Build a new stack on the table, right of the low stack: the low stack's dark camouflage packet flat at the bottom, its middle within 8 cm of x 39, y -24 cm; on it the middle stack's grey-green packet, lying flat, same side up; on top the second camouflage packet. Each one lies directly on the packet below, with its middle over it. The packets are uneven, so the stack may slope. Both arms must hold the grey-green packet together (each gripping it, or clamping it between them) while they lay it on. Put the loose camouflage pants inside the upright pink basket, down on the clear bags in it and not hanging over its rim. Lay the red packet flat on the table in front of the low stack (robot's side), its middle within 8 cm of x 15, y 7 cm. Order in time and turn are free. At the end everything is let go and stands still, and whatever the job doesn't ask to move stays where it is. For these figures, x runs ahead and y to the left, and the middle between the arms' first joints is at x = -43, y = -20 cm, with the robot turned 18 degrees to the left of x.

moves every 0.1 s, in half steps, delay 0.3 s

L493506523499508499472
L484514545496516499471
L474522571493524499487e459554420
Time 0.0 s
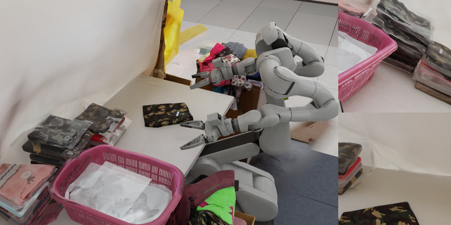C534 R532767723408537512513501599119e689724681 L513765594407536512501470595119e677724588

L468528587491530498500e439568406
L462532611489538498500
L457532620489542498500
L452532623489544498500
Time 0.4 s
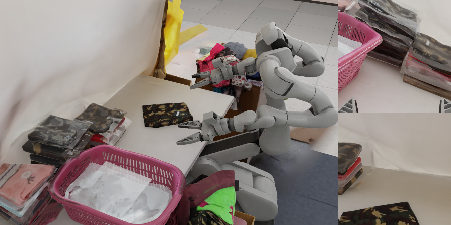C534 R532767723408537512513501599119e689724681 L510768604410538521511473596089e671732580

L449532623487544499500
L449532623487544499500
L449532618486542498500
L447530616484542499500
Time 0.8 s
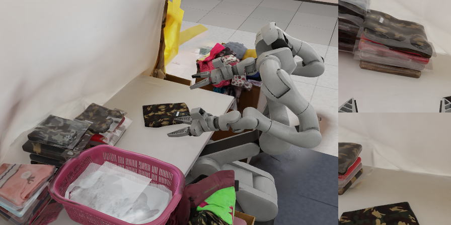C534 R532767723408537512513501599119e689724681 L502775628420542543537478590090e649748566

L446528618486542501500
L444530614487542499500
L443530612487542499500
L441528611487542499500
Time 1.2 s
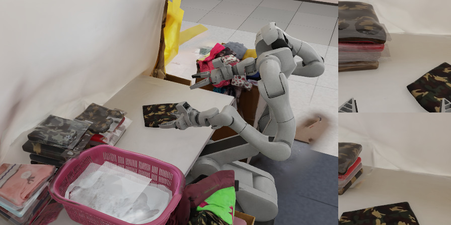C534 R532767723408537512513501599119e689724681 L495783654438548561563484576090e615758560

L438524611489540501500
L434518610489540501500
L431518610489540501500e329420559
L428516602490534502500
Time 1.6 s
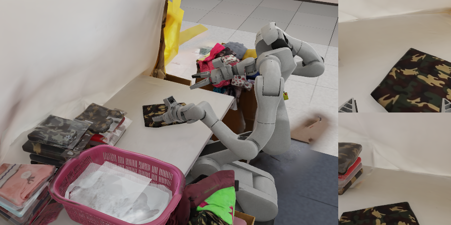C534 R532767723408537512513501599119e689724681 L488792678461556573583487554090e580755562

L432514597492532503500
L446524591495526503500
L450532584496518504500
L470546570499510501500
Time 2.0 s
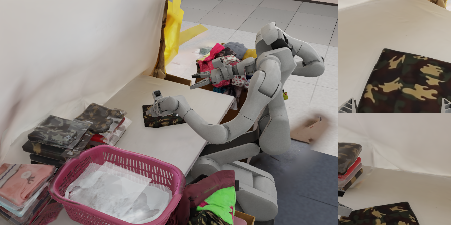C534 R532767723408537512513501599119e689724681 L481800698481561577594488533090e552744572

L481552561
L491552543
L495548533
L495536517
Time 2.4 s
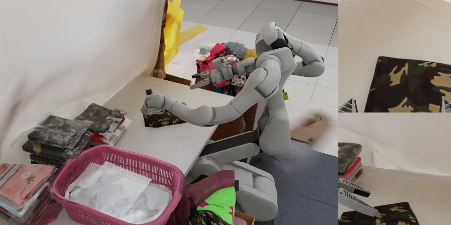C534 R532767723408537512513501599119e689724681 L472810715491564576597489520090e538731593

L498528509
L497516503
L500510500
L501506499
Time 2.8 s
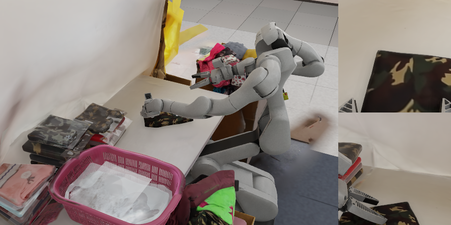C534 R532767723408537512513501599119e689724681 L471819720491563577597489520090e537727604

L503506497
L503506497
L501508496
L501508496
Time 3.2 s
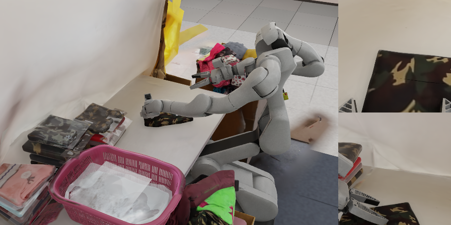C534 R532767723408537512513501599119e689724681 L471819721491563577597489520091e536726606

L501506496
L501506496
L501506496
L501506496497502500460
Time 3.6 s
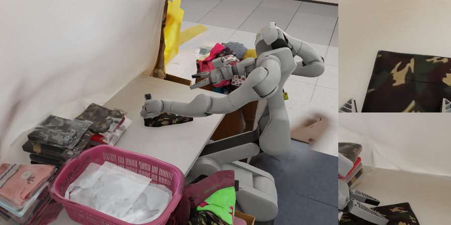C534 R532767723408537512513501599119e689724681 L471819721491563577598490520091e536726606

L501506496497502500460
L498508493497500500460
L506518490496500499460
L506516490496500499460
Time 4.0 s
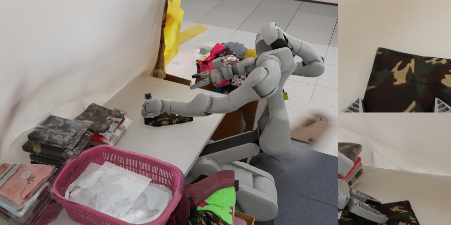C534 R532767723408537512513501599119e689724681 L471818722492563577598490519063e536725607

L508516491497500497460
L509520492497500497460
L511520491497500497460
L511520491497500497460
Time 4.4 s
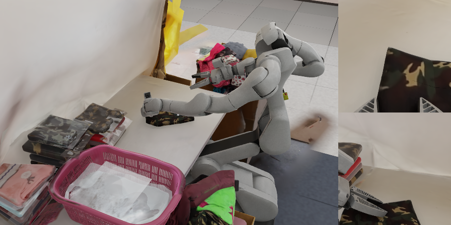C534 R532767723408537512513501599119e689724681 L470817722491563577598491519043e536725606

L511520491
L511516491
L511510491
L511508491
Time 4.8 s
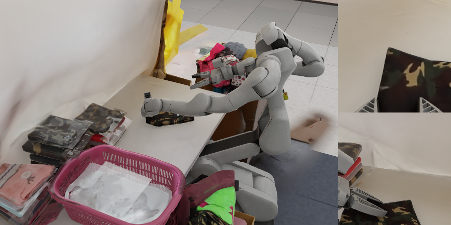C534 R532767723408537512513501599119e689724681 L470817722491562578598491519042e536725606

L500500500500500500463
L500500500500500500466
L501500499500500500467
L501500496499500499467
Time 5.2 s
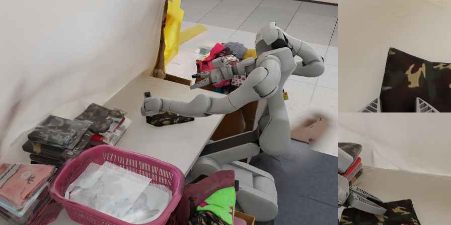C534 R532767723408537512513501599119e689724681 L469816721491563577598491519035e536725605

L504504493499500499471
L504504493499500499472
L502506491499500499474
L502506491499498499475
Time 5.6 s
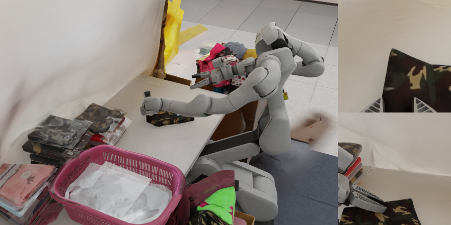C534 R532767723408537512513501599119e689724681 L469815722491562578598492518029e536725605

L502504491499498499475
L502506491497498497477
L501506493497500497478
L500506494499500499478
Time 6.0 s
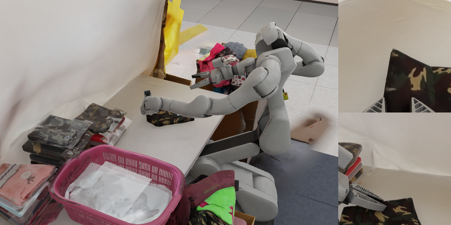C534 R532767723408537512513501599119e689724681 L469814722491562578598492518025e536726604

L500504494
L500502494
L500504494
L500506494
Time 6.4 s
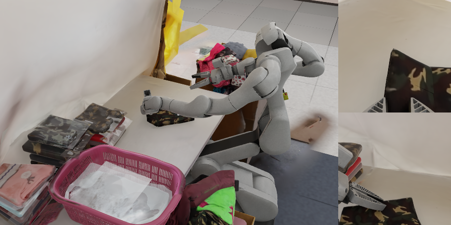C534 R532767723408537512513501599119e689724681 L469813722491562578598492518023e536726603

L500506494
L500506494
L500506494
L500506494
L500506494
L500506494
L503486494
L503466494500498503490
L502438491505498507483
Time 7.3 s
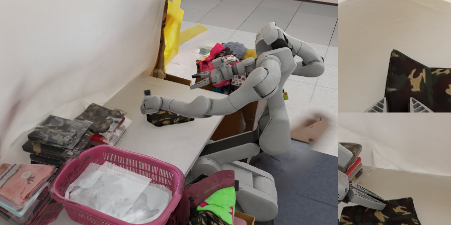C534 R532767723408537512513501599119e689724681 L469813722491562578598492518022e536727602

L507416493508498509483
L508402485509496511483
L509396478509494511490
L505390464513488509490
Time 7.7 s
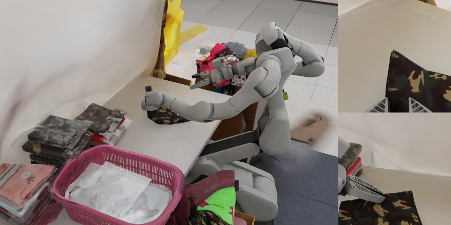C534 R532767723408537512513501599119e689724681 L470803721488561579598495518019e538730595

L505386456516484509490
L507388444517480508490
L509386439519478509490
L511386437519476509490e567554466
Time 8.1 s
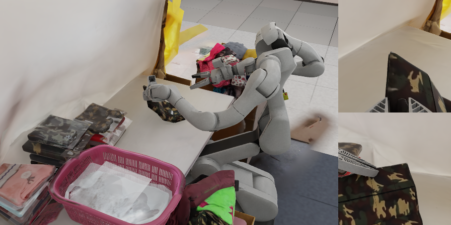C534 R532767723408537512513501599119e689724681 L470781716478552582597501525019e543736583

L512388438520476507490e565552481
L511390443520478507490
L511390446519480506490
L509402454517482505490
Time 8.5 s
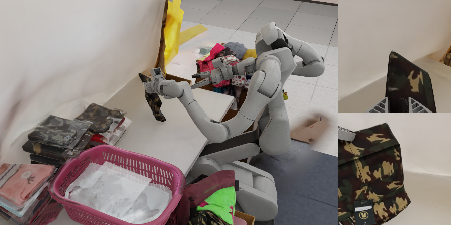C534 R532767723408537512513501599119e689724681 L469756704461539583591503541019e553745573

L509414463514484505490
L510436474512490505490
L509450481510494504490
L505476491504496501490
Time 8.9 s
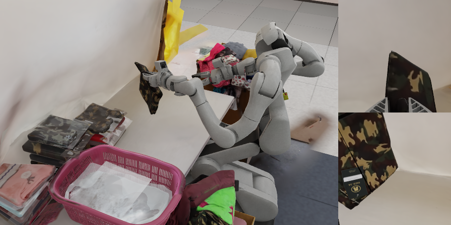C534 R532767723408537512513501599119e689724681 L469735692447527580584502555019e562752573

L506490500
L504496501
L501496501
L501496501
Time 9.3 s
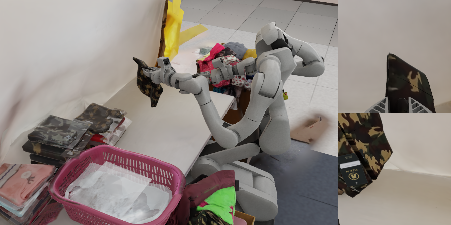C534 R532767723408537512513501599119e689724681 L469728689442522579581501559019e565754575

L501496501
L501496501
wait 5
L496490480501496501490
L491480459501490501490
L487472430501482501490
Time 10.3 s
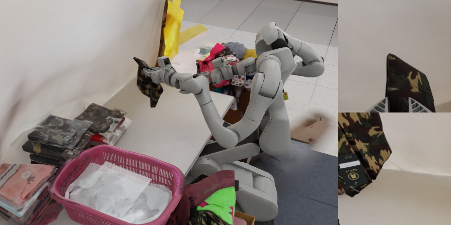C534 R532767723408537512513501599119e689724681 L470727689442522579581501559019e565754575

L485462414501476501490
L481452392503472503490
L476444377503468503490
L473444368503466503490
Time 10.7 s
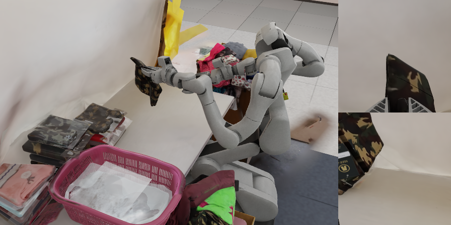C534 R532767723408537512513501599119e689724681 L467722679435520574575501566019e567755574

L471444361500464503490e486452402
L458438339500458503490e485452412
L452430323499454504490e486454426
L443438323499454504490e486460447
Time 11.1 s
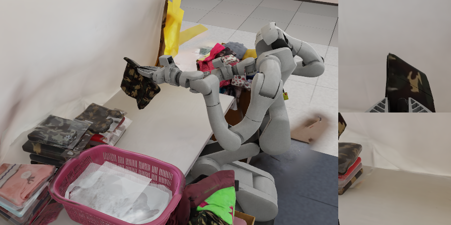C534 R532767723408537512513501599119e689724681 L464712659423517561562500578018e568753568

L440448339500458503490
L440464363501464501490
L438476375500468503490e494468462
L435484378499468501490e500462449
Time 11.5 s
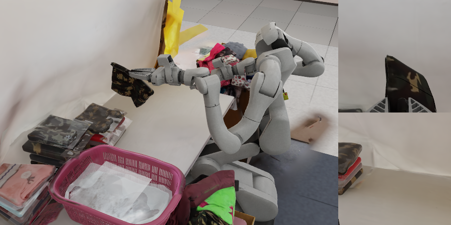C534 R532767723408537512513501599119e689724681 L456702633410515541542500591018e566747557

L432488372499466499490
L436500379500466497490
L440510387501468499490e497472473
L446528404500470497490e503478476
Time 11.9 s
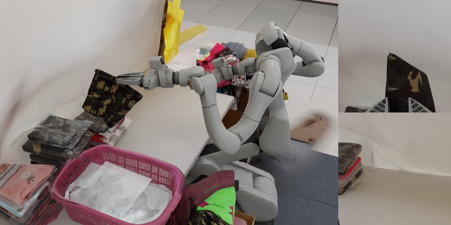C534 R532767723408537512513501599119e689724681 L443697604402514516517500599018e564741551

L451540405498468496490
L459550420500470494490
L463550427503472494490
L467556435503474494490
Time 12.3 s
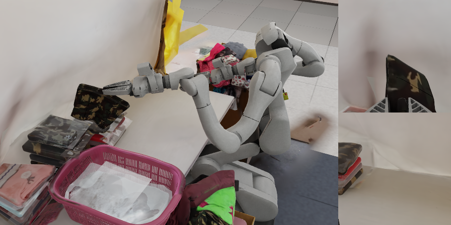C534 R532767723408537512513501599119e689724681 L431700584401516495495500600018e563737547

L470558441501476496490
L478568456501478496490e497534546
L485576465503480494490e500544557
L493586493504488493490
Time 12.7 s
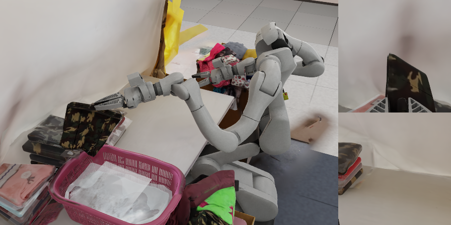C534 R532767723408537512513501599119e689724681 L424710571405520477477500597018e561738550

L497578495503490494490
L508558483503490497490e519536539
L518558476503492494490e525540541
L534544468505492497490
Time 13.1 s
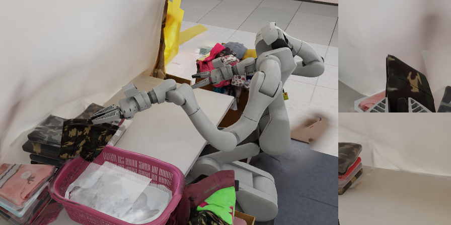C534 R532767723408537512513501599119e689724681 L421723565409522466465500594018e562744558

L547524453507492501490
L563522430509488502490e558540519
L573530421511488502490e568546529
L578550425513488501490
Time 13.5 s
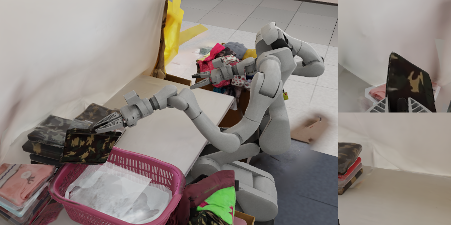C534 R532767723408537512513501599119e689724681 L425731561411525462460498592018e566750563

L579560423514488502490
L576568423516488503490
L572574428516490503490e595530526
L567586434517490502490e593526534
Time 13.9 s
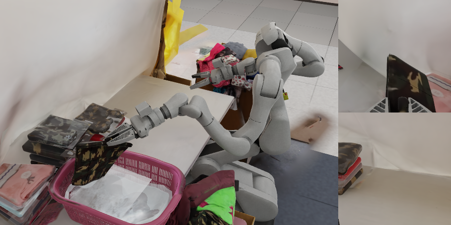C534 R532767723408537512513501599119e689724681 L438734545414525456453490588018e578757566

L566596438520490502490
L561598444519490503490
L555598447519490503490
L547592453520490502490
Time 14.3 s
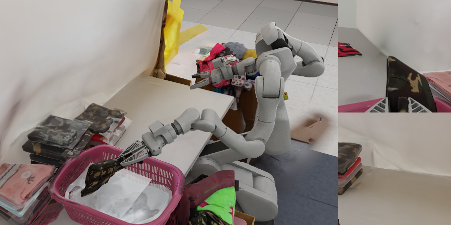C534 R532767723408537512513501599119e689724681 L454749528417528452446477581018e598763569

L539584462518490500490
L530580473514494499490
L526580477513496498490
L519570485507498495490
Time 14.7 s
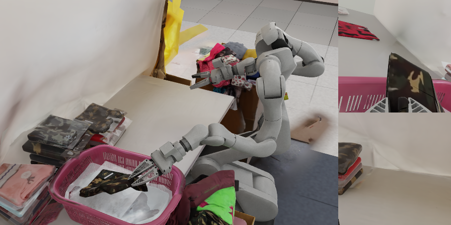C534 R532767723408537512513501599119e689724681 L463765518420532450441465573018e611765573

L511558491504498496490
L505532494
L504514496
L503504497
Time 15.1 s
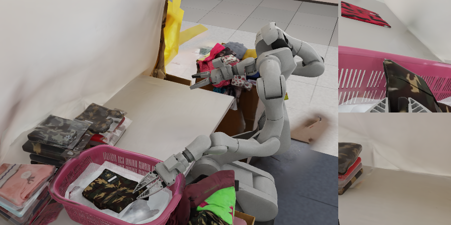C534 R532767723408537512513501599119e689724681 L467779514421537450439461568018e616765576

L503504497
L503504497
L503504497
L501504499
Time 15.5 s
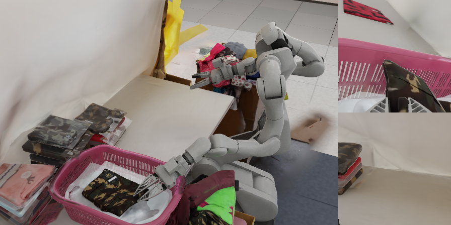C534 R532767723408537512513501599119e689724681 L468781514422538450438460568018e616765576

hold
hold
hold
hold
R500500500500500500460 L500500500500500500534
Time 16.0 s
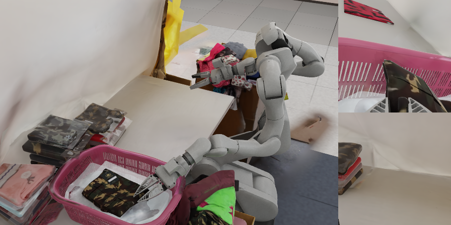C534 R532767723408537512513501599119e689724681 L468782513422538450438461568018e616765576

R500500500500500500460 L500500500500500500534
R500500500500500500469 L500500500500500500529
R500500500500500500495 L500500500500500500506
hold
hold
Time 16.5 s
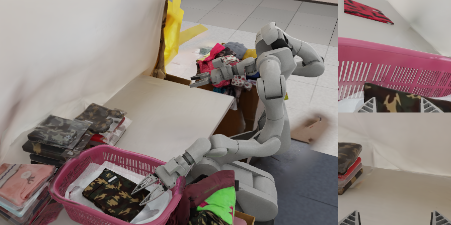C534 R532767723408537512513501599074e689724681 L468782513422538450438461568047e617765576

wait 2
L513484509497504500500
L525470517493508502500
L533456529489514501500
L536450538484516499500
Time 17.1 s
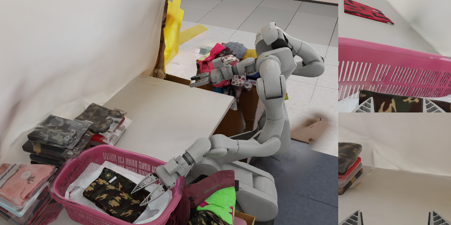C534 R532767723408537512513501599070e689724681 L468781513422537450438461568050e618764576

L518442543476522494500
L501442547470528489500
Re505498512 L486436552462534485500
Re505498515 L480430555458536484500
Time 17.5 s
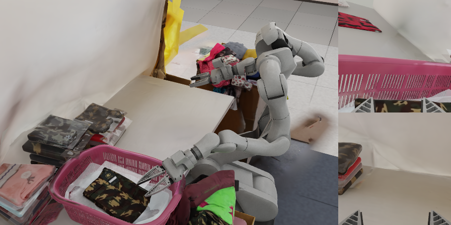C534 R532767723408537512513501599070e689724681 L474772519417532454445468577050e626762572

L473434570454536486500
L468442584451538486500
L466462601451536489500
L465472608451532491500
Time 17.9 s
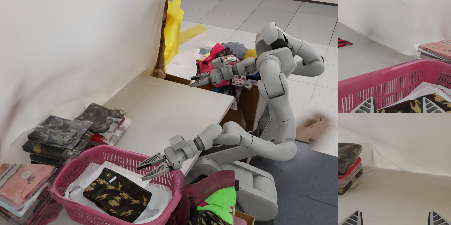C534 R531767723408537512513501599070e689724683 L471760530411530466463494593050e628756558

R480506493490498496500 L464488615453530493500
R461510484481496494500 L461490613453528496500
R433510473471492490500 L459492619453528496500
R416512468462490488500 L457492617452528497500
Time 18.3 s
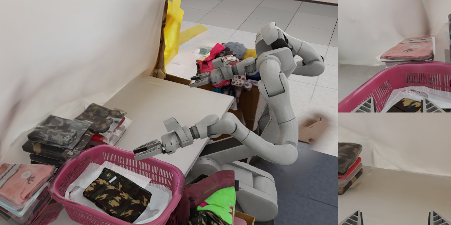C534 R531768723408538511513502599070e687726683 L464754551406528479486527595050e620747543

R393512458453488487500 L454486615450528499500
R377512452448488486500e238642574 L453484613450528499500
R365512447444486485500e267592635 L450478611451526501500
R357522450441482479500e291554659 L445470607451526501500
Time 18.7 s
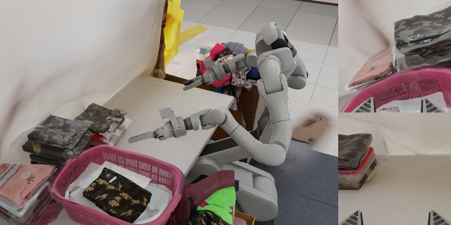C534 R520773718412547498509522597070e667749687 L457755577404527490508556582050e601739534

R345528448432480474500e279530651 L444468602452524503500
R330528450423478472500e269506642 L440462597455524505500
R319524451420478469500e271484631 L439478590458526508500
R320518452422480470500e283460614 L435490582461526511500
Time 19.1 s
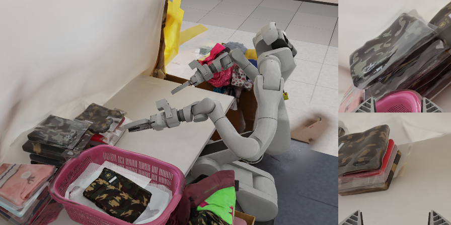C534 R503777709416550478506548587070e635764699 L451759604405530502526579556050e575730535

R328514462428484473500e301440594 L439518569465524512500
R338516465432486474500e312422579 L441536560468524512500
R361512470441488479500e332412565 L451560542475524510500
R380510479449490482500e342398554 L456568528481522510500
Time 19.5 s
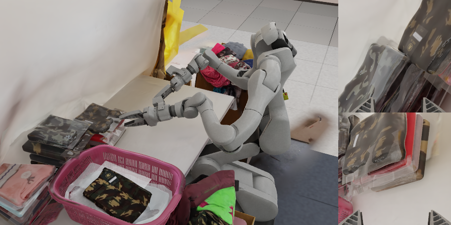C534 R479784698429546447507579560070e605763717 L442764623406531511533591524050e553720543

R405504493464494486500e365398540 L464580519484520509500
R422496503473498492500e375392523 L470582519485520508500
R450484514487502496500 L477562514489514506500
R476478508 L482542511492510506500
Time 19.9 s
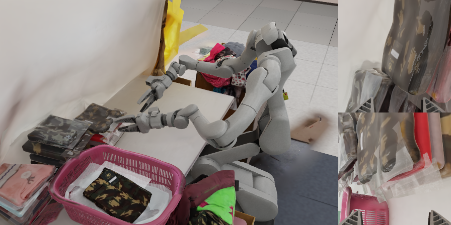C534 R458789689440533427515594530070e578750726 L434779631406528522529596502050e547718548

R494492500 L491518508496506504500
L496504502
R499496499 L497496500
L497496500
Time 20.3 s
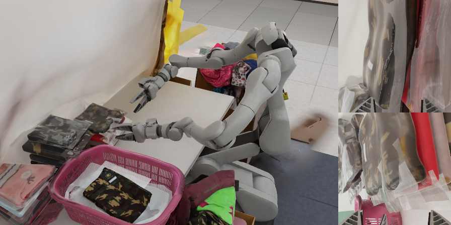C534 R450788690441528424518596522070e565739728 L430791634408526529525597492050e545721551

L497496500
R503502497 L500496500
hold
R491502484 L485500505500500500521
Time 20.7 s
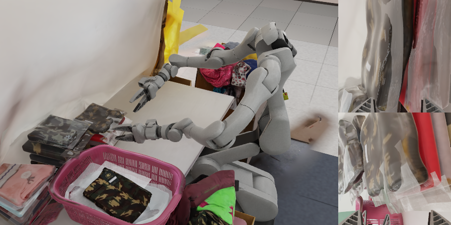C534 R449788690441528424517596521070e565739728 L430791634408526530524597492050e545721552

R480504469 L469504507500500500521
R464500457 L461508514500500500512
R456500450 L460508515
R458498454 L463508515
R461494460e453450469 L465506512
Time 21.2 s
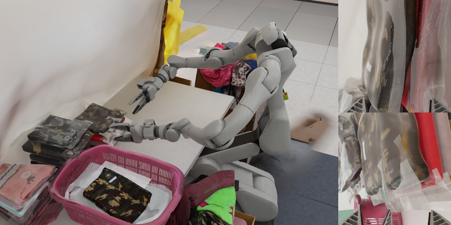C534 R448789686442528424518596522070e562737726 L426792635408525529524597492069e544722554

R469492475e463458475 L479506508
R478484470 L493504505
R480494501499506501500
R477492520500512503500e543556515
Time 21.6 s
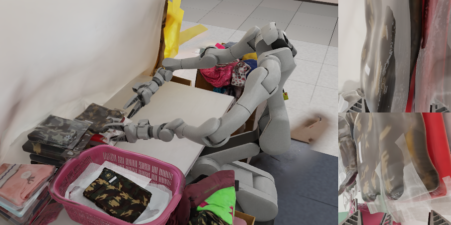C534 R442791680441530425518595524070e556732721 L420793637408525530523597491069e541722558

R474494533500522503500e573590514
R476510548501528499500e582596504
R477516549501532499500
R470510548501532499500
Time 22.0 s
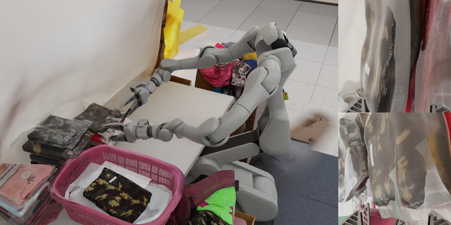C534 R437787676439526425517596520070e554730719 L419793638408525530523597491069e541722559

R467502543499532499500
R464500540499530499500
R472498531499524499500
R479496527497518500500
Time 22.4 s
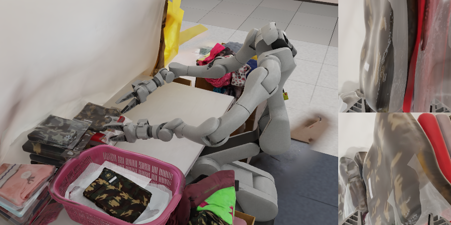C534 R430787687424528442522596517070e569747717 L419793638408525530524597492069e541722559

R490504518499510501500 L521494492
R498514511 L542490486
R503532508 L552478474
R510550506 L555464471
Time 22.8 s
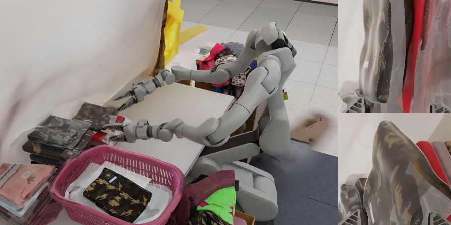C534 R425787692416527452524596513070e573751712 L420793638408525530524597492069e541722558

R509550508 L541446472
R509546508 L531438474
R503530508 L524414473
R495514509 L522398472
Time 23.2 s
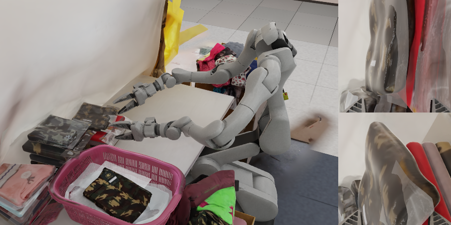C534 R426792692416527453523596513070e573751712 L430788635408526530525597492069e545720551

R479504511 L519388463499496501500
R468500512 L519390455
R463494515 L511404437499492501500
R461492514 L505420419499486501500e539458460
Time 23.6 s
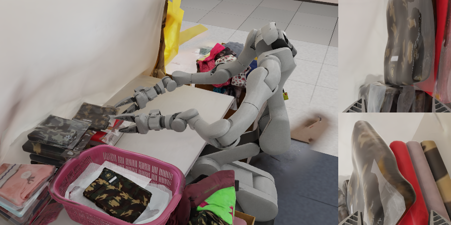C534 R426798692416527453524596513070e572750712 L436772631408527530526596492069e549711542

R474494511 L494444401499480501500e538470467
R486492509 L492476391497478497500
R496496507 L488492390498478496500
R496496507 L483488393499478499500
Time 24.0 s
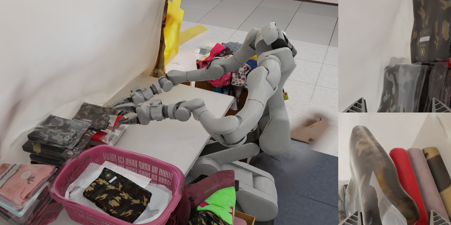C534 R421799693416528453524596513070e565744713 L437753619406525524525597494069e555702534

R496496507 L485492417497484500500
R497496506 L488494436497488500500
R499498504 L494496462500492500500e512504495
L498498482e507510498
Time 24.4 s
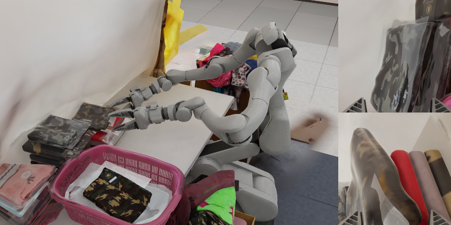C534 R420798693416528453524596513070e564743713 L435750601405527512527596497069e560697530

R500504503 L505516494
L501506496
L500498494
L500498494
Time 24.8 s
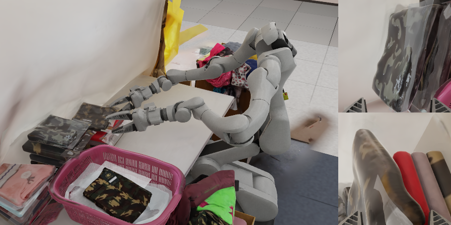C534 R420798694416527454524596513070e564743713 L433749594404528507528596499069e562697529

hold
hold
hold
hold
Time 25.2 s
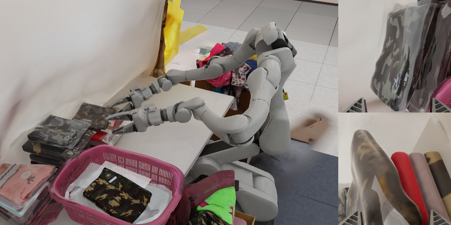C534 R420798694416527454524596513070e564743713 L433750594404528506528596498069e562697529

hold
R500500500500500500460
R500500500500500500460
R500500500500500500460
R500500500500500500462
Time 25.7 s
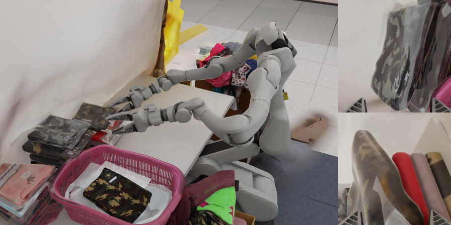C534 R420798694416527454524596513061e564743713 L433750593404528506528596498069e562697529

R500500500500500500463
R500500500500500500464
R500500500500500500464
R500474500492500515490
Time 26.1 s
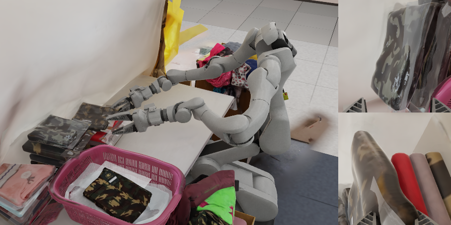C534 R420798694416527454524596513037e564743713 L433750593404528506528596498069e562697529

R500448500483500528490
R513434512482500532490
R521424524483502531467
R528440525489500522470
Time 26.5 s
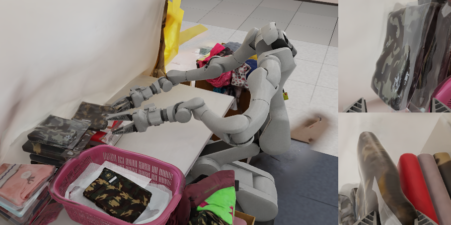C534 R419796694414523453520597511036e563743713 L433750593404528506528596498069e562697529

R528456525491500513471
R519476514495500506471
R511494502
R507500495
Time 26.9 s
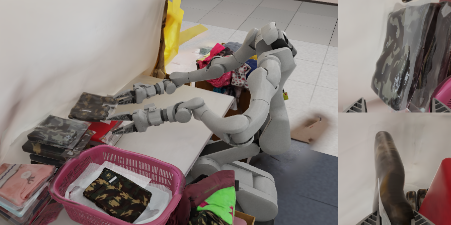C534 R423781698412499453499600500029e566745715 L433750593404528506528596498069e562697529

R503496497
R503496497
R503496497
R501496499
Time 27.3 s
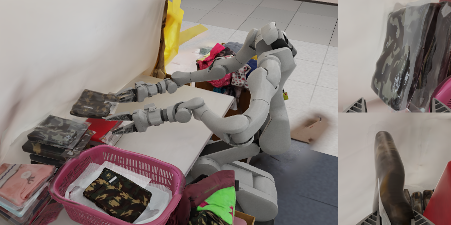C534 R425780700412497453497600499029e569747716 L433750593404528506528596498069e562697529

hold
hold
hold
R514500515500506500490
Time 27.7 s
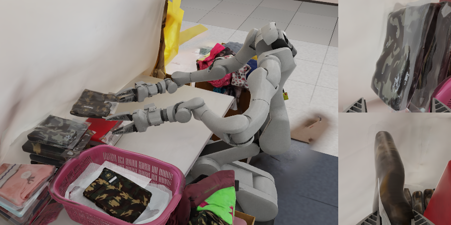C534 R425779700412497453497600498029e570748716 L433750593404528506528596498069e562697529

R529502531500512500490
R554518551503520497490
R569524564501524496490
R587528577500530494490
R594528587501534493490
R599528591501538493490
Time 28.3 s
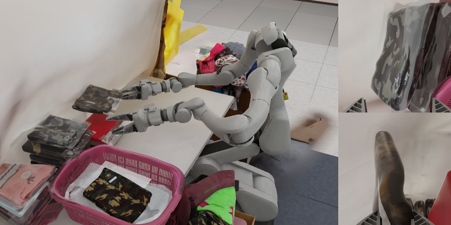C534 R429778706409496459497600498029e580755715 L433750593404528506528596498069e562697529

R599528591500538494490
R590526583500534494490
R579524576501530493490
R567524566501526496490e553500453
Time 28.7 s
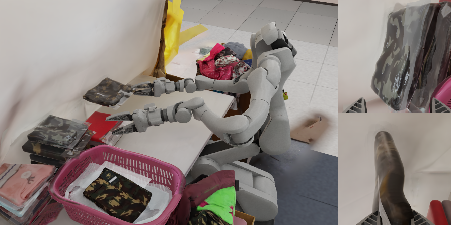C534 R446780723402499481499600499028e605765708 L433750593404528506528596498069e562697529

R560528559501524496490e541496457
R552536549500520494490
R547544550500520494490
R535562539501514493490
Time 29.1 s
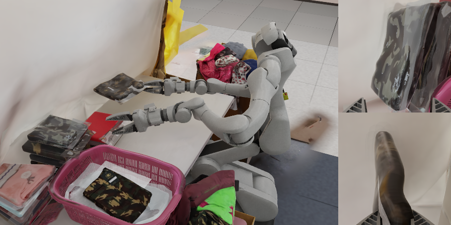C534 R463784739400502504502600499028e621766698 L433750593404528506528596498069e562697529

R521574524500510492490
R512586513500506492490
R505588507500502492490
R497572503500500492490
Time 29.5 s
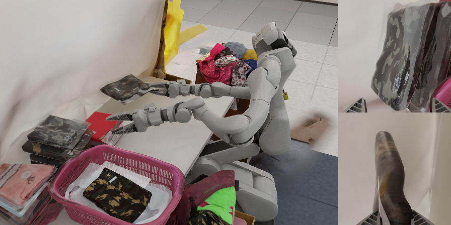C534 R470791746401505513505600499028e626766694 L433750593404528506528596498069e562697529

R496554502500500492490
R494538500500500492490
R496534502500500492490
R497520500
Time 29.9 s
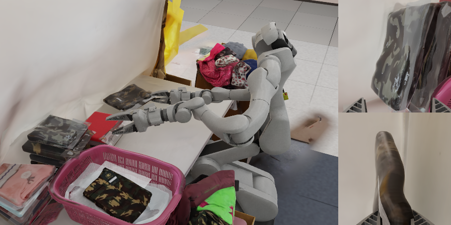C534 R472809748402512515511599497028e623766695 L433750593404528506528596498069e562697529

R499516499
R499514499
R499514499
R501514499
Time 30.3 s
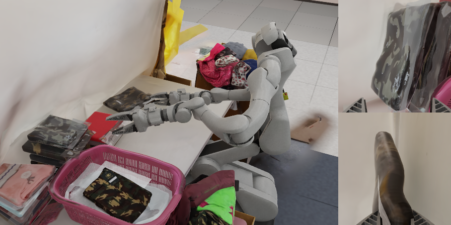C534 R472812748402514515514599497028e622766695 L433750593404528506528596498069e562697529

R501514499
R501512499
R500508497
R500506497
R500506497
R512512495497500479520
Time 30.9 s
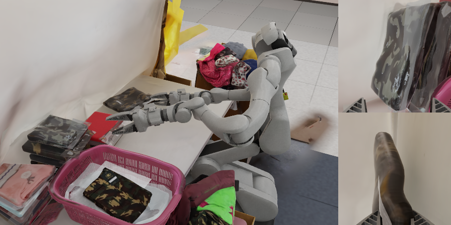C534 R472813749402515516514599497028e622766695 L433750593404528506528596498069e562697529

R525518493495500458520
R543504490497500473516
R552488490498500496505
R552486493
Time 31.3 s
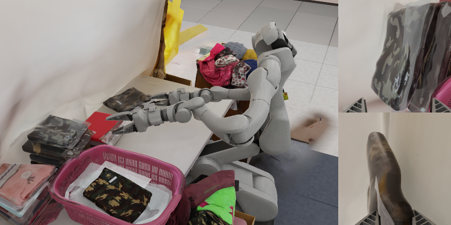C534 R472814749403521515520598496032e623766695 L433750593404528506528596498069e562697529

R546474493
R534452495500500506500
R527438497502500507500
R518430492502496507500
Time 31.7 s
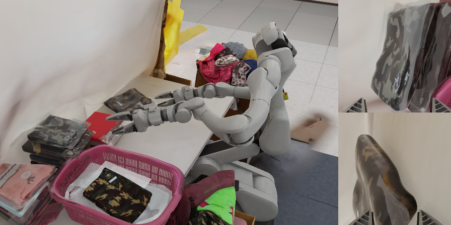C534 R482814747407533515533594494046e632765691 L433750593404528506528596498069e562697529

R513430485500494506500
R495440469500486506500
R482452454500478506500e506504538
R467468447502472504500e492510551
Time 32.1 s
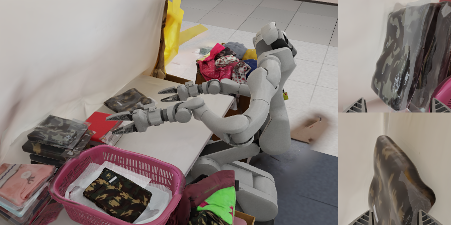C534 R486804745406530514530595495046e638763690 L433750593404528506528596498069e562697529

R458478441502470504500
R444486421500462503500
R434486406500456503500
R425482395502450504500
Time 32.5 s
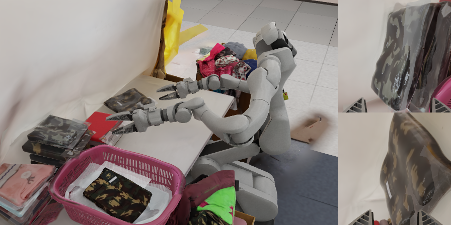C534 R484797738404529503529596498046e639764695 L433750593404528506528596498070e562697529

R420480391502446504500
R416476393502444504500
R415474397502446504500
R423470412500454506500
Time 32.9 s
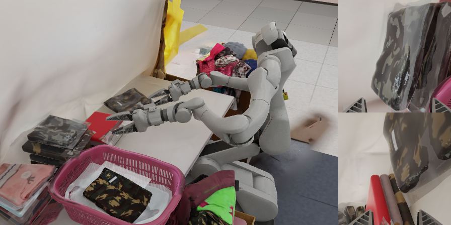C534 R471798717409529471528596507046e623765711 L433750593404528506528596498070e562697529

R429470426500460506500
R446472446499470504500
R457468464499478504500
R475474480500488503500
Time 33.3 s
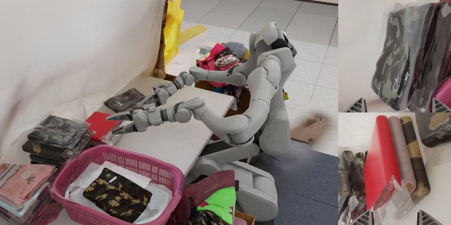C534 R457798696425529441523596517046e596760723 L433750593404528506528596498070e562697529

R487476494
R497486497
R500490497
R500490497
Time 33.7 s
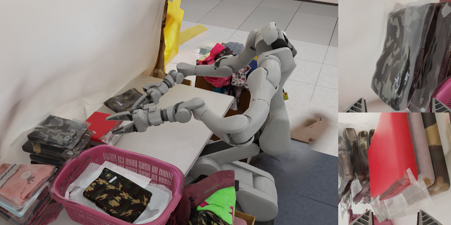C534 R451796690432529432520596520046e579751726 L433750593404528506528596498070e562697529

R501490496
R501492496
R500494497
hold
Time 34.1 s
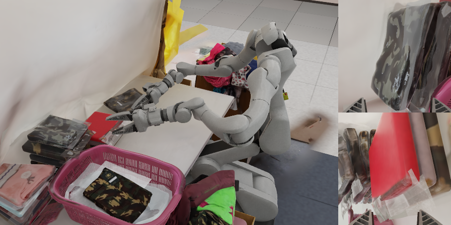C534 R451795690433529432520596520046e579751726 L433750593404528506528596498070e562697529

hold
hold
hold
R488502487500500500523
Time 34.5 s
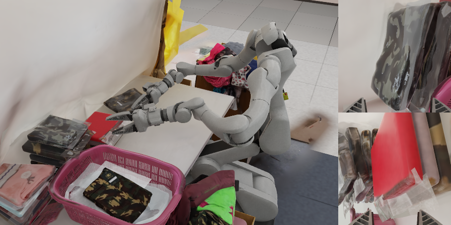C534 R451794689433528431519596520046e579751726 L433750593404528506528596498070e562697529

R474504475500500500523
R460506461499502501514
R448506459
R451504459
R453500466
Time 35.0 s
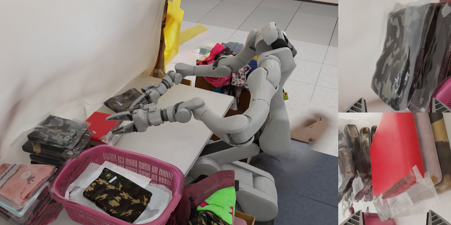C534 R448795685433528431520596520067e576750724 L433750593404528506528596498070e562697529

R465500477
R472498486
R476496503500508500500
R477496514500512500500
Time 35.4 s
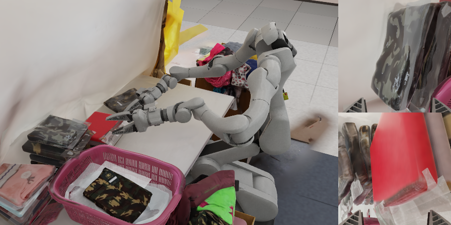C534 R441797678433527431519596519068e570747720 L433750593404528506528596498070e562697529

R472498529500518500500
R467500537500524500500
R463498542500528500500
R463500539500528500500
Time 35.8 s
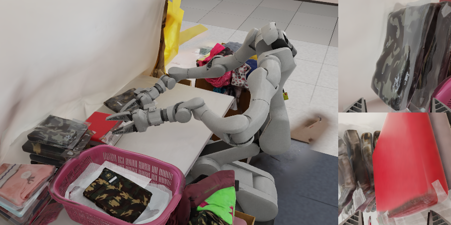C534 R436796678429527435520596518068e569746717 L433750593404528506528596498070e562697529

R461500540500528500500
R460498542499528499500
R461496540499526499500
R464496535500524500500
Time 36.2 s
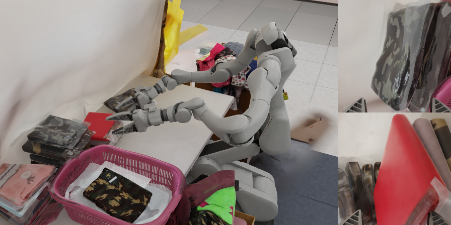C534 R429795686419527448523596515068e574751713 L433750593404528506528596498070e562697529

R476500524500518500500
R487504518500512500500
R496516513
R503526511
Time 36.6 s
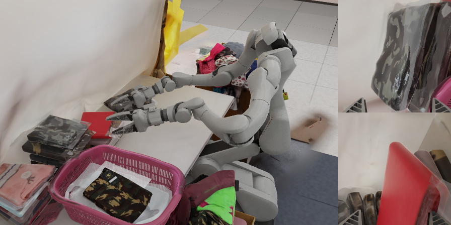C534 R422794693412527462525596511068e576753708 L433750593404528506528596498070e562697529

R509544511
R512554508
R509546508
R503530508
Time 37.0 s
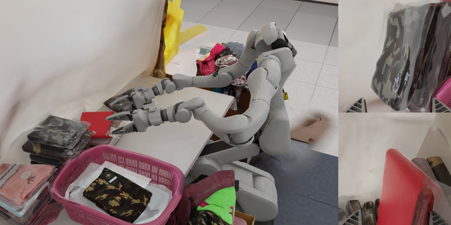C534 R421797694410527465525596510068e576753707 L433750593404528506528596498070e562697529

R492516509
R485508508
R472498510
R464498511
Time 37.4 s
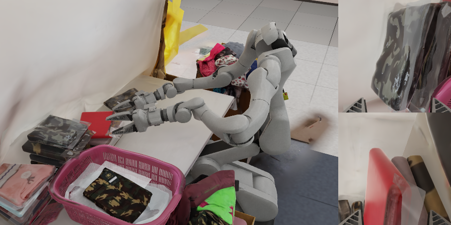C534 R423804694410527465525596509068e576753707 L433750593404528506528596498070e562697529

R460496512
R461494511
R474492509
R485492505e476476500
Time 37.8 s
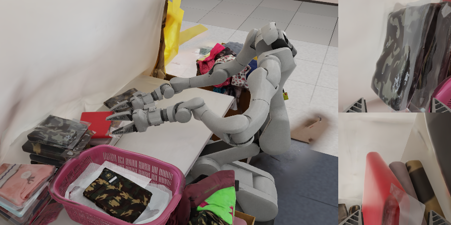C534 R419806696411528465526596510068e569748708 L433750593404528506528596498070e562697529

R495498503
R497498497
hold
hold
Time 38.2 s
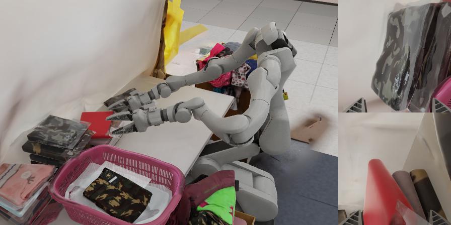C534 R415805697410528465526596510068e562741708 L433750593404528506528596498070e562697529

hold
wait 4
R501500501500500500460
R501500501500500500460
R501500501499500499460
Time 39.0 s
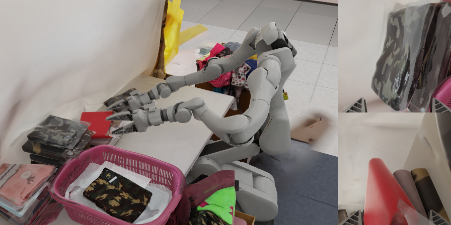C534 R414805696410528465526596510068e561741708 L433750593404528506527596498070e562697529

R501500499499500499466
R501500499500500500468
R501502499500500500468
R500502500500500500468e496494502
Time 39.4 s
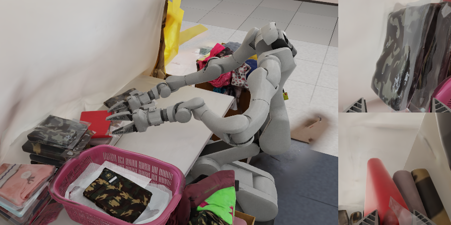C534 R414805697410528465526596510033e561741708 L433750593404528506527596498070e562697529

R500482500495500512490
R500460500490500523490
R507446504489500530490
R513438509489500530471e493492505
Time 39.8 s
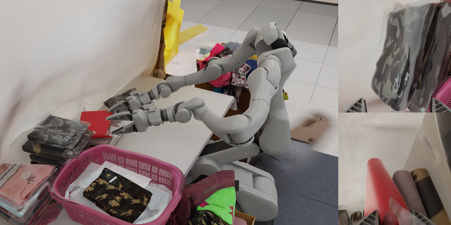C534 R414804697410526465524597509032e561741708 L433750593404528506527596498070e562697529

R526444513493500523473
R522466509495500512474
R540476506496498510474
R539474511496500510490
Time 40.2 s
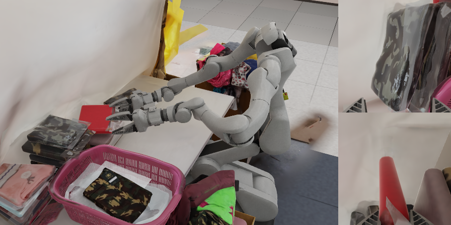C534 R416794698407506464506600502027e560739708 L433750593404528506527596498070e562697529

R536474511496500510490
R522490506
R509496505e515510508
R502494504e509506505
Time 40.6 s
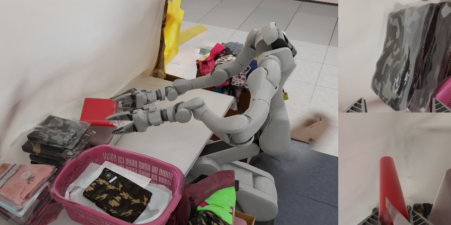C534 R422787699407498464498600499026e571749709 L433750593404528506527596498070e562697529

R500500506
R499498507
R497498506
R497496503
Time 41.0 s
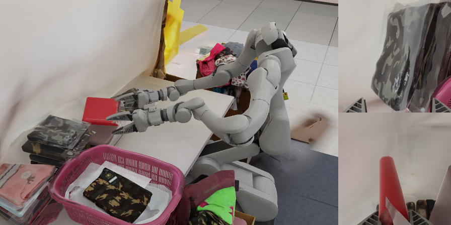C534 R424787699407496463497600498026e574752710 L433750593404528506527596498070e562697529

hold
hold
hold
R521500489500502500490
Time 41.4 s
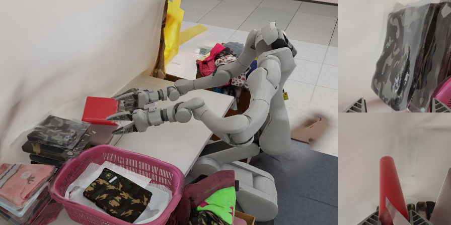C534 R424786700407496463497600498026e575753709 L433750593404528506527596498070e562697529

R540500476500504497490
R574510459501504496490
R595514448501506496490
R614516438500508494490
R625516435498508496490
R629518430500508494490
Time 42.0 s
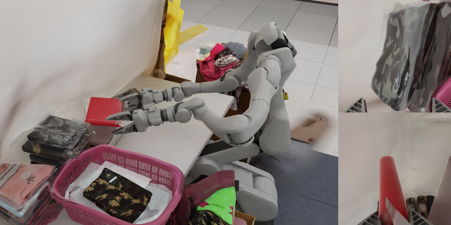C534 R433785694406497466497600500026e589760704 L433750593404528506527596498070e562697529

R630520426500508492490e643496421
R617514435498508493490e628484429
R607514440498508496490
R588522452500506494490
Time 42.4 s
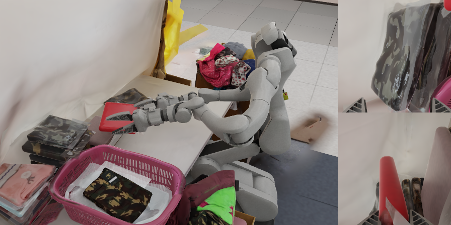C534 R456786682404500471500600501026e617765692 L433750593404528506527596498070e562697529

R573528463501506493490
R552544474502504489490
R540558479502502486490e535490499
R522574487503500484490e513500509
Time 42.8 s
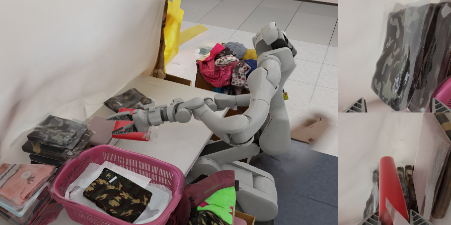C534 R474789671403503476503600501026e637762682 L433750593404528506527596498070e562697529

R510586495505500483490
R501578499503500484490
R499560499504500487490
R500546500504500490490
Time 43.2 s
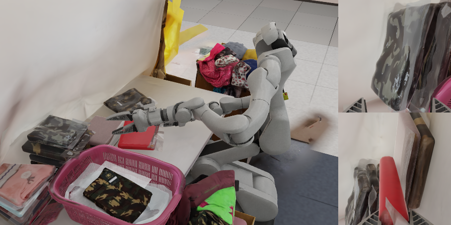C534 R481801667403512477512599502026e643760680 L433750593404528506527596498070e562697529

R499536501502500491490e494506513
R499520501e496506513
R499506499
R501506499
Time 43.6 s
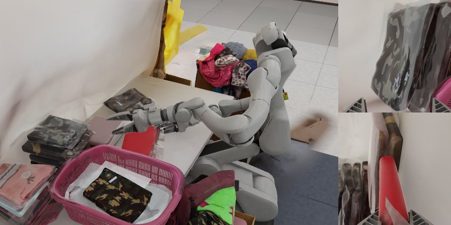C534 R481812667405521478521598504026e641760680 L433750593404528506527596498070e562697529

R501506499
R503506497
R503506497
R503504497
R501504499
R501504499
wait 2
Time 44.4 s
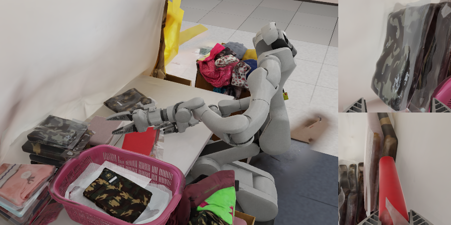C534 R481813668405522478522598505026e640761682 L433750593404528506527596498070e562697529

hold
R516506501502500489523
R531510504506500476523
R549508509505500483519
R551488508
R544482510
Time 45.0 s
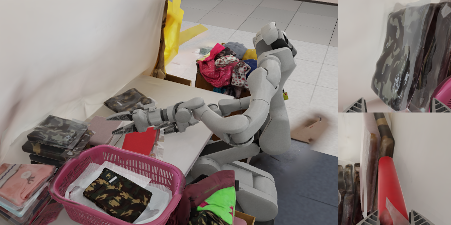C534 R482815668407528478528596506036e642760682 L433750593404528506527596498070e562697529

R535470512497500503500
R518454516 L488510519
R508442515499500504500 L478520539499496501500
R503428524499500507500 L462532570500494503500e433582566
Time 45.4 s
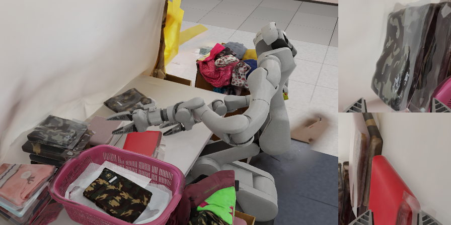C534 R491814670408533478532595507046e650758682 L433750593404528506527596498070e561698530

R505424534499500507500 L450538595502492504500e422592591
R506438551499500507500 L446560615503492503500
R505452563499500507500 L439558625502492504500
R506472578 L434548628502492507500
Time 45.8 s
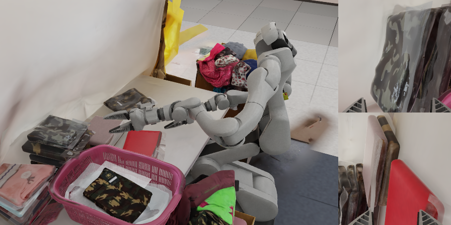C534 R493802673407530478529595506046e654756683 L428754601403526502526597498070e553707538

R506482583500500506500 L435548630503492505500
R509488601500502506500 L443546621502492504500
R508490614500502506500 L451542615502494504500e490536655
R510490624500502506500 L464532588e500524623
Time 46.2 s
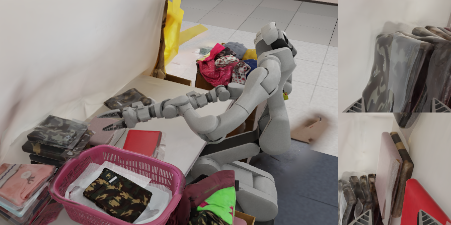C534 R494795687406526479526596505046e656757689 L415767623403523496523597500070e539722564

R507488624499500507500 L481534572500498500500
R507488624500500508500 L491516537
R507488627502502507500 L497500521
R507488627500502506500 L499496504
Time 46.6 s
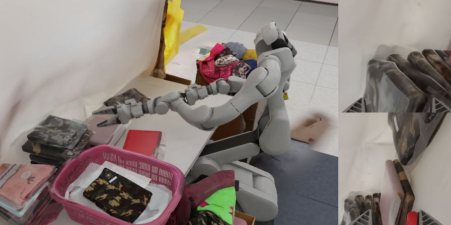C534 R495794708405524481523597504046e655759699 L406774639403521492521598501070e536728589

R507488627499500507500 L499496501
R507488627499500507500 L499496501
R506488629500502506500e460496566 L499496501
R503486610500502506500e459496558 L499496501
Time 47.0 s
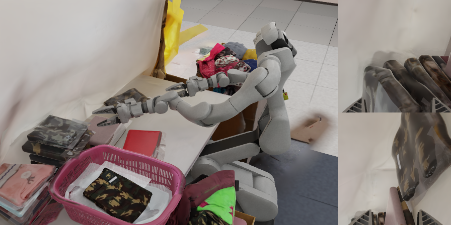C534 R498793737403519482519598503046e651759715 L406776643403521491521598501070e536728596

R503484593499500507500 Le506510500
R501484574500500506500 Le507512498
R501484559 L504512504
R499486528 L500504500
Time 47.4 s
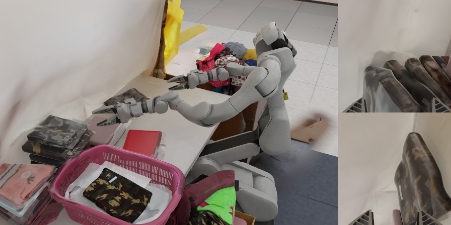C534 R499793761403516484516599502046e645758727 L405775643403520491520598501070e536728596

R498486511
R499488501
R499488501
R499488501
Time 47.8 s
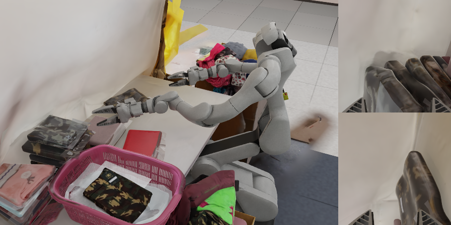C534 R500792770403516484516599502046e641757733 L405775644403521491521598501070e537729596

R499488501
R499492501
R500494500
hold
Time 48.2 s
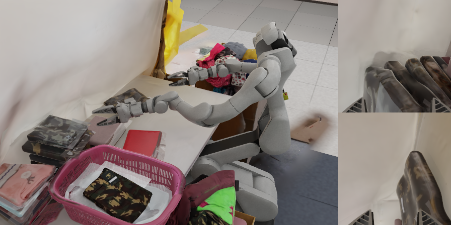C534 R500791770403515484515599502046e641757734 L405775644403521491521598501070e537730596

hold
hold
hold
L481500497
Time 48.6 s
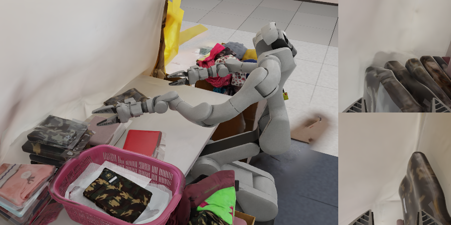C534 R500790770402514484514599502046e641757734 L405775644403521491521598501070e537729596

L463500496
L445496496
L435494498
L439492499
L448490502
L466492502
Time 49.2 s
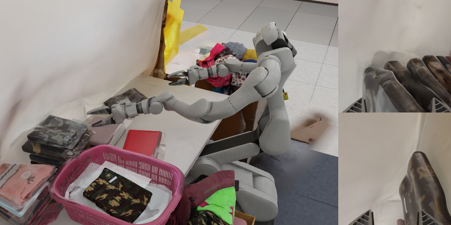C534 R500790770402514484514599502046e641757734 L397776642403521491521598500070e535726601

L479490503
L493492493503498500500
L503490484
L515492465501494501500
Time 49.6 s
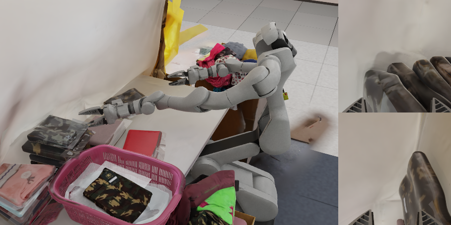C534 R500790770402514484514599502046e641757734 L389776641403521491521598500070e533718610

L521492449499490501500e504534445
L524492443499488499500
L524490441500488500500
L522488436500488500500
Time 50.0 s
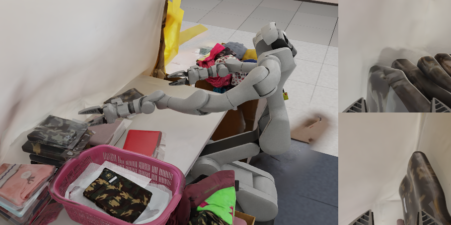C534 R500790770402514484514599502046e641757734 L390773639403520489520598502070e533720605

L521488438500490500500
L515486444500490500500
L513488450499492501500
L508494467499494501500
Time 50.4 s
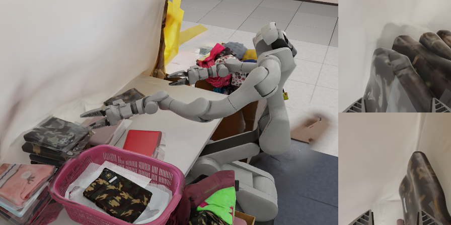C534 R500790770402514484514599502046e641757734 L394772630404521483520598504070e534724597

L506502478
L505518491
L504532496
L506550503
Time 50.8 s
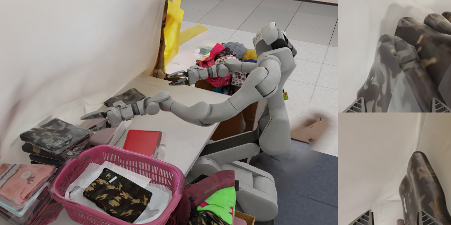C534 R500790770402514484514599502046e641757734 L396770622404520479520598504070e535726592

L507558507
L508550509
L506540508
L503522500
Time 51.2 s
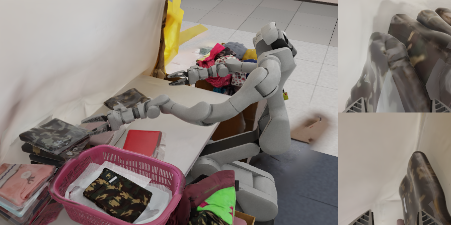C534 R500790770402514484514599502046e641757734 L396774621405519477519598504070e536728594

L500510492
L493500478
L491496468
L491496465
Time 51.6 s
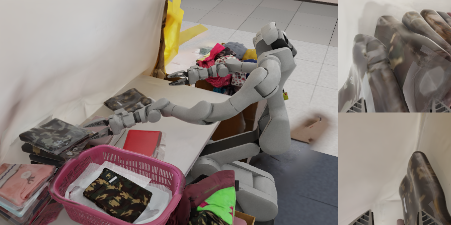C534 R500790770402514484514599502046e641757734 L397781622405520478519598504070e537729597

L491496465
L495498479
L498500490
L500502500
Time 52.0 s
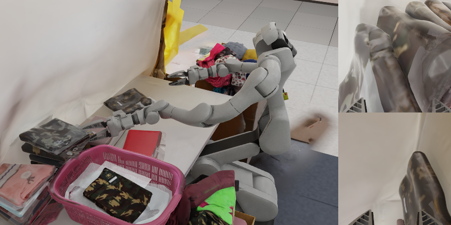C534 R500790770402514484514599502046e641757734 L396781617405520478519598504070e537729594

hold
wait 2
L501502501501500499460
L500502500501500499460
L499500499500500500460
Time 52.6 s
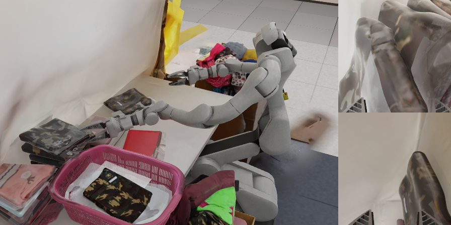C534 R500790770402514484514599502046e641757734 L395780614405520478519598504070e536729591

L500502497500500500460
L501500499500500500460
L500500500500500500460
L501482499497498506490
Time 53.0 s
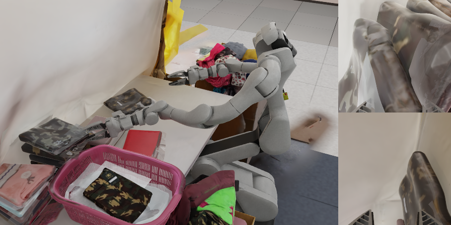C534 R500790770402514484514599502046e641757734 L395780615405520478520598504048e536729591

L501464499496498513490
L503444503495500520490
L505432507494500524460
L515430516494500522460
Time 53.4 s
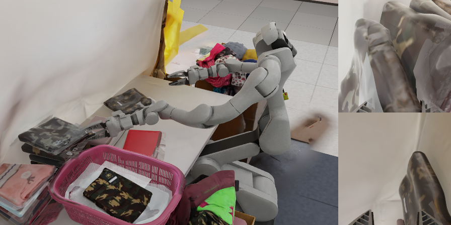C534 R500790770402514484514599502046e641757734 L395778615404518477517598504046e537729591

L524432530494500516463
L529432539495500514465
L532432539496500513467
L526442534498502511468
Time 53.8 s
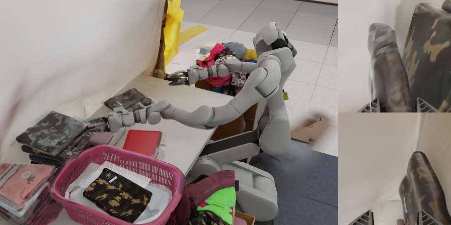C534 R500790770402514484514599502046e641757734 L397766617403504477504600501035e538731592

L518456524498502509468
L509474511497500506490e507510507
L503484505e507510507
L503498505
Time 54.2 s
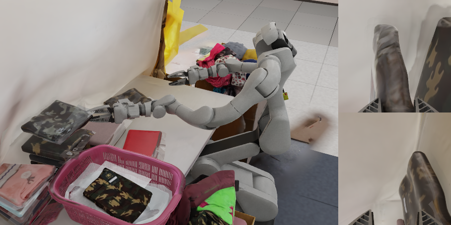C534 R500790770402514484514599502046e641757734 L402756623403497477497600499034e539732592

L502496504
L500490503
L499488504
L500492503
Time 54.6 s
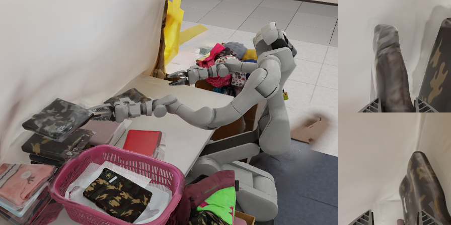C534 R500790770402514484514599502046e641757734 L403755624403496477496600499034e540734593

L500494503
L500496500
hold
hold
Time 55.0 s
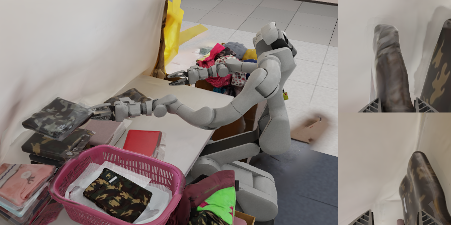C534 R500790770402514484514599502046e641757734 L403754624403495477496600499034e540734593

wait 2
R500500500499500501537 L515502516500508500490
R500500500499500501537 L532504534500514500490
R499502499500500500522 L557510551500524500490
R499502499500500500505 L571512561500530500490
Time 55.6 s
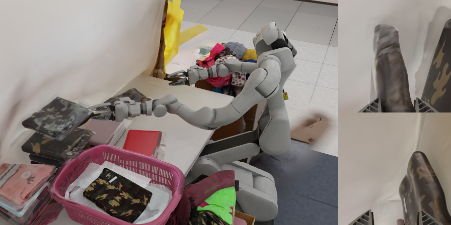C534 R500790770402514484514599502054e641757734 L403753625403495478495600499034e540734591

L586518574499538499490
L596520585499542499490e553530416
L597520589499542499490e552526426
L599532594500542497490
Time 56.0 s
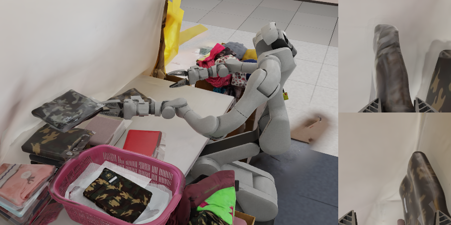C534 R500790770402514484514599502082e641757734 L415754638400494496494600500033e545739580

L592532598499540499490
L585528600497538500490
L577530603496534499490
L570528605497532500490
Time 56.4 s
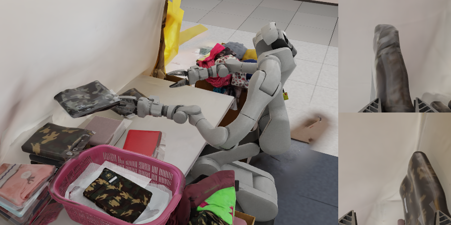C534 R500790770402514484514599502083e641757734 L432756654403494522495600501033e553742567

L560530607497530500490
L554532607496528502490
L547532609496526502490
L542532610496524502490e493514547
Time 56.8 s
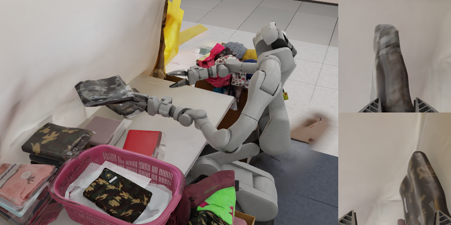C534 R500790770402514484514599502083e640757734 L449763678412496548495600500033e555743565

L540532611496522502490e495514554
L543540614496522499490
L540536603496520499490
L531524592496518502490
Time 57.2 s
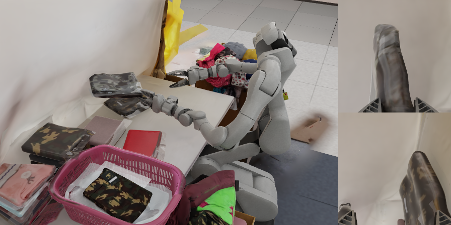C534 R500790770402514484514599502083e640757734 L459770699423497563494600498033e553744572

R478494494500504503500 L526522576497514503490
R457488488500508506500 L524522567499512501490
R434480484500510508500 L520532556500510500490
R420476485501512511500 L518540549500508500490
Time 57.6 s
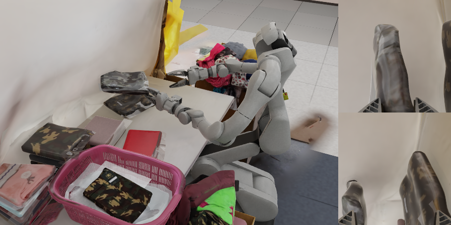C534 R499791770402514484514599502083e640757733 L466778718432499573494600495033e551745582

R416478486500508508500 L512546532
R419484492499506507500 L508542521
R425492500 L503526508
R428496500 L503512505
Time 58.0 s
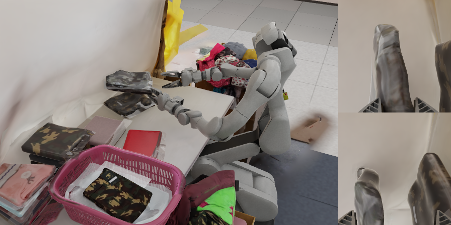C534 R486789766401509490509600501083e634761727 L470785728436499577492600495033e550745591

R438496504
R446496503
R471496506
R489496506
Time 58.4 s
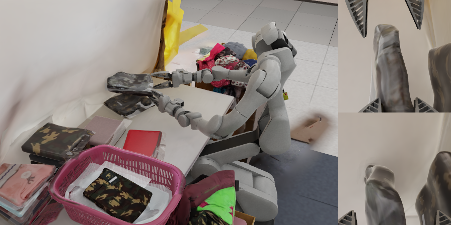C534 R472788764401507492507600500083e623763726 L471789730437499577492600495033e551746595

R499500504
hold
hold
hold
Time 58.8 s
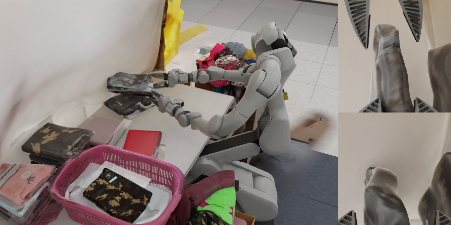C534 R467788764401506492506600500083e618763726 L471789730436499577493600495033e551746596

R500498503501500499460
R500498503501500499460
R500498503500500500460
R501496501499500501460
R501496501499500501460
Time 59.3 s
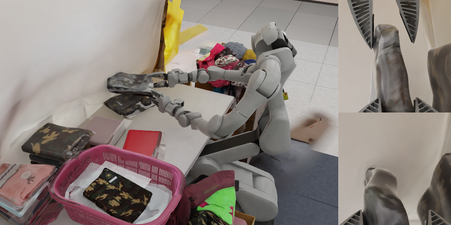C534 R467788764401507492507600501055e618763726 L471789730436499577493600495033e551746596

R500498500500500500460 L499504499
R500498500500500500460 L499504499
R500510500 L500516497
R500524500 L500528497
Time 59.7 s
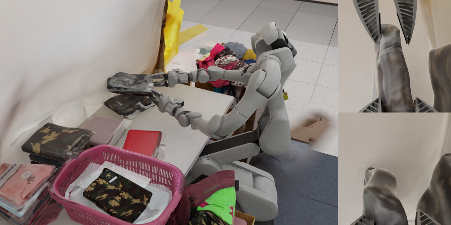C534 R467788765401507492507600501042e618763726 L471789730436499577493600495033e551746596

R499534499 L498538496
R497534500 L497540497497500500490
R497534500499500501490 L499540499
R497534500 L499540499
R497534500 L499538499
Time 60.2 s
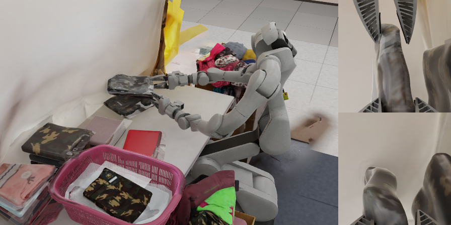C534 R467793764401507492507600501042e616763726 L471793730437499577492600495033e552746599

R496532499 L500538497
R496532499 L500538497
R497532500 L499538499
R496532502 L500536500499500501490
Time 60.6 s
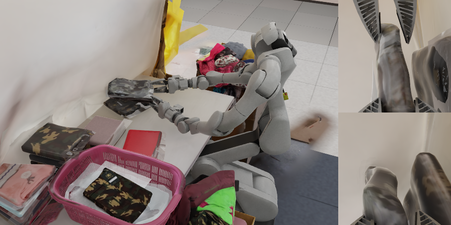C534 R467799764401506492506600500042e614762727 L471800730437499578492600495033e553746604

R496528502 L500534500
R496520502 L500524500
R497512503 L501516501e505496512
R499508501 L501512499e499506489
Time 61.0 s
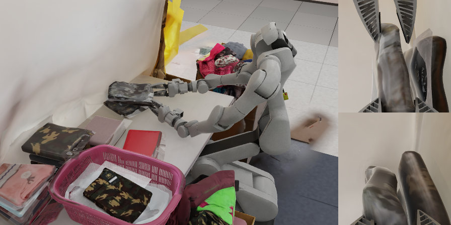C534 R467805764401506492506600500042e610762727 L471806730437498578491599495033e555744613

R501512499 L505518497e501508490
R501512499 L505516497
R501512499 L505516497
R501510499 L504514498
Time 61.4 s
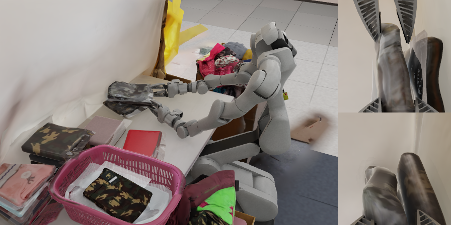C534 R467806764400505492505600500041e608761727 L470807730437498578490599495033e556742620

R500508500 L504514498
R500508500 L503514497
R501508499510500498508 L503522497487500491508
R501510499520498499500 L503532497478500483500
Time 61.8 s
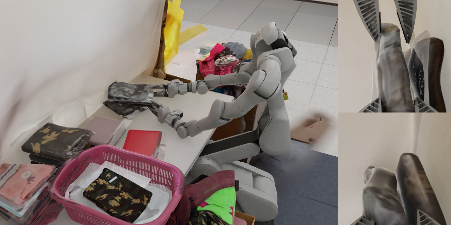C534 R467807764400505492505600500041e608761727 L470807730437498577491599495033e556741621

R501510496515498498500 L503526494479498484500e514568367
R501502496504498498508 L503510494485498490508e519596335
L517508502492500491500e533626315
R504502501 L526508510497502492500e554642323
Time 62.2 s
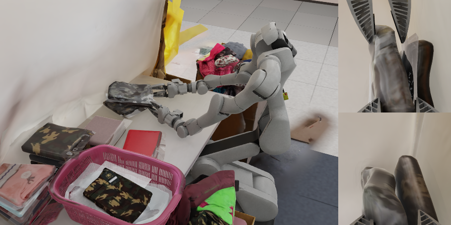C534 R466808765401506492506600507043e608762727 L469810730437503578494599490035e554737625

R502500504 L526506513498502493500e572648339
R500500506 L523504513e584644361
R500498506 L521502513e591636386
R500498506 L515502510e591620410
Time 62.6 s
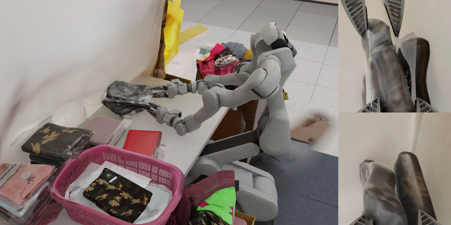C534 R467808763401507491506599508044e609762727 L468811728436509577496599486036e547731622

R500496503 L510500506e587600436
L507500504e577580459
L506502503e561556477
L504504501e542536492
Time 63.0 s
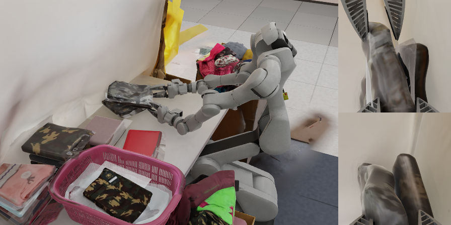C534 R467809764401508492507599509044e609762727 L469811729437510577499599486036e549740610

L504504501e537528495
R500496497 L504504501e535528494
R500496497499500501517 L504504501499500501515
R500496497499500501517 L504504501499500501515
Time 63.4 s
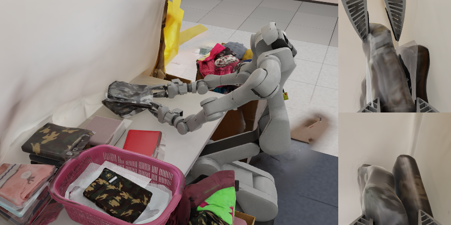C534 R467809765401508492507599509044e609762727 L470811729437510577499599486036e553746606

R500496500501500501511 L501500501499500501510
R500496500
hold
hold
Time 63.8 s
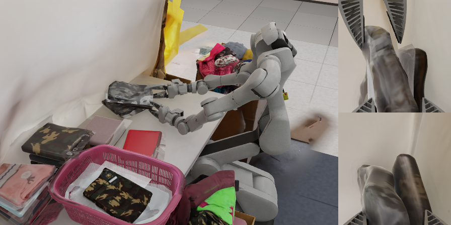C534 R467809764401507492507599508059e609762727 L471812730437510577499599486048e554746606

hold
R520500505 L488498481504496501500
R541498505 L478496464508492500500
R560498505 L463494451507488501500
R567500503 L450492448504486501500
R581488500496498496500 L441474452504486504500e472474499
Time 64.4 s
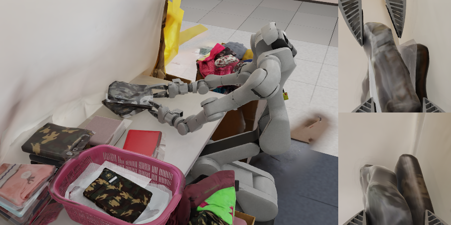C534 R469808765401507492506599509059e612762727 L469811728436509576498599487049e554746605

R593474497493496493500 L435454458505488510500e460464502
R604462494494494492500 L427432467505490512500
R610458494492492491500 L417422466505490512500
R604460491492492491500 L406422459506488511500
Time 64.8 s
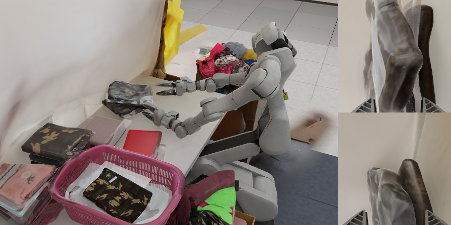C534 R482804767400507493506600508059e626762727 L460808719430505571497599489049e551745604

R594466490494494489500 L401428452506486508500
R572476489497494492500 L398434449507486504500e476474500
R553484488497496495500 L396440448506486503500e479476503
R528494490e518494495 L398440449506486503500
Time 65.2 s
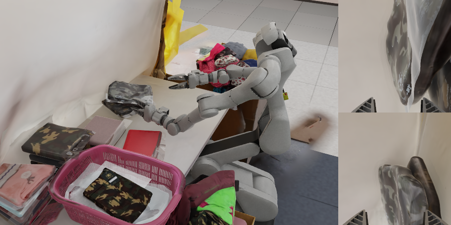C534 R500794769401510490510599504059e643758729 L446796713425498567490599491049e546740603

R511500491 L399440451507486501500
R502502491 L402442453507486501500
R500500494 L411446453504486498500
R500502494 L456470474503492497500
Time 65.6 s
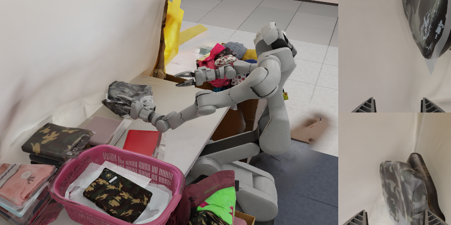C534 R511790768402514489514599502059e653755728 L423783701419494558488599494049e544737605

R500502494 L487486494
R500500497
hold
hold
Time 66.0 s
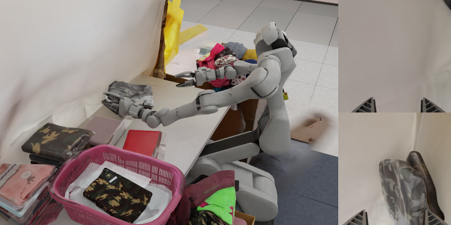C534 R511790768402514488514599502059e653755728 L410774694415493552489599494049e546739608

hold
hold
hold
L495506488499498499500e501502499
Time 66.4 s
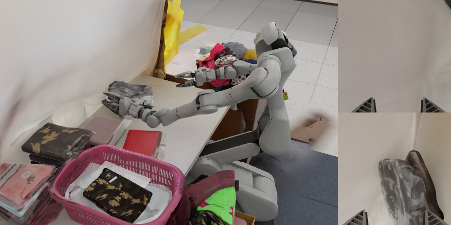C534 R511790768402514488514599502059e653755728 L410774694415493552489599494049e546738608

L479520454494492497500e507510495
L461530414489482498500e517520493
L451522389487476496500e525526496
L454510384489476498500e532534491
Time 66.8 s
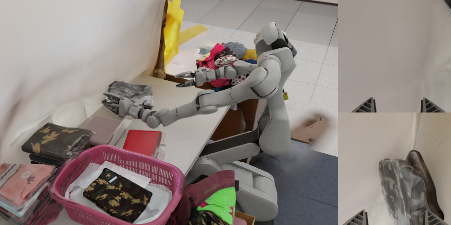C534 R511790768402514488514599502059e653755728 L409776691414495551490599494049e546738607

L459494386490476499500e556550507
L481486413494480497500e587574529
L505472459501488496500e615594552
L523462499507494495500e645616575
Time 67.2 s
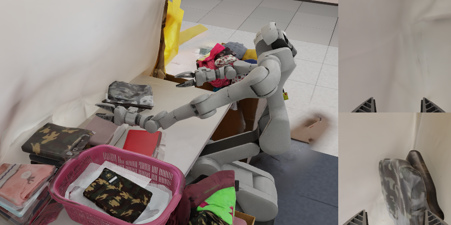C534 R511790767402514488514599502059e653755728 L401781671407501537495599486049e544738600

L539464532511500494500e670636598
L556470558511508488500e686646601
L560480559509512481500e691644590
L555478549507512480500e689642583
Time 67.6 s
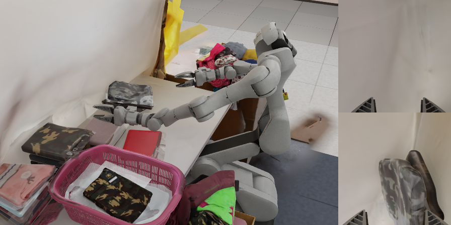C534 R511790767402514488514599502059e653755728 L402776664404500528496599489049e542736593

L549484538503510479500e687640579
L540484525500510479500e684636573
L540484525500510479500e684636573
L540482525500510479500e684636573
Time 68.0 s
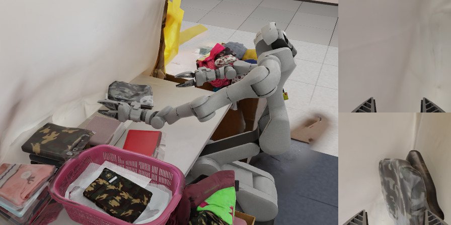C534 R511790767402514488514599502059e653755728 L406774671405496530494600494049e543737596

L538482523500510479500e683636572
L538482523500510479500e683636572
L538482523500510479500e683636572
L538482523500510479500e683636572
L538482523500510479500e683636572
L538482523500510479500e683636572
L538482523500510479500e683636572
L538482523500510479500e683636572
L538482523500510479500e683634572
L538482523500510479500e683634572
L540482525500510479500e683634572
L540482525500510479500e683634572
L540482525500510479500e683634572
L540482525500510479500e683634572
L540482525500510479500e683634572
L540482525500510479500e683634572
L540482525500510479500e683634572
L540482525500510479500e683634572
L540482525500510479500e683634572
L540482525500510479500e683634572
L540482525500510479500e683634572
L540482525500510479500e683634572
L500500500500500500500e480478498
Le462454501
L499490504e457442510
L499490507e460438518
L499488507e463436529
L498482509e467432540
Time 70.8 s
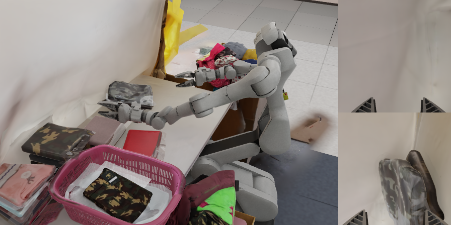C534 R511790768402514488514599502059e653755728 L406776670404497529495600494049e539733596

L497480506e472430553
L497484503e476422569
L497488500e480412592
L497490500e488410613
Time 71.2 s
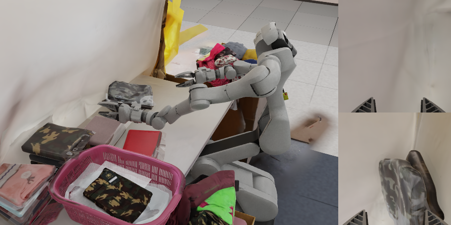C534 R511790768402514488514599502059e653755728 L406776671404498529496600494049e534725599

L496486499e499408633
L494482497e513412654
L493480496e514420647
L493476496e516426638
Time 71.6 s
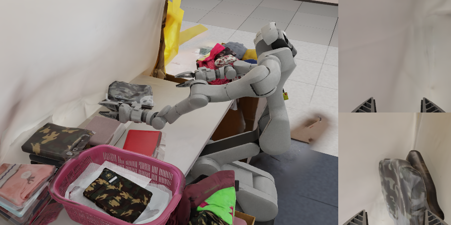C534 R511790768402514488514599502059e653755728 L407777671405498530496600494049e533721602

L493472496500498506500e519434632
L490470496502498507500e520440622
L490468496502498507500e521446615
L490466496502498507500e522452605
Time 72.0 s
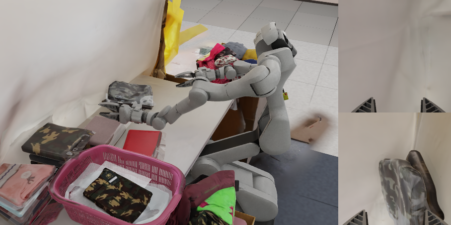C534 R511790768402514488514599502059e653755728 L407779671405499530497600494049e532718606

L489464498502500507500e521458597
L490464499503500508500e520464585
L490464499503500508500e520470577
L490464499503500508500e518474567
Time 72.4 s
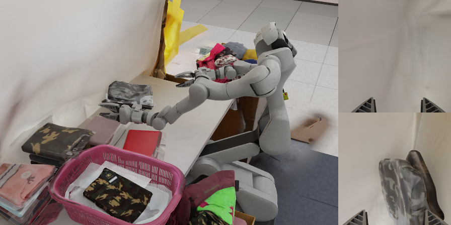C534 R511790768402514488514599502059e653755728 L407779671405500530498600493049e532715610

L493470502503500505500e516482554
L495474503
L496478502
L494480497
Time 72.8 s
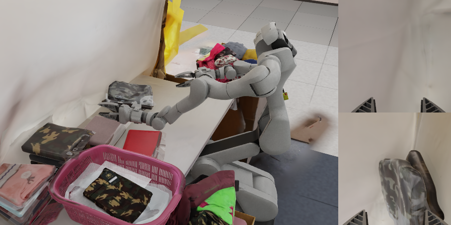C534 R511790768402514488514599502059e653755728 L407778670404499530497600493049e533712616

L494480497
L494482497
L494482495
L496484496
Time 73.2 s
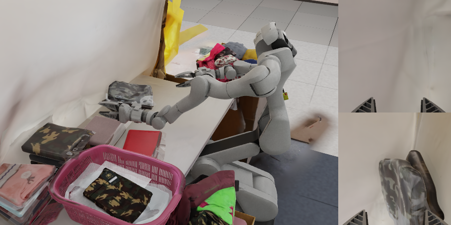C534 R511790768402514488514599502059e653755728 L407777671405498530496600494049e534711619

L496490496
L497496497
L497498497
hold
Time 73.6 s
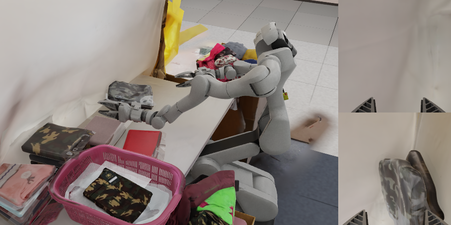C534 R511790768402514488514599502059e653755728 L406775671405497530495600495049e534710620

hold
hold
hold
L472502507498498496500
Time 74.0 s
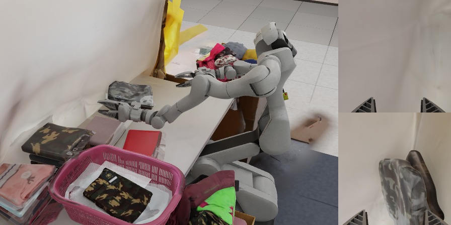C534 R511790768402514488514599502059e653755728 L406774671405496530494600495049e534711620

L444502517498496490500
L437498514498496490500
L459500507498496496500
L487502494497498497500
L498504493
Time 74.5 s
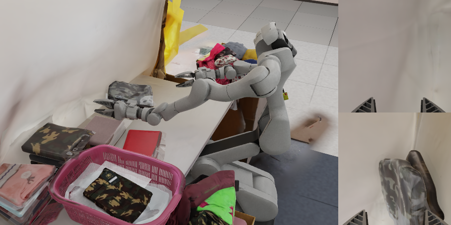C534 R511790768402514488514599502059e653755728 L399775674404501528500600494049e535715617

L498502496
L500498497
hold
hold
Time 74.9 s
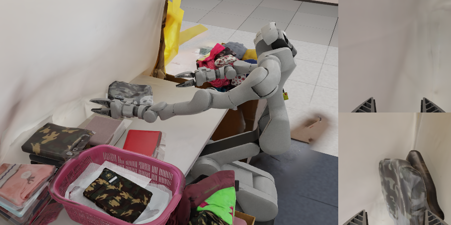C534 R511790768402514488514599502059e653755728 L395775674404504528502600494049e537724612

hold
hold
hold
hold
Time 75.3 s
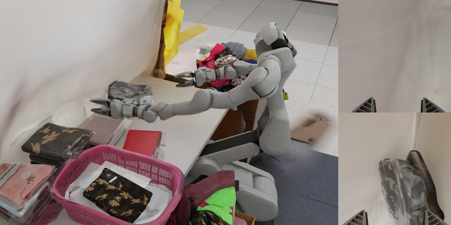C534 R511790768402514488514599502059e653755728 L395775674404504528502600493049e537724612

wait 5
L500462521506502505500
L501422541512504511500
L517424529510504509500
L537456498506502505500e557606430
L550502456501492496500e565600430
L549526436498486487500
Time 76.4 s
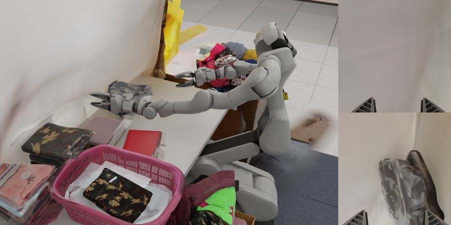C534 R511790768402514488514599502059e653755728 L395765679404497529497600498049e539727610

L530524454498490490500
L526526462498490490500
L526534462498490487500
L528532463499490489500
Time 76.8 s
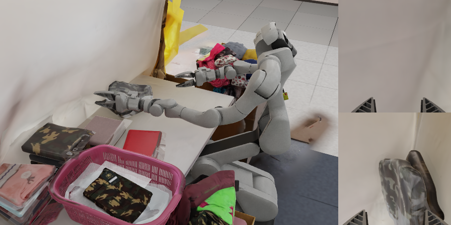C534 R511790768402514488514599502059e653755728 L403763672403500524500600499049e549743600

L520524475500492492500
L516520482501494493500
L513518485500496494500
L510516485500496494500
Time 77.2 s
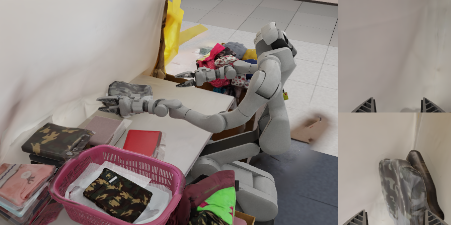C534 R511790768402514488514599502059e653755728 L407768665402507517507600498049e554748597

L509514487
L508510491500498497500
L506512490
L505508491500498497500
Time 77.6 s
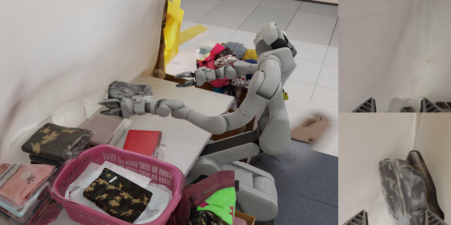C534 R511790768402514488514599502059e653755728 L409771662402511514511599498049e556750596

L505510491
L505508491500498497500
L504508493
L503502497
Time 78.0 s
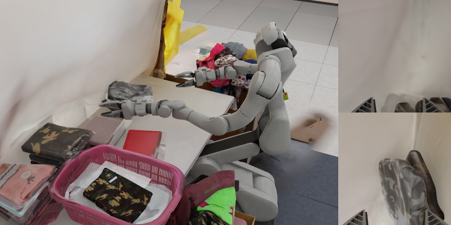C534 R511790768402514488514599502059e653755728 L411773660402512513512599498049e557751595

hold
hold
hold
hold
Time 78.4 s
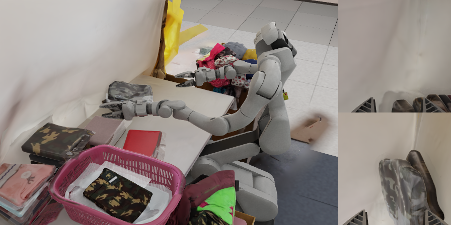C534 R511790768402514488514599502059e653755728 L411774659402513512513599498049e557751595

L495510482501494493521
L487518464501490487521
L477518445499486483513
L471524434497484479500
L474518442499484483500
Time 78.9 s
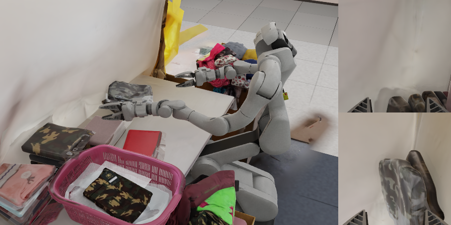C534 R511790768402514488514599502059e653755728 L411776656402517509517599499063e557750595

L479510457501488487500
L490504481501494493500
L495498493
hold
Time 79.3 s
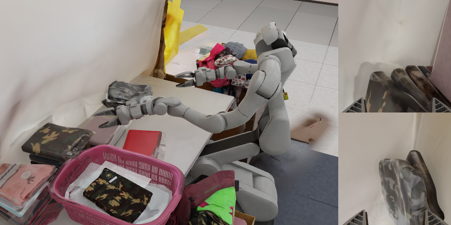C534 R511790768402514488514599502059e653755728 L406781645404529499529596500070e553747596

hold
L480500501
L460502499
L442502505
L434500508
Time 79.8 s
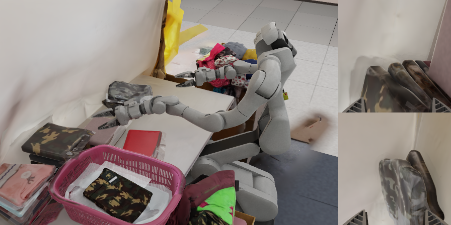C534 R511790768402514488514599502059e653755728 L405781642405531497531595501070e551745596

L438498509
L445494510
L462494509
L475492507
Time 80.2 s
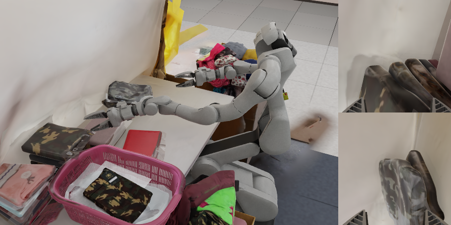C534 R511790768402514488514599502059e653755728 L396783641405531496531595501070e545739600

L491494498
L502494489500498500500
L514496469500492500500
L519496455500490500500
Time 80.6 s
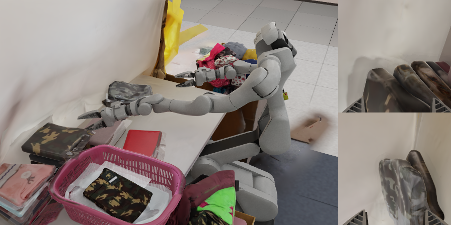C534 R511790768402514488514599502059e653755728 L388782641405531497531595501070e538728605

L521498446500488500500
L521500441500486500500
L519498442500486500500
L516496440499488499500
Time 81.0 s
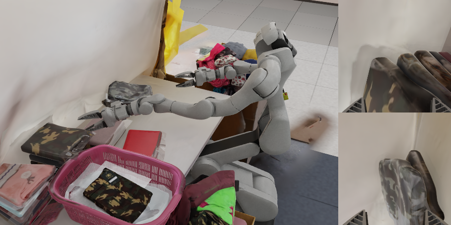C534 R511790768402514488514599502059e653755728 L389780637405531493531595502070e540732602

L513496437499488499500
L512494438500486500500
L509494439500486500500
L506494439500486500500
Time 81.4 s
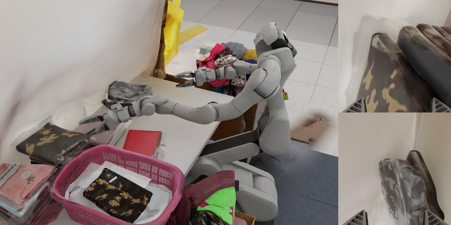C534 R511790768402514488514599502059e653755728 L393779624406531484531595505070e543737598

L504494445499488501500
L503494454500490500500
L503498470500494500500
L502502483
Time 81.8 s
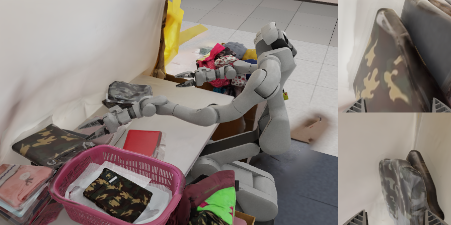C534 R511790768402514488514599502059e653755728 L395778613408531476530595508070e543738596

L504518496
L504532501
L508546509
L508546515
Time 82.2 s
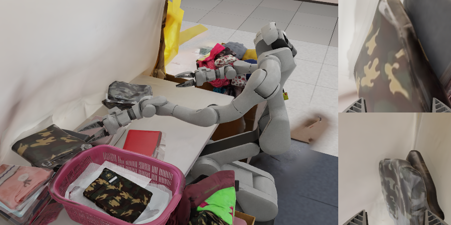C534 R511790768402514488514599502059e653755728 L395777608409531472529595509070e544738596

L503530511
L499518504
L490504491
L482500481
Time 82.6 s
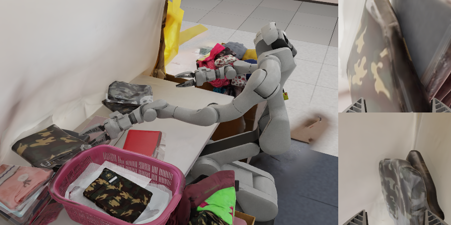C534 R511790768402514488514599502059e653755728 L396784608409531471529595508070e544738597

L479496476
L479496476
L485496487
L493498496
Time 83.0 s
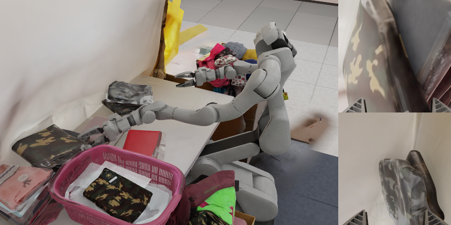C534 R511790768402514488514599502059e653755728 L394785606409531472530595509070e543737597

hold
hold
hold
hold
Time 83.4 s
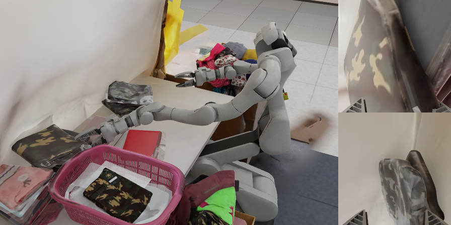C534 R511790768402514488514599502059e653755728 L392785603409531472530595508070e542736596

hold
hold
L500500500500500500460
L500500500500500500460
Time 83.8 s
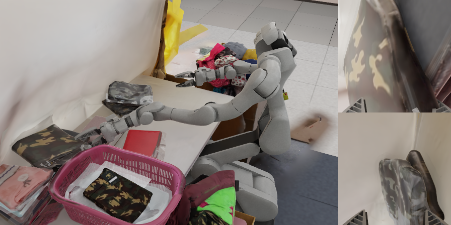C534 R511790768402514488514599502059e653755728 L392785603409531472530595509070e542736596

L500500500500500500460
L500502500500500500468
L500502500500500500468
L501502499500498500469
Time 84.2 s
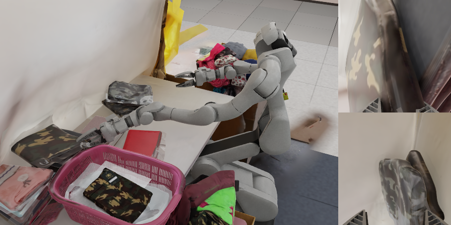C534 R511790768402514488514599502059e653755728 L392785604409531472530595509034e542736596

hold
L503482500496500510490
L501464499493500523490
L504448501490500532470
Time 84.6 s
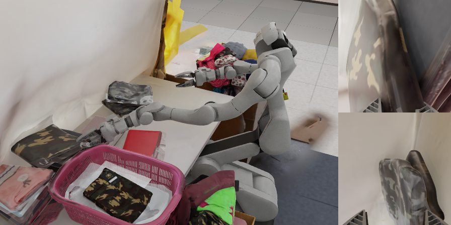C534 R511790768402514488514599502059e653755728 L392785604409530472529595509033e542736596

L509444508489500533473
L517442523492500527476
L525440535493500520478
L529432542494500516479
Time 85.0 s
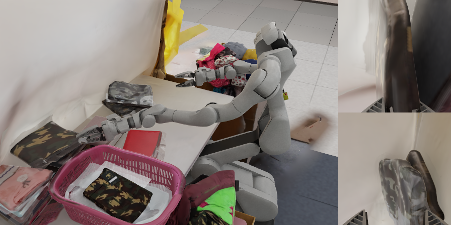C534 R511790768402514488514599502059e653755728 L392776603405513470513599504024e544738597

L532432542495500514479
L527448532496500510490
L521462524496500507490
L512476513497500506490
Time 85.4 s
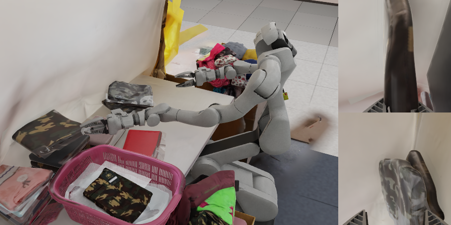C534 R511790768402514488514599502059e653755728 L396764609405500470500600500023e547741599

L505486507
L500488503
L501490501
L501490501
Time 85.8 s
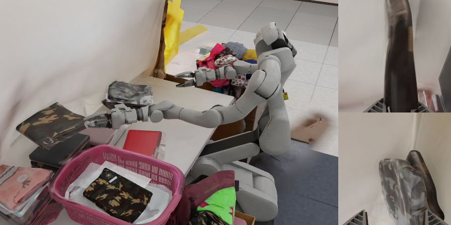C534 R511790768402514488514599502059e653755728 L400759613405496470496600499023e549743600

L501490501
L500490500
L500494500
hold
hold
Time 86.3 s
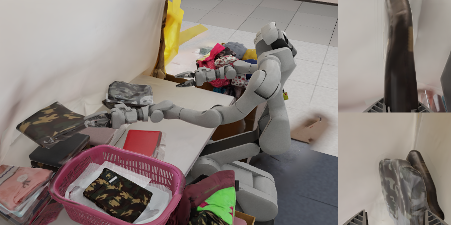C534 R511790768402514488514599502059e653755728 L400759613405495470495600499023e549744600

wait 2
L514500518500506500490
L528500535500514500490
L550508555499524499490
L563512570499530499490
L580516587499536499490
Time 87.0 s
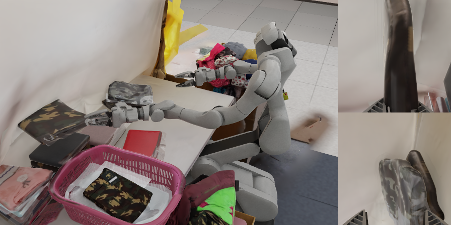C534 R511790768402514488514599502059e653755728 L401757616404494473494600499023e552746598

L589516595500540497490
L592516601500542497490
L592516601499542499490
L590520604498542496490
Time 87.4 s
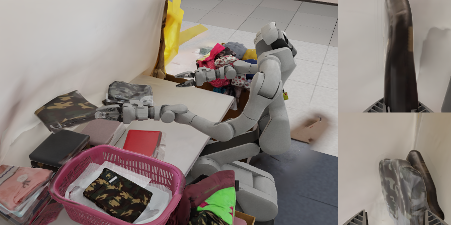C534 R511790768402514488514599502059e653755728 L412756629401493490493600500023e562754589

L587522607498540496490
L580524609497540497490
L574526612499538499490
L564526611499536499490
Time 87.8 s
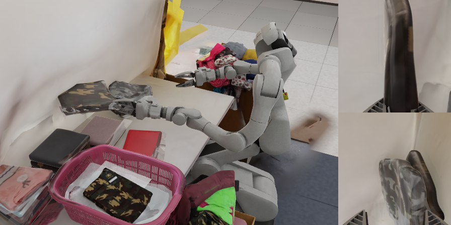C534 R511790768402514488514599502059e653755728 L432757652403494522494600501023e574759575

L559530614497536497490
L549532613497534497490
L542534612496530499490
L535536611496528499490
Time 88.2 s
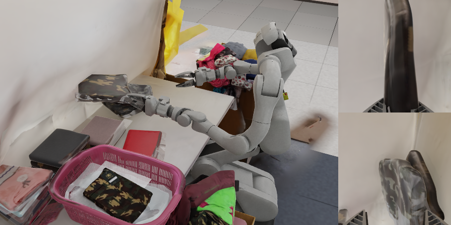C534 R511790768402514488514599502059e653755728 L444760671410494544494600501023e577759570

L529534612497528497490
L524530599497524497490
L521524588499522499490
L518524573499518499490
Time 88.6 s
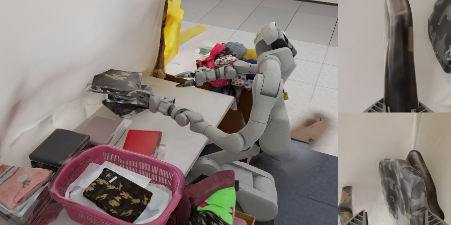C534 R511790768402514488514599502059e653755728 L454768696423497564495600498023e571757574

L515524564499514499490
L514532553499512499490
L514540547499510499490
L510544531
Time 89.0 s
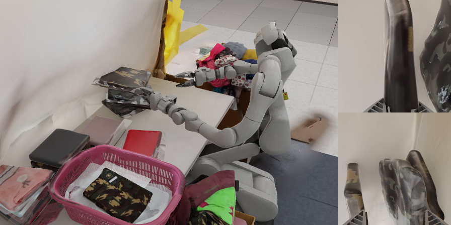C534 R511790768402514488514599502059e653755728 L458773711432499573495600497023e564755580

L507542519
L505528510
L503512505
L503500505
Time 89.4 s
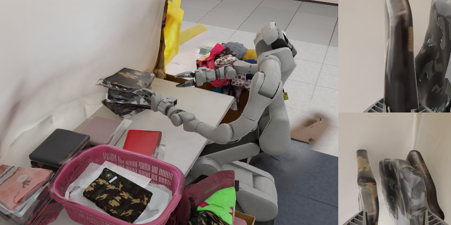C534 R511790768402514488514599502059e653755728 L461781720436500577495600496023e561753586

L504502504
L503502503
L503502503
hold
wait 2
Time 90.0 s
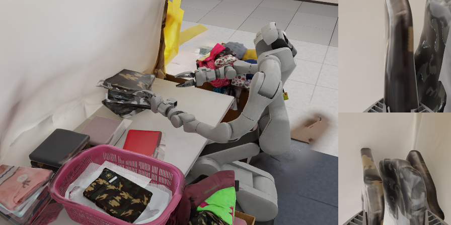C534 R511790768402514488514599502059e653755728 L461784721436500577495600496023e560753588

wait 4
L499516499500500500508
L499530499
L499534499
L499540499499500501500
L499540499
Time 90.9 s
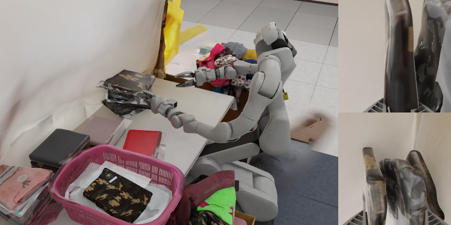C534 R511790768402514488514599502059e653755728 L461785721437500577495600496023e560753589

L500540500
L501540501
L501540501497500500508
L501540501
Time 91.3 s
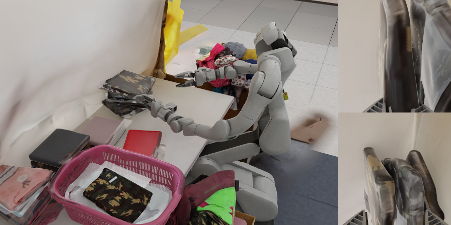C534 R511790768402514488514599502059e653755728 L460792721437498577494600497024e559752593

L501540501
L501538501
L503538503
L501526501499500499508
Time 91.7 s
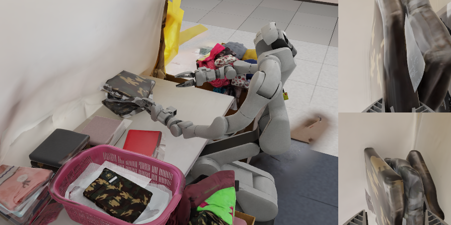C534 R511790768402514488514599502059e653755728 L460798720436499577494600497026e557750598

L501514501
L501506501
L503506500
L503506500
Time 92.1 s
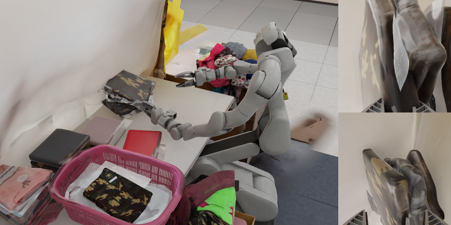C534 R511790768402514488514599502059e653755728 L460803721436499577494600496027e555748603

L503504500
L503504500
L500504500
hold
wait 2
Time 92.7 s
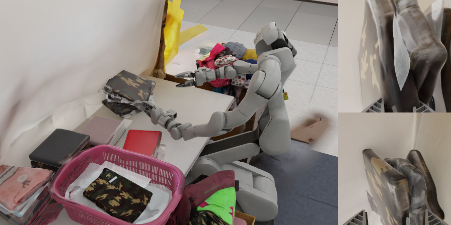C534 R511790768402514488514599502059e653755728 L461803721437499577494600496027e555748603

hold
L500500500500500500518
L500500500500500500518
L500498500500500500512
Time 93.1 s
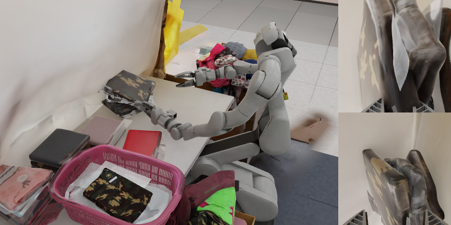C534 R511790768402514488514599502059e653755728 L460804721436499577494600496027e555748603

hold
hold
hold
hold
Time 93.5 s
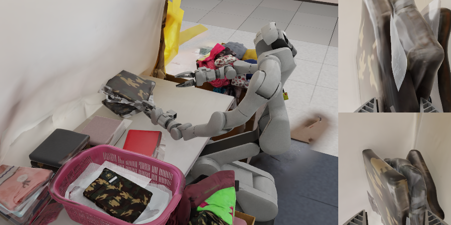C534 R511790768402514488514599502059e653755728 L461804721436500577494600496044e555748603

L513498482
L526500467
L537502450
L541500442
L541480442497500495500
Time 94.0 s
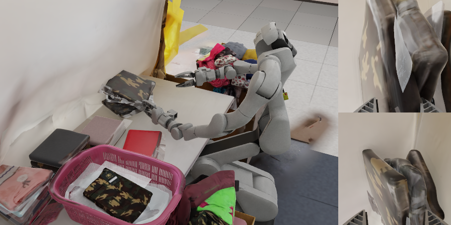C534 R511790768402514488514599502059e653755728 L462803720437499577494600496044e557750599

L538464448497500492500
L538442448498500490500
L538436448496498486500
L532444459498498487500
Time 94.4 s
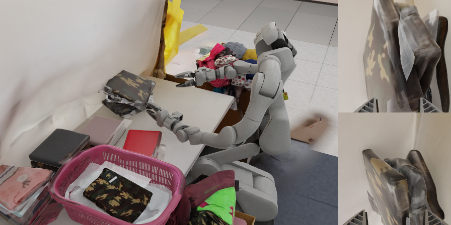C534 R511790768402514488514599502059e653755728 L470800710437501578496600495044e566756582

L527460470500500492500
L513482482
L504496493
hold
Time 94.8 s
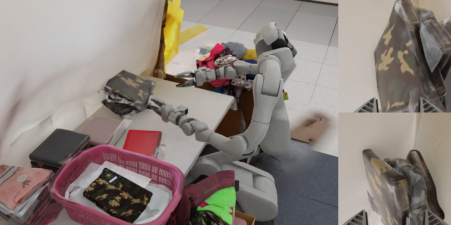C534 R511790768402514488514599502059e653755728 L476788702437508577504600494044e574756567

hold
hold
hold
hold
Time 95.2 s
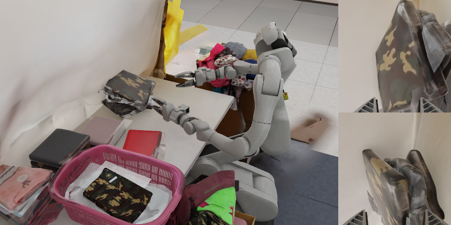C534 R511790768402514488514599502059e653755728 L477787701437508577505600493044e576756565

hold
hold
hold
hold
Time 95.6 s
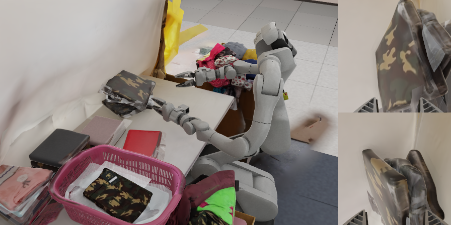C534 R511790768402514488514599502059e653755728 L477787701437508577505600493044e576756565

hold
hold
hold
hold
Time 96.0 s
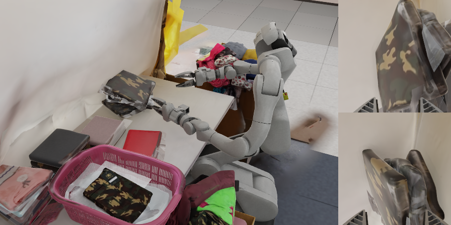C534 R511790768402514488514599502059e653755728 L477787701437508577505600493044e576756565

hold
hold
hold
hold
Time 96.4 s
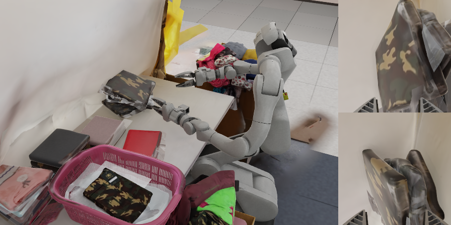C534 R511790768402514488514599502059e653755728 L477787701437508577505600493044e576756565

done
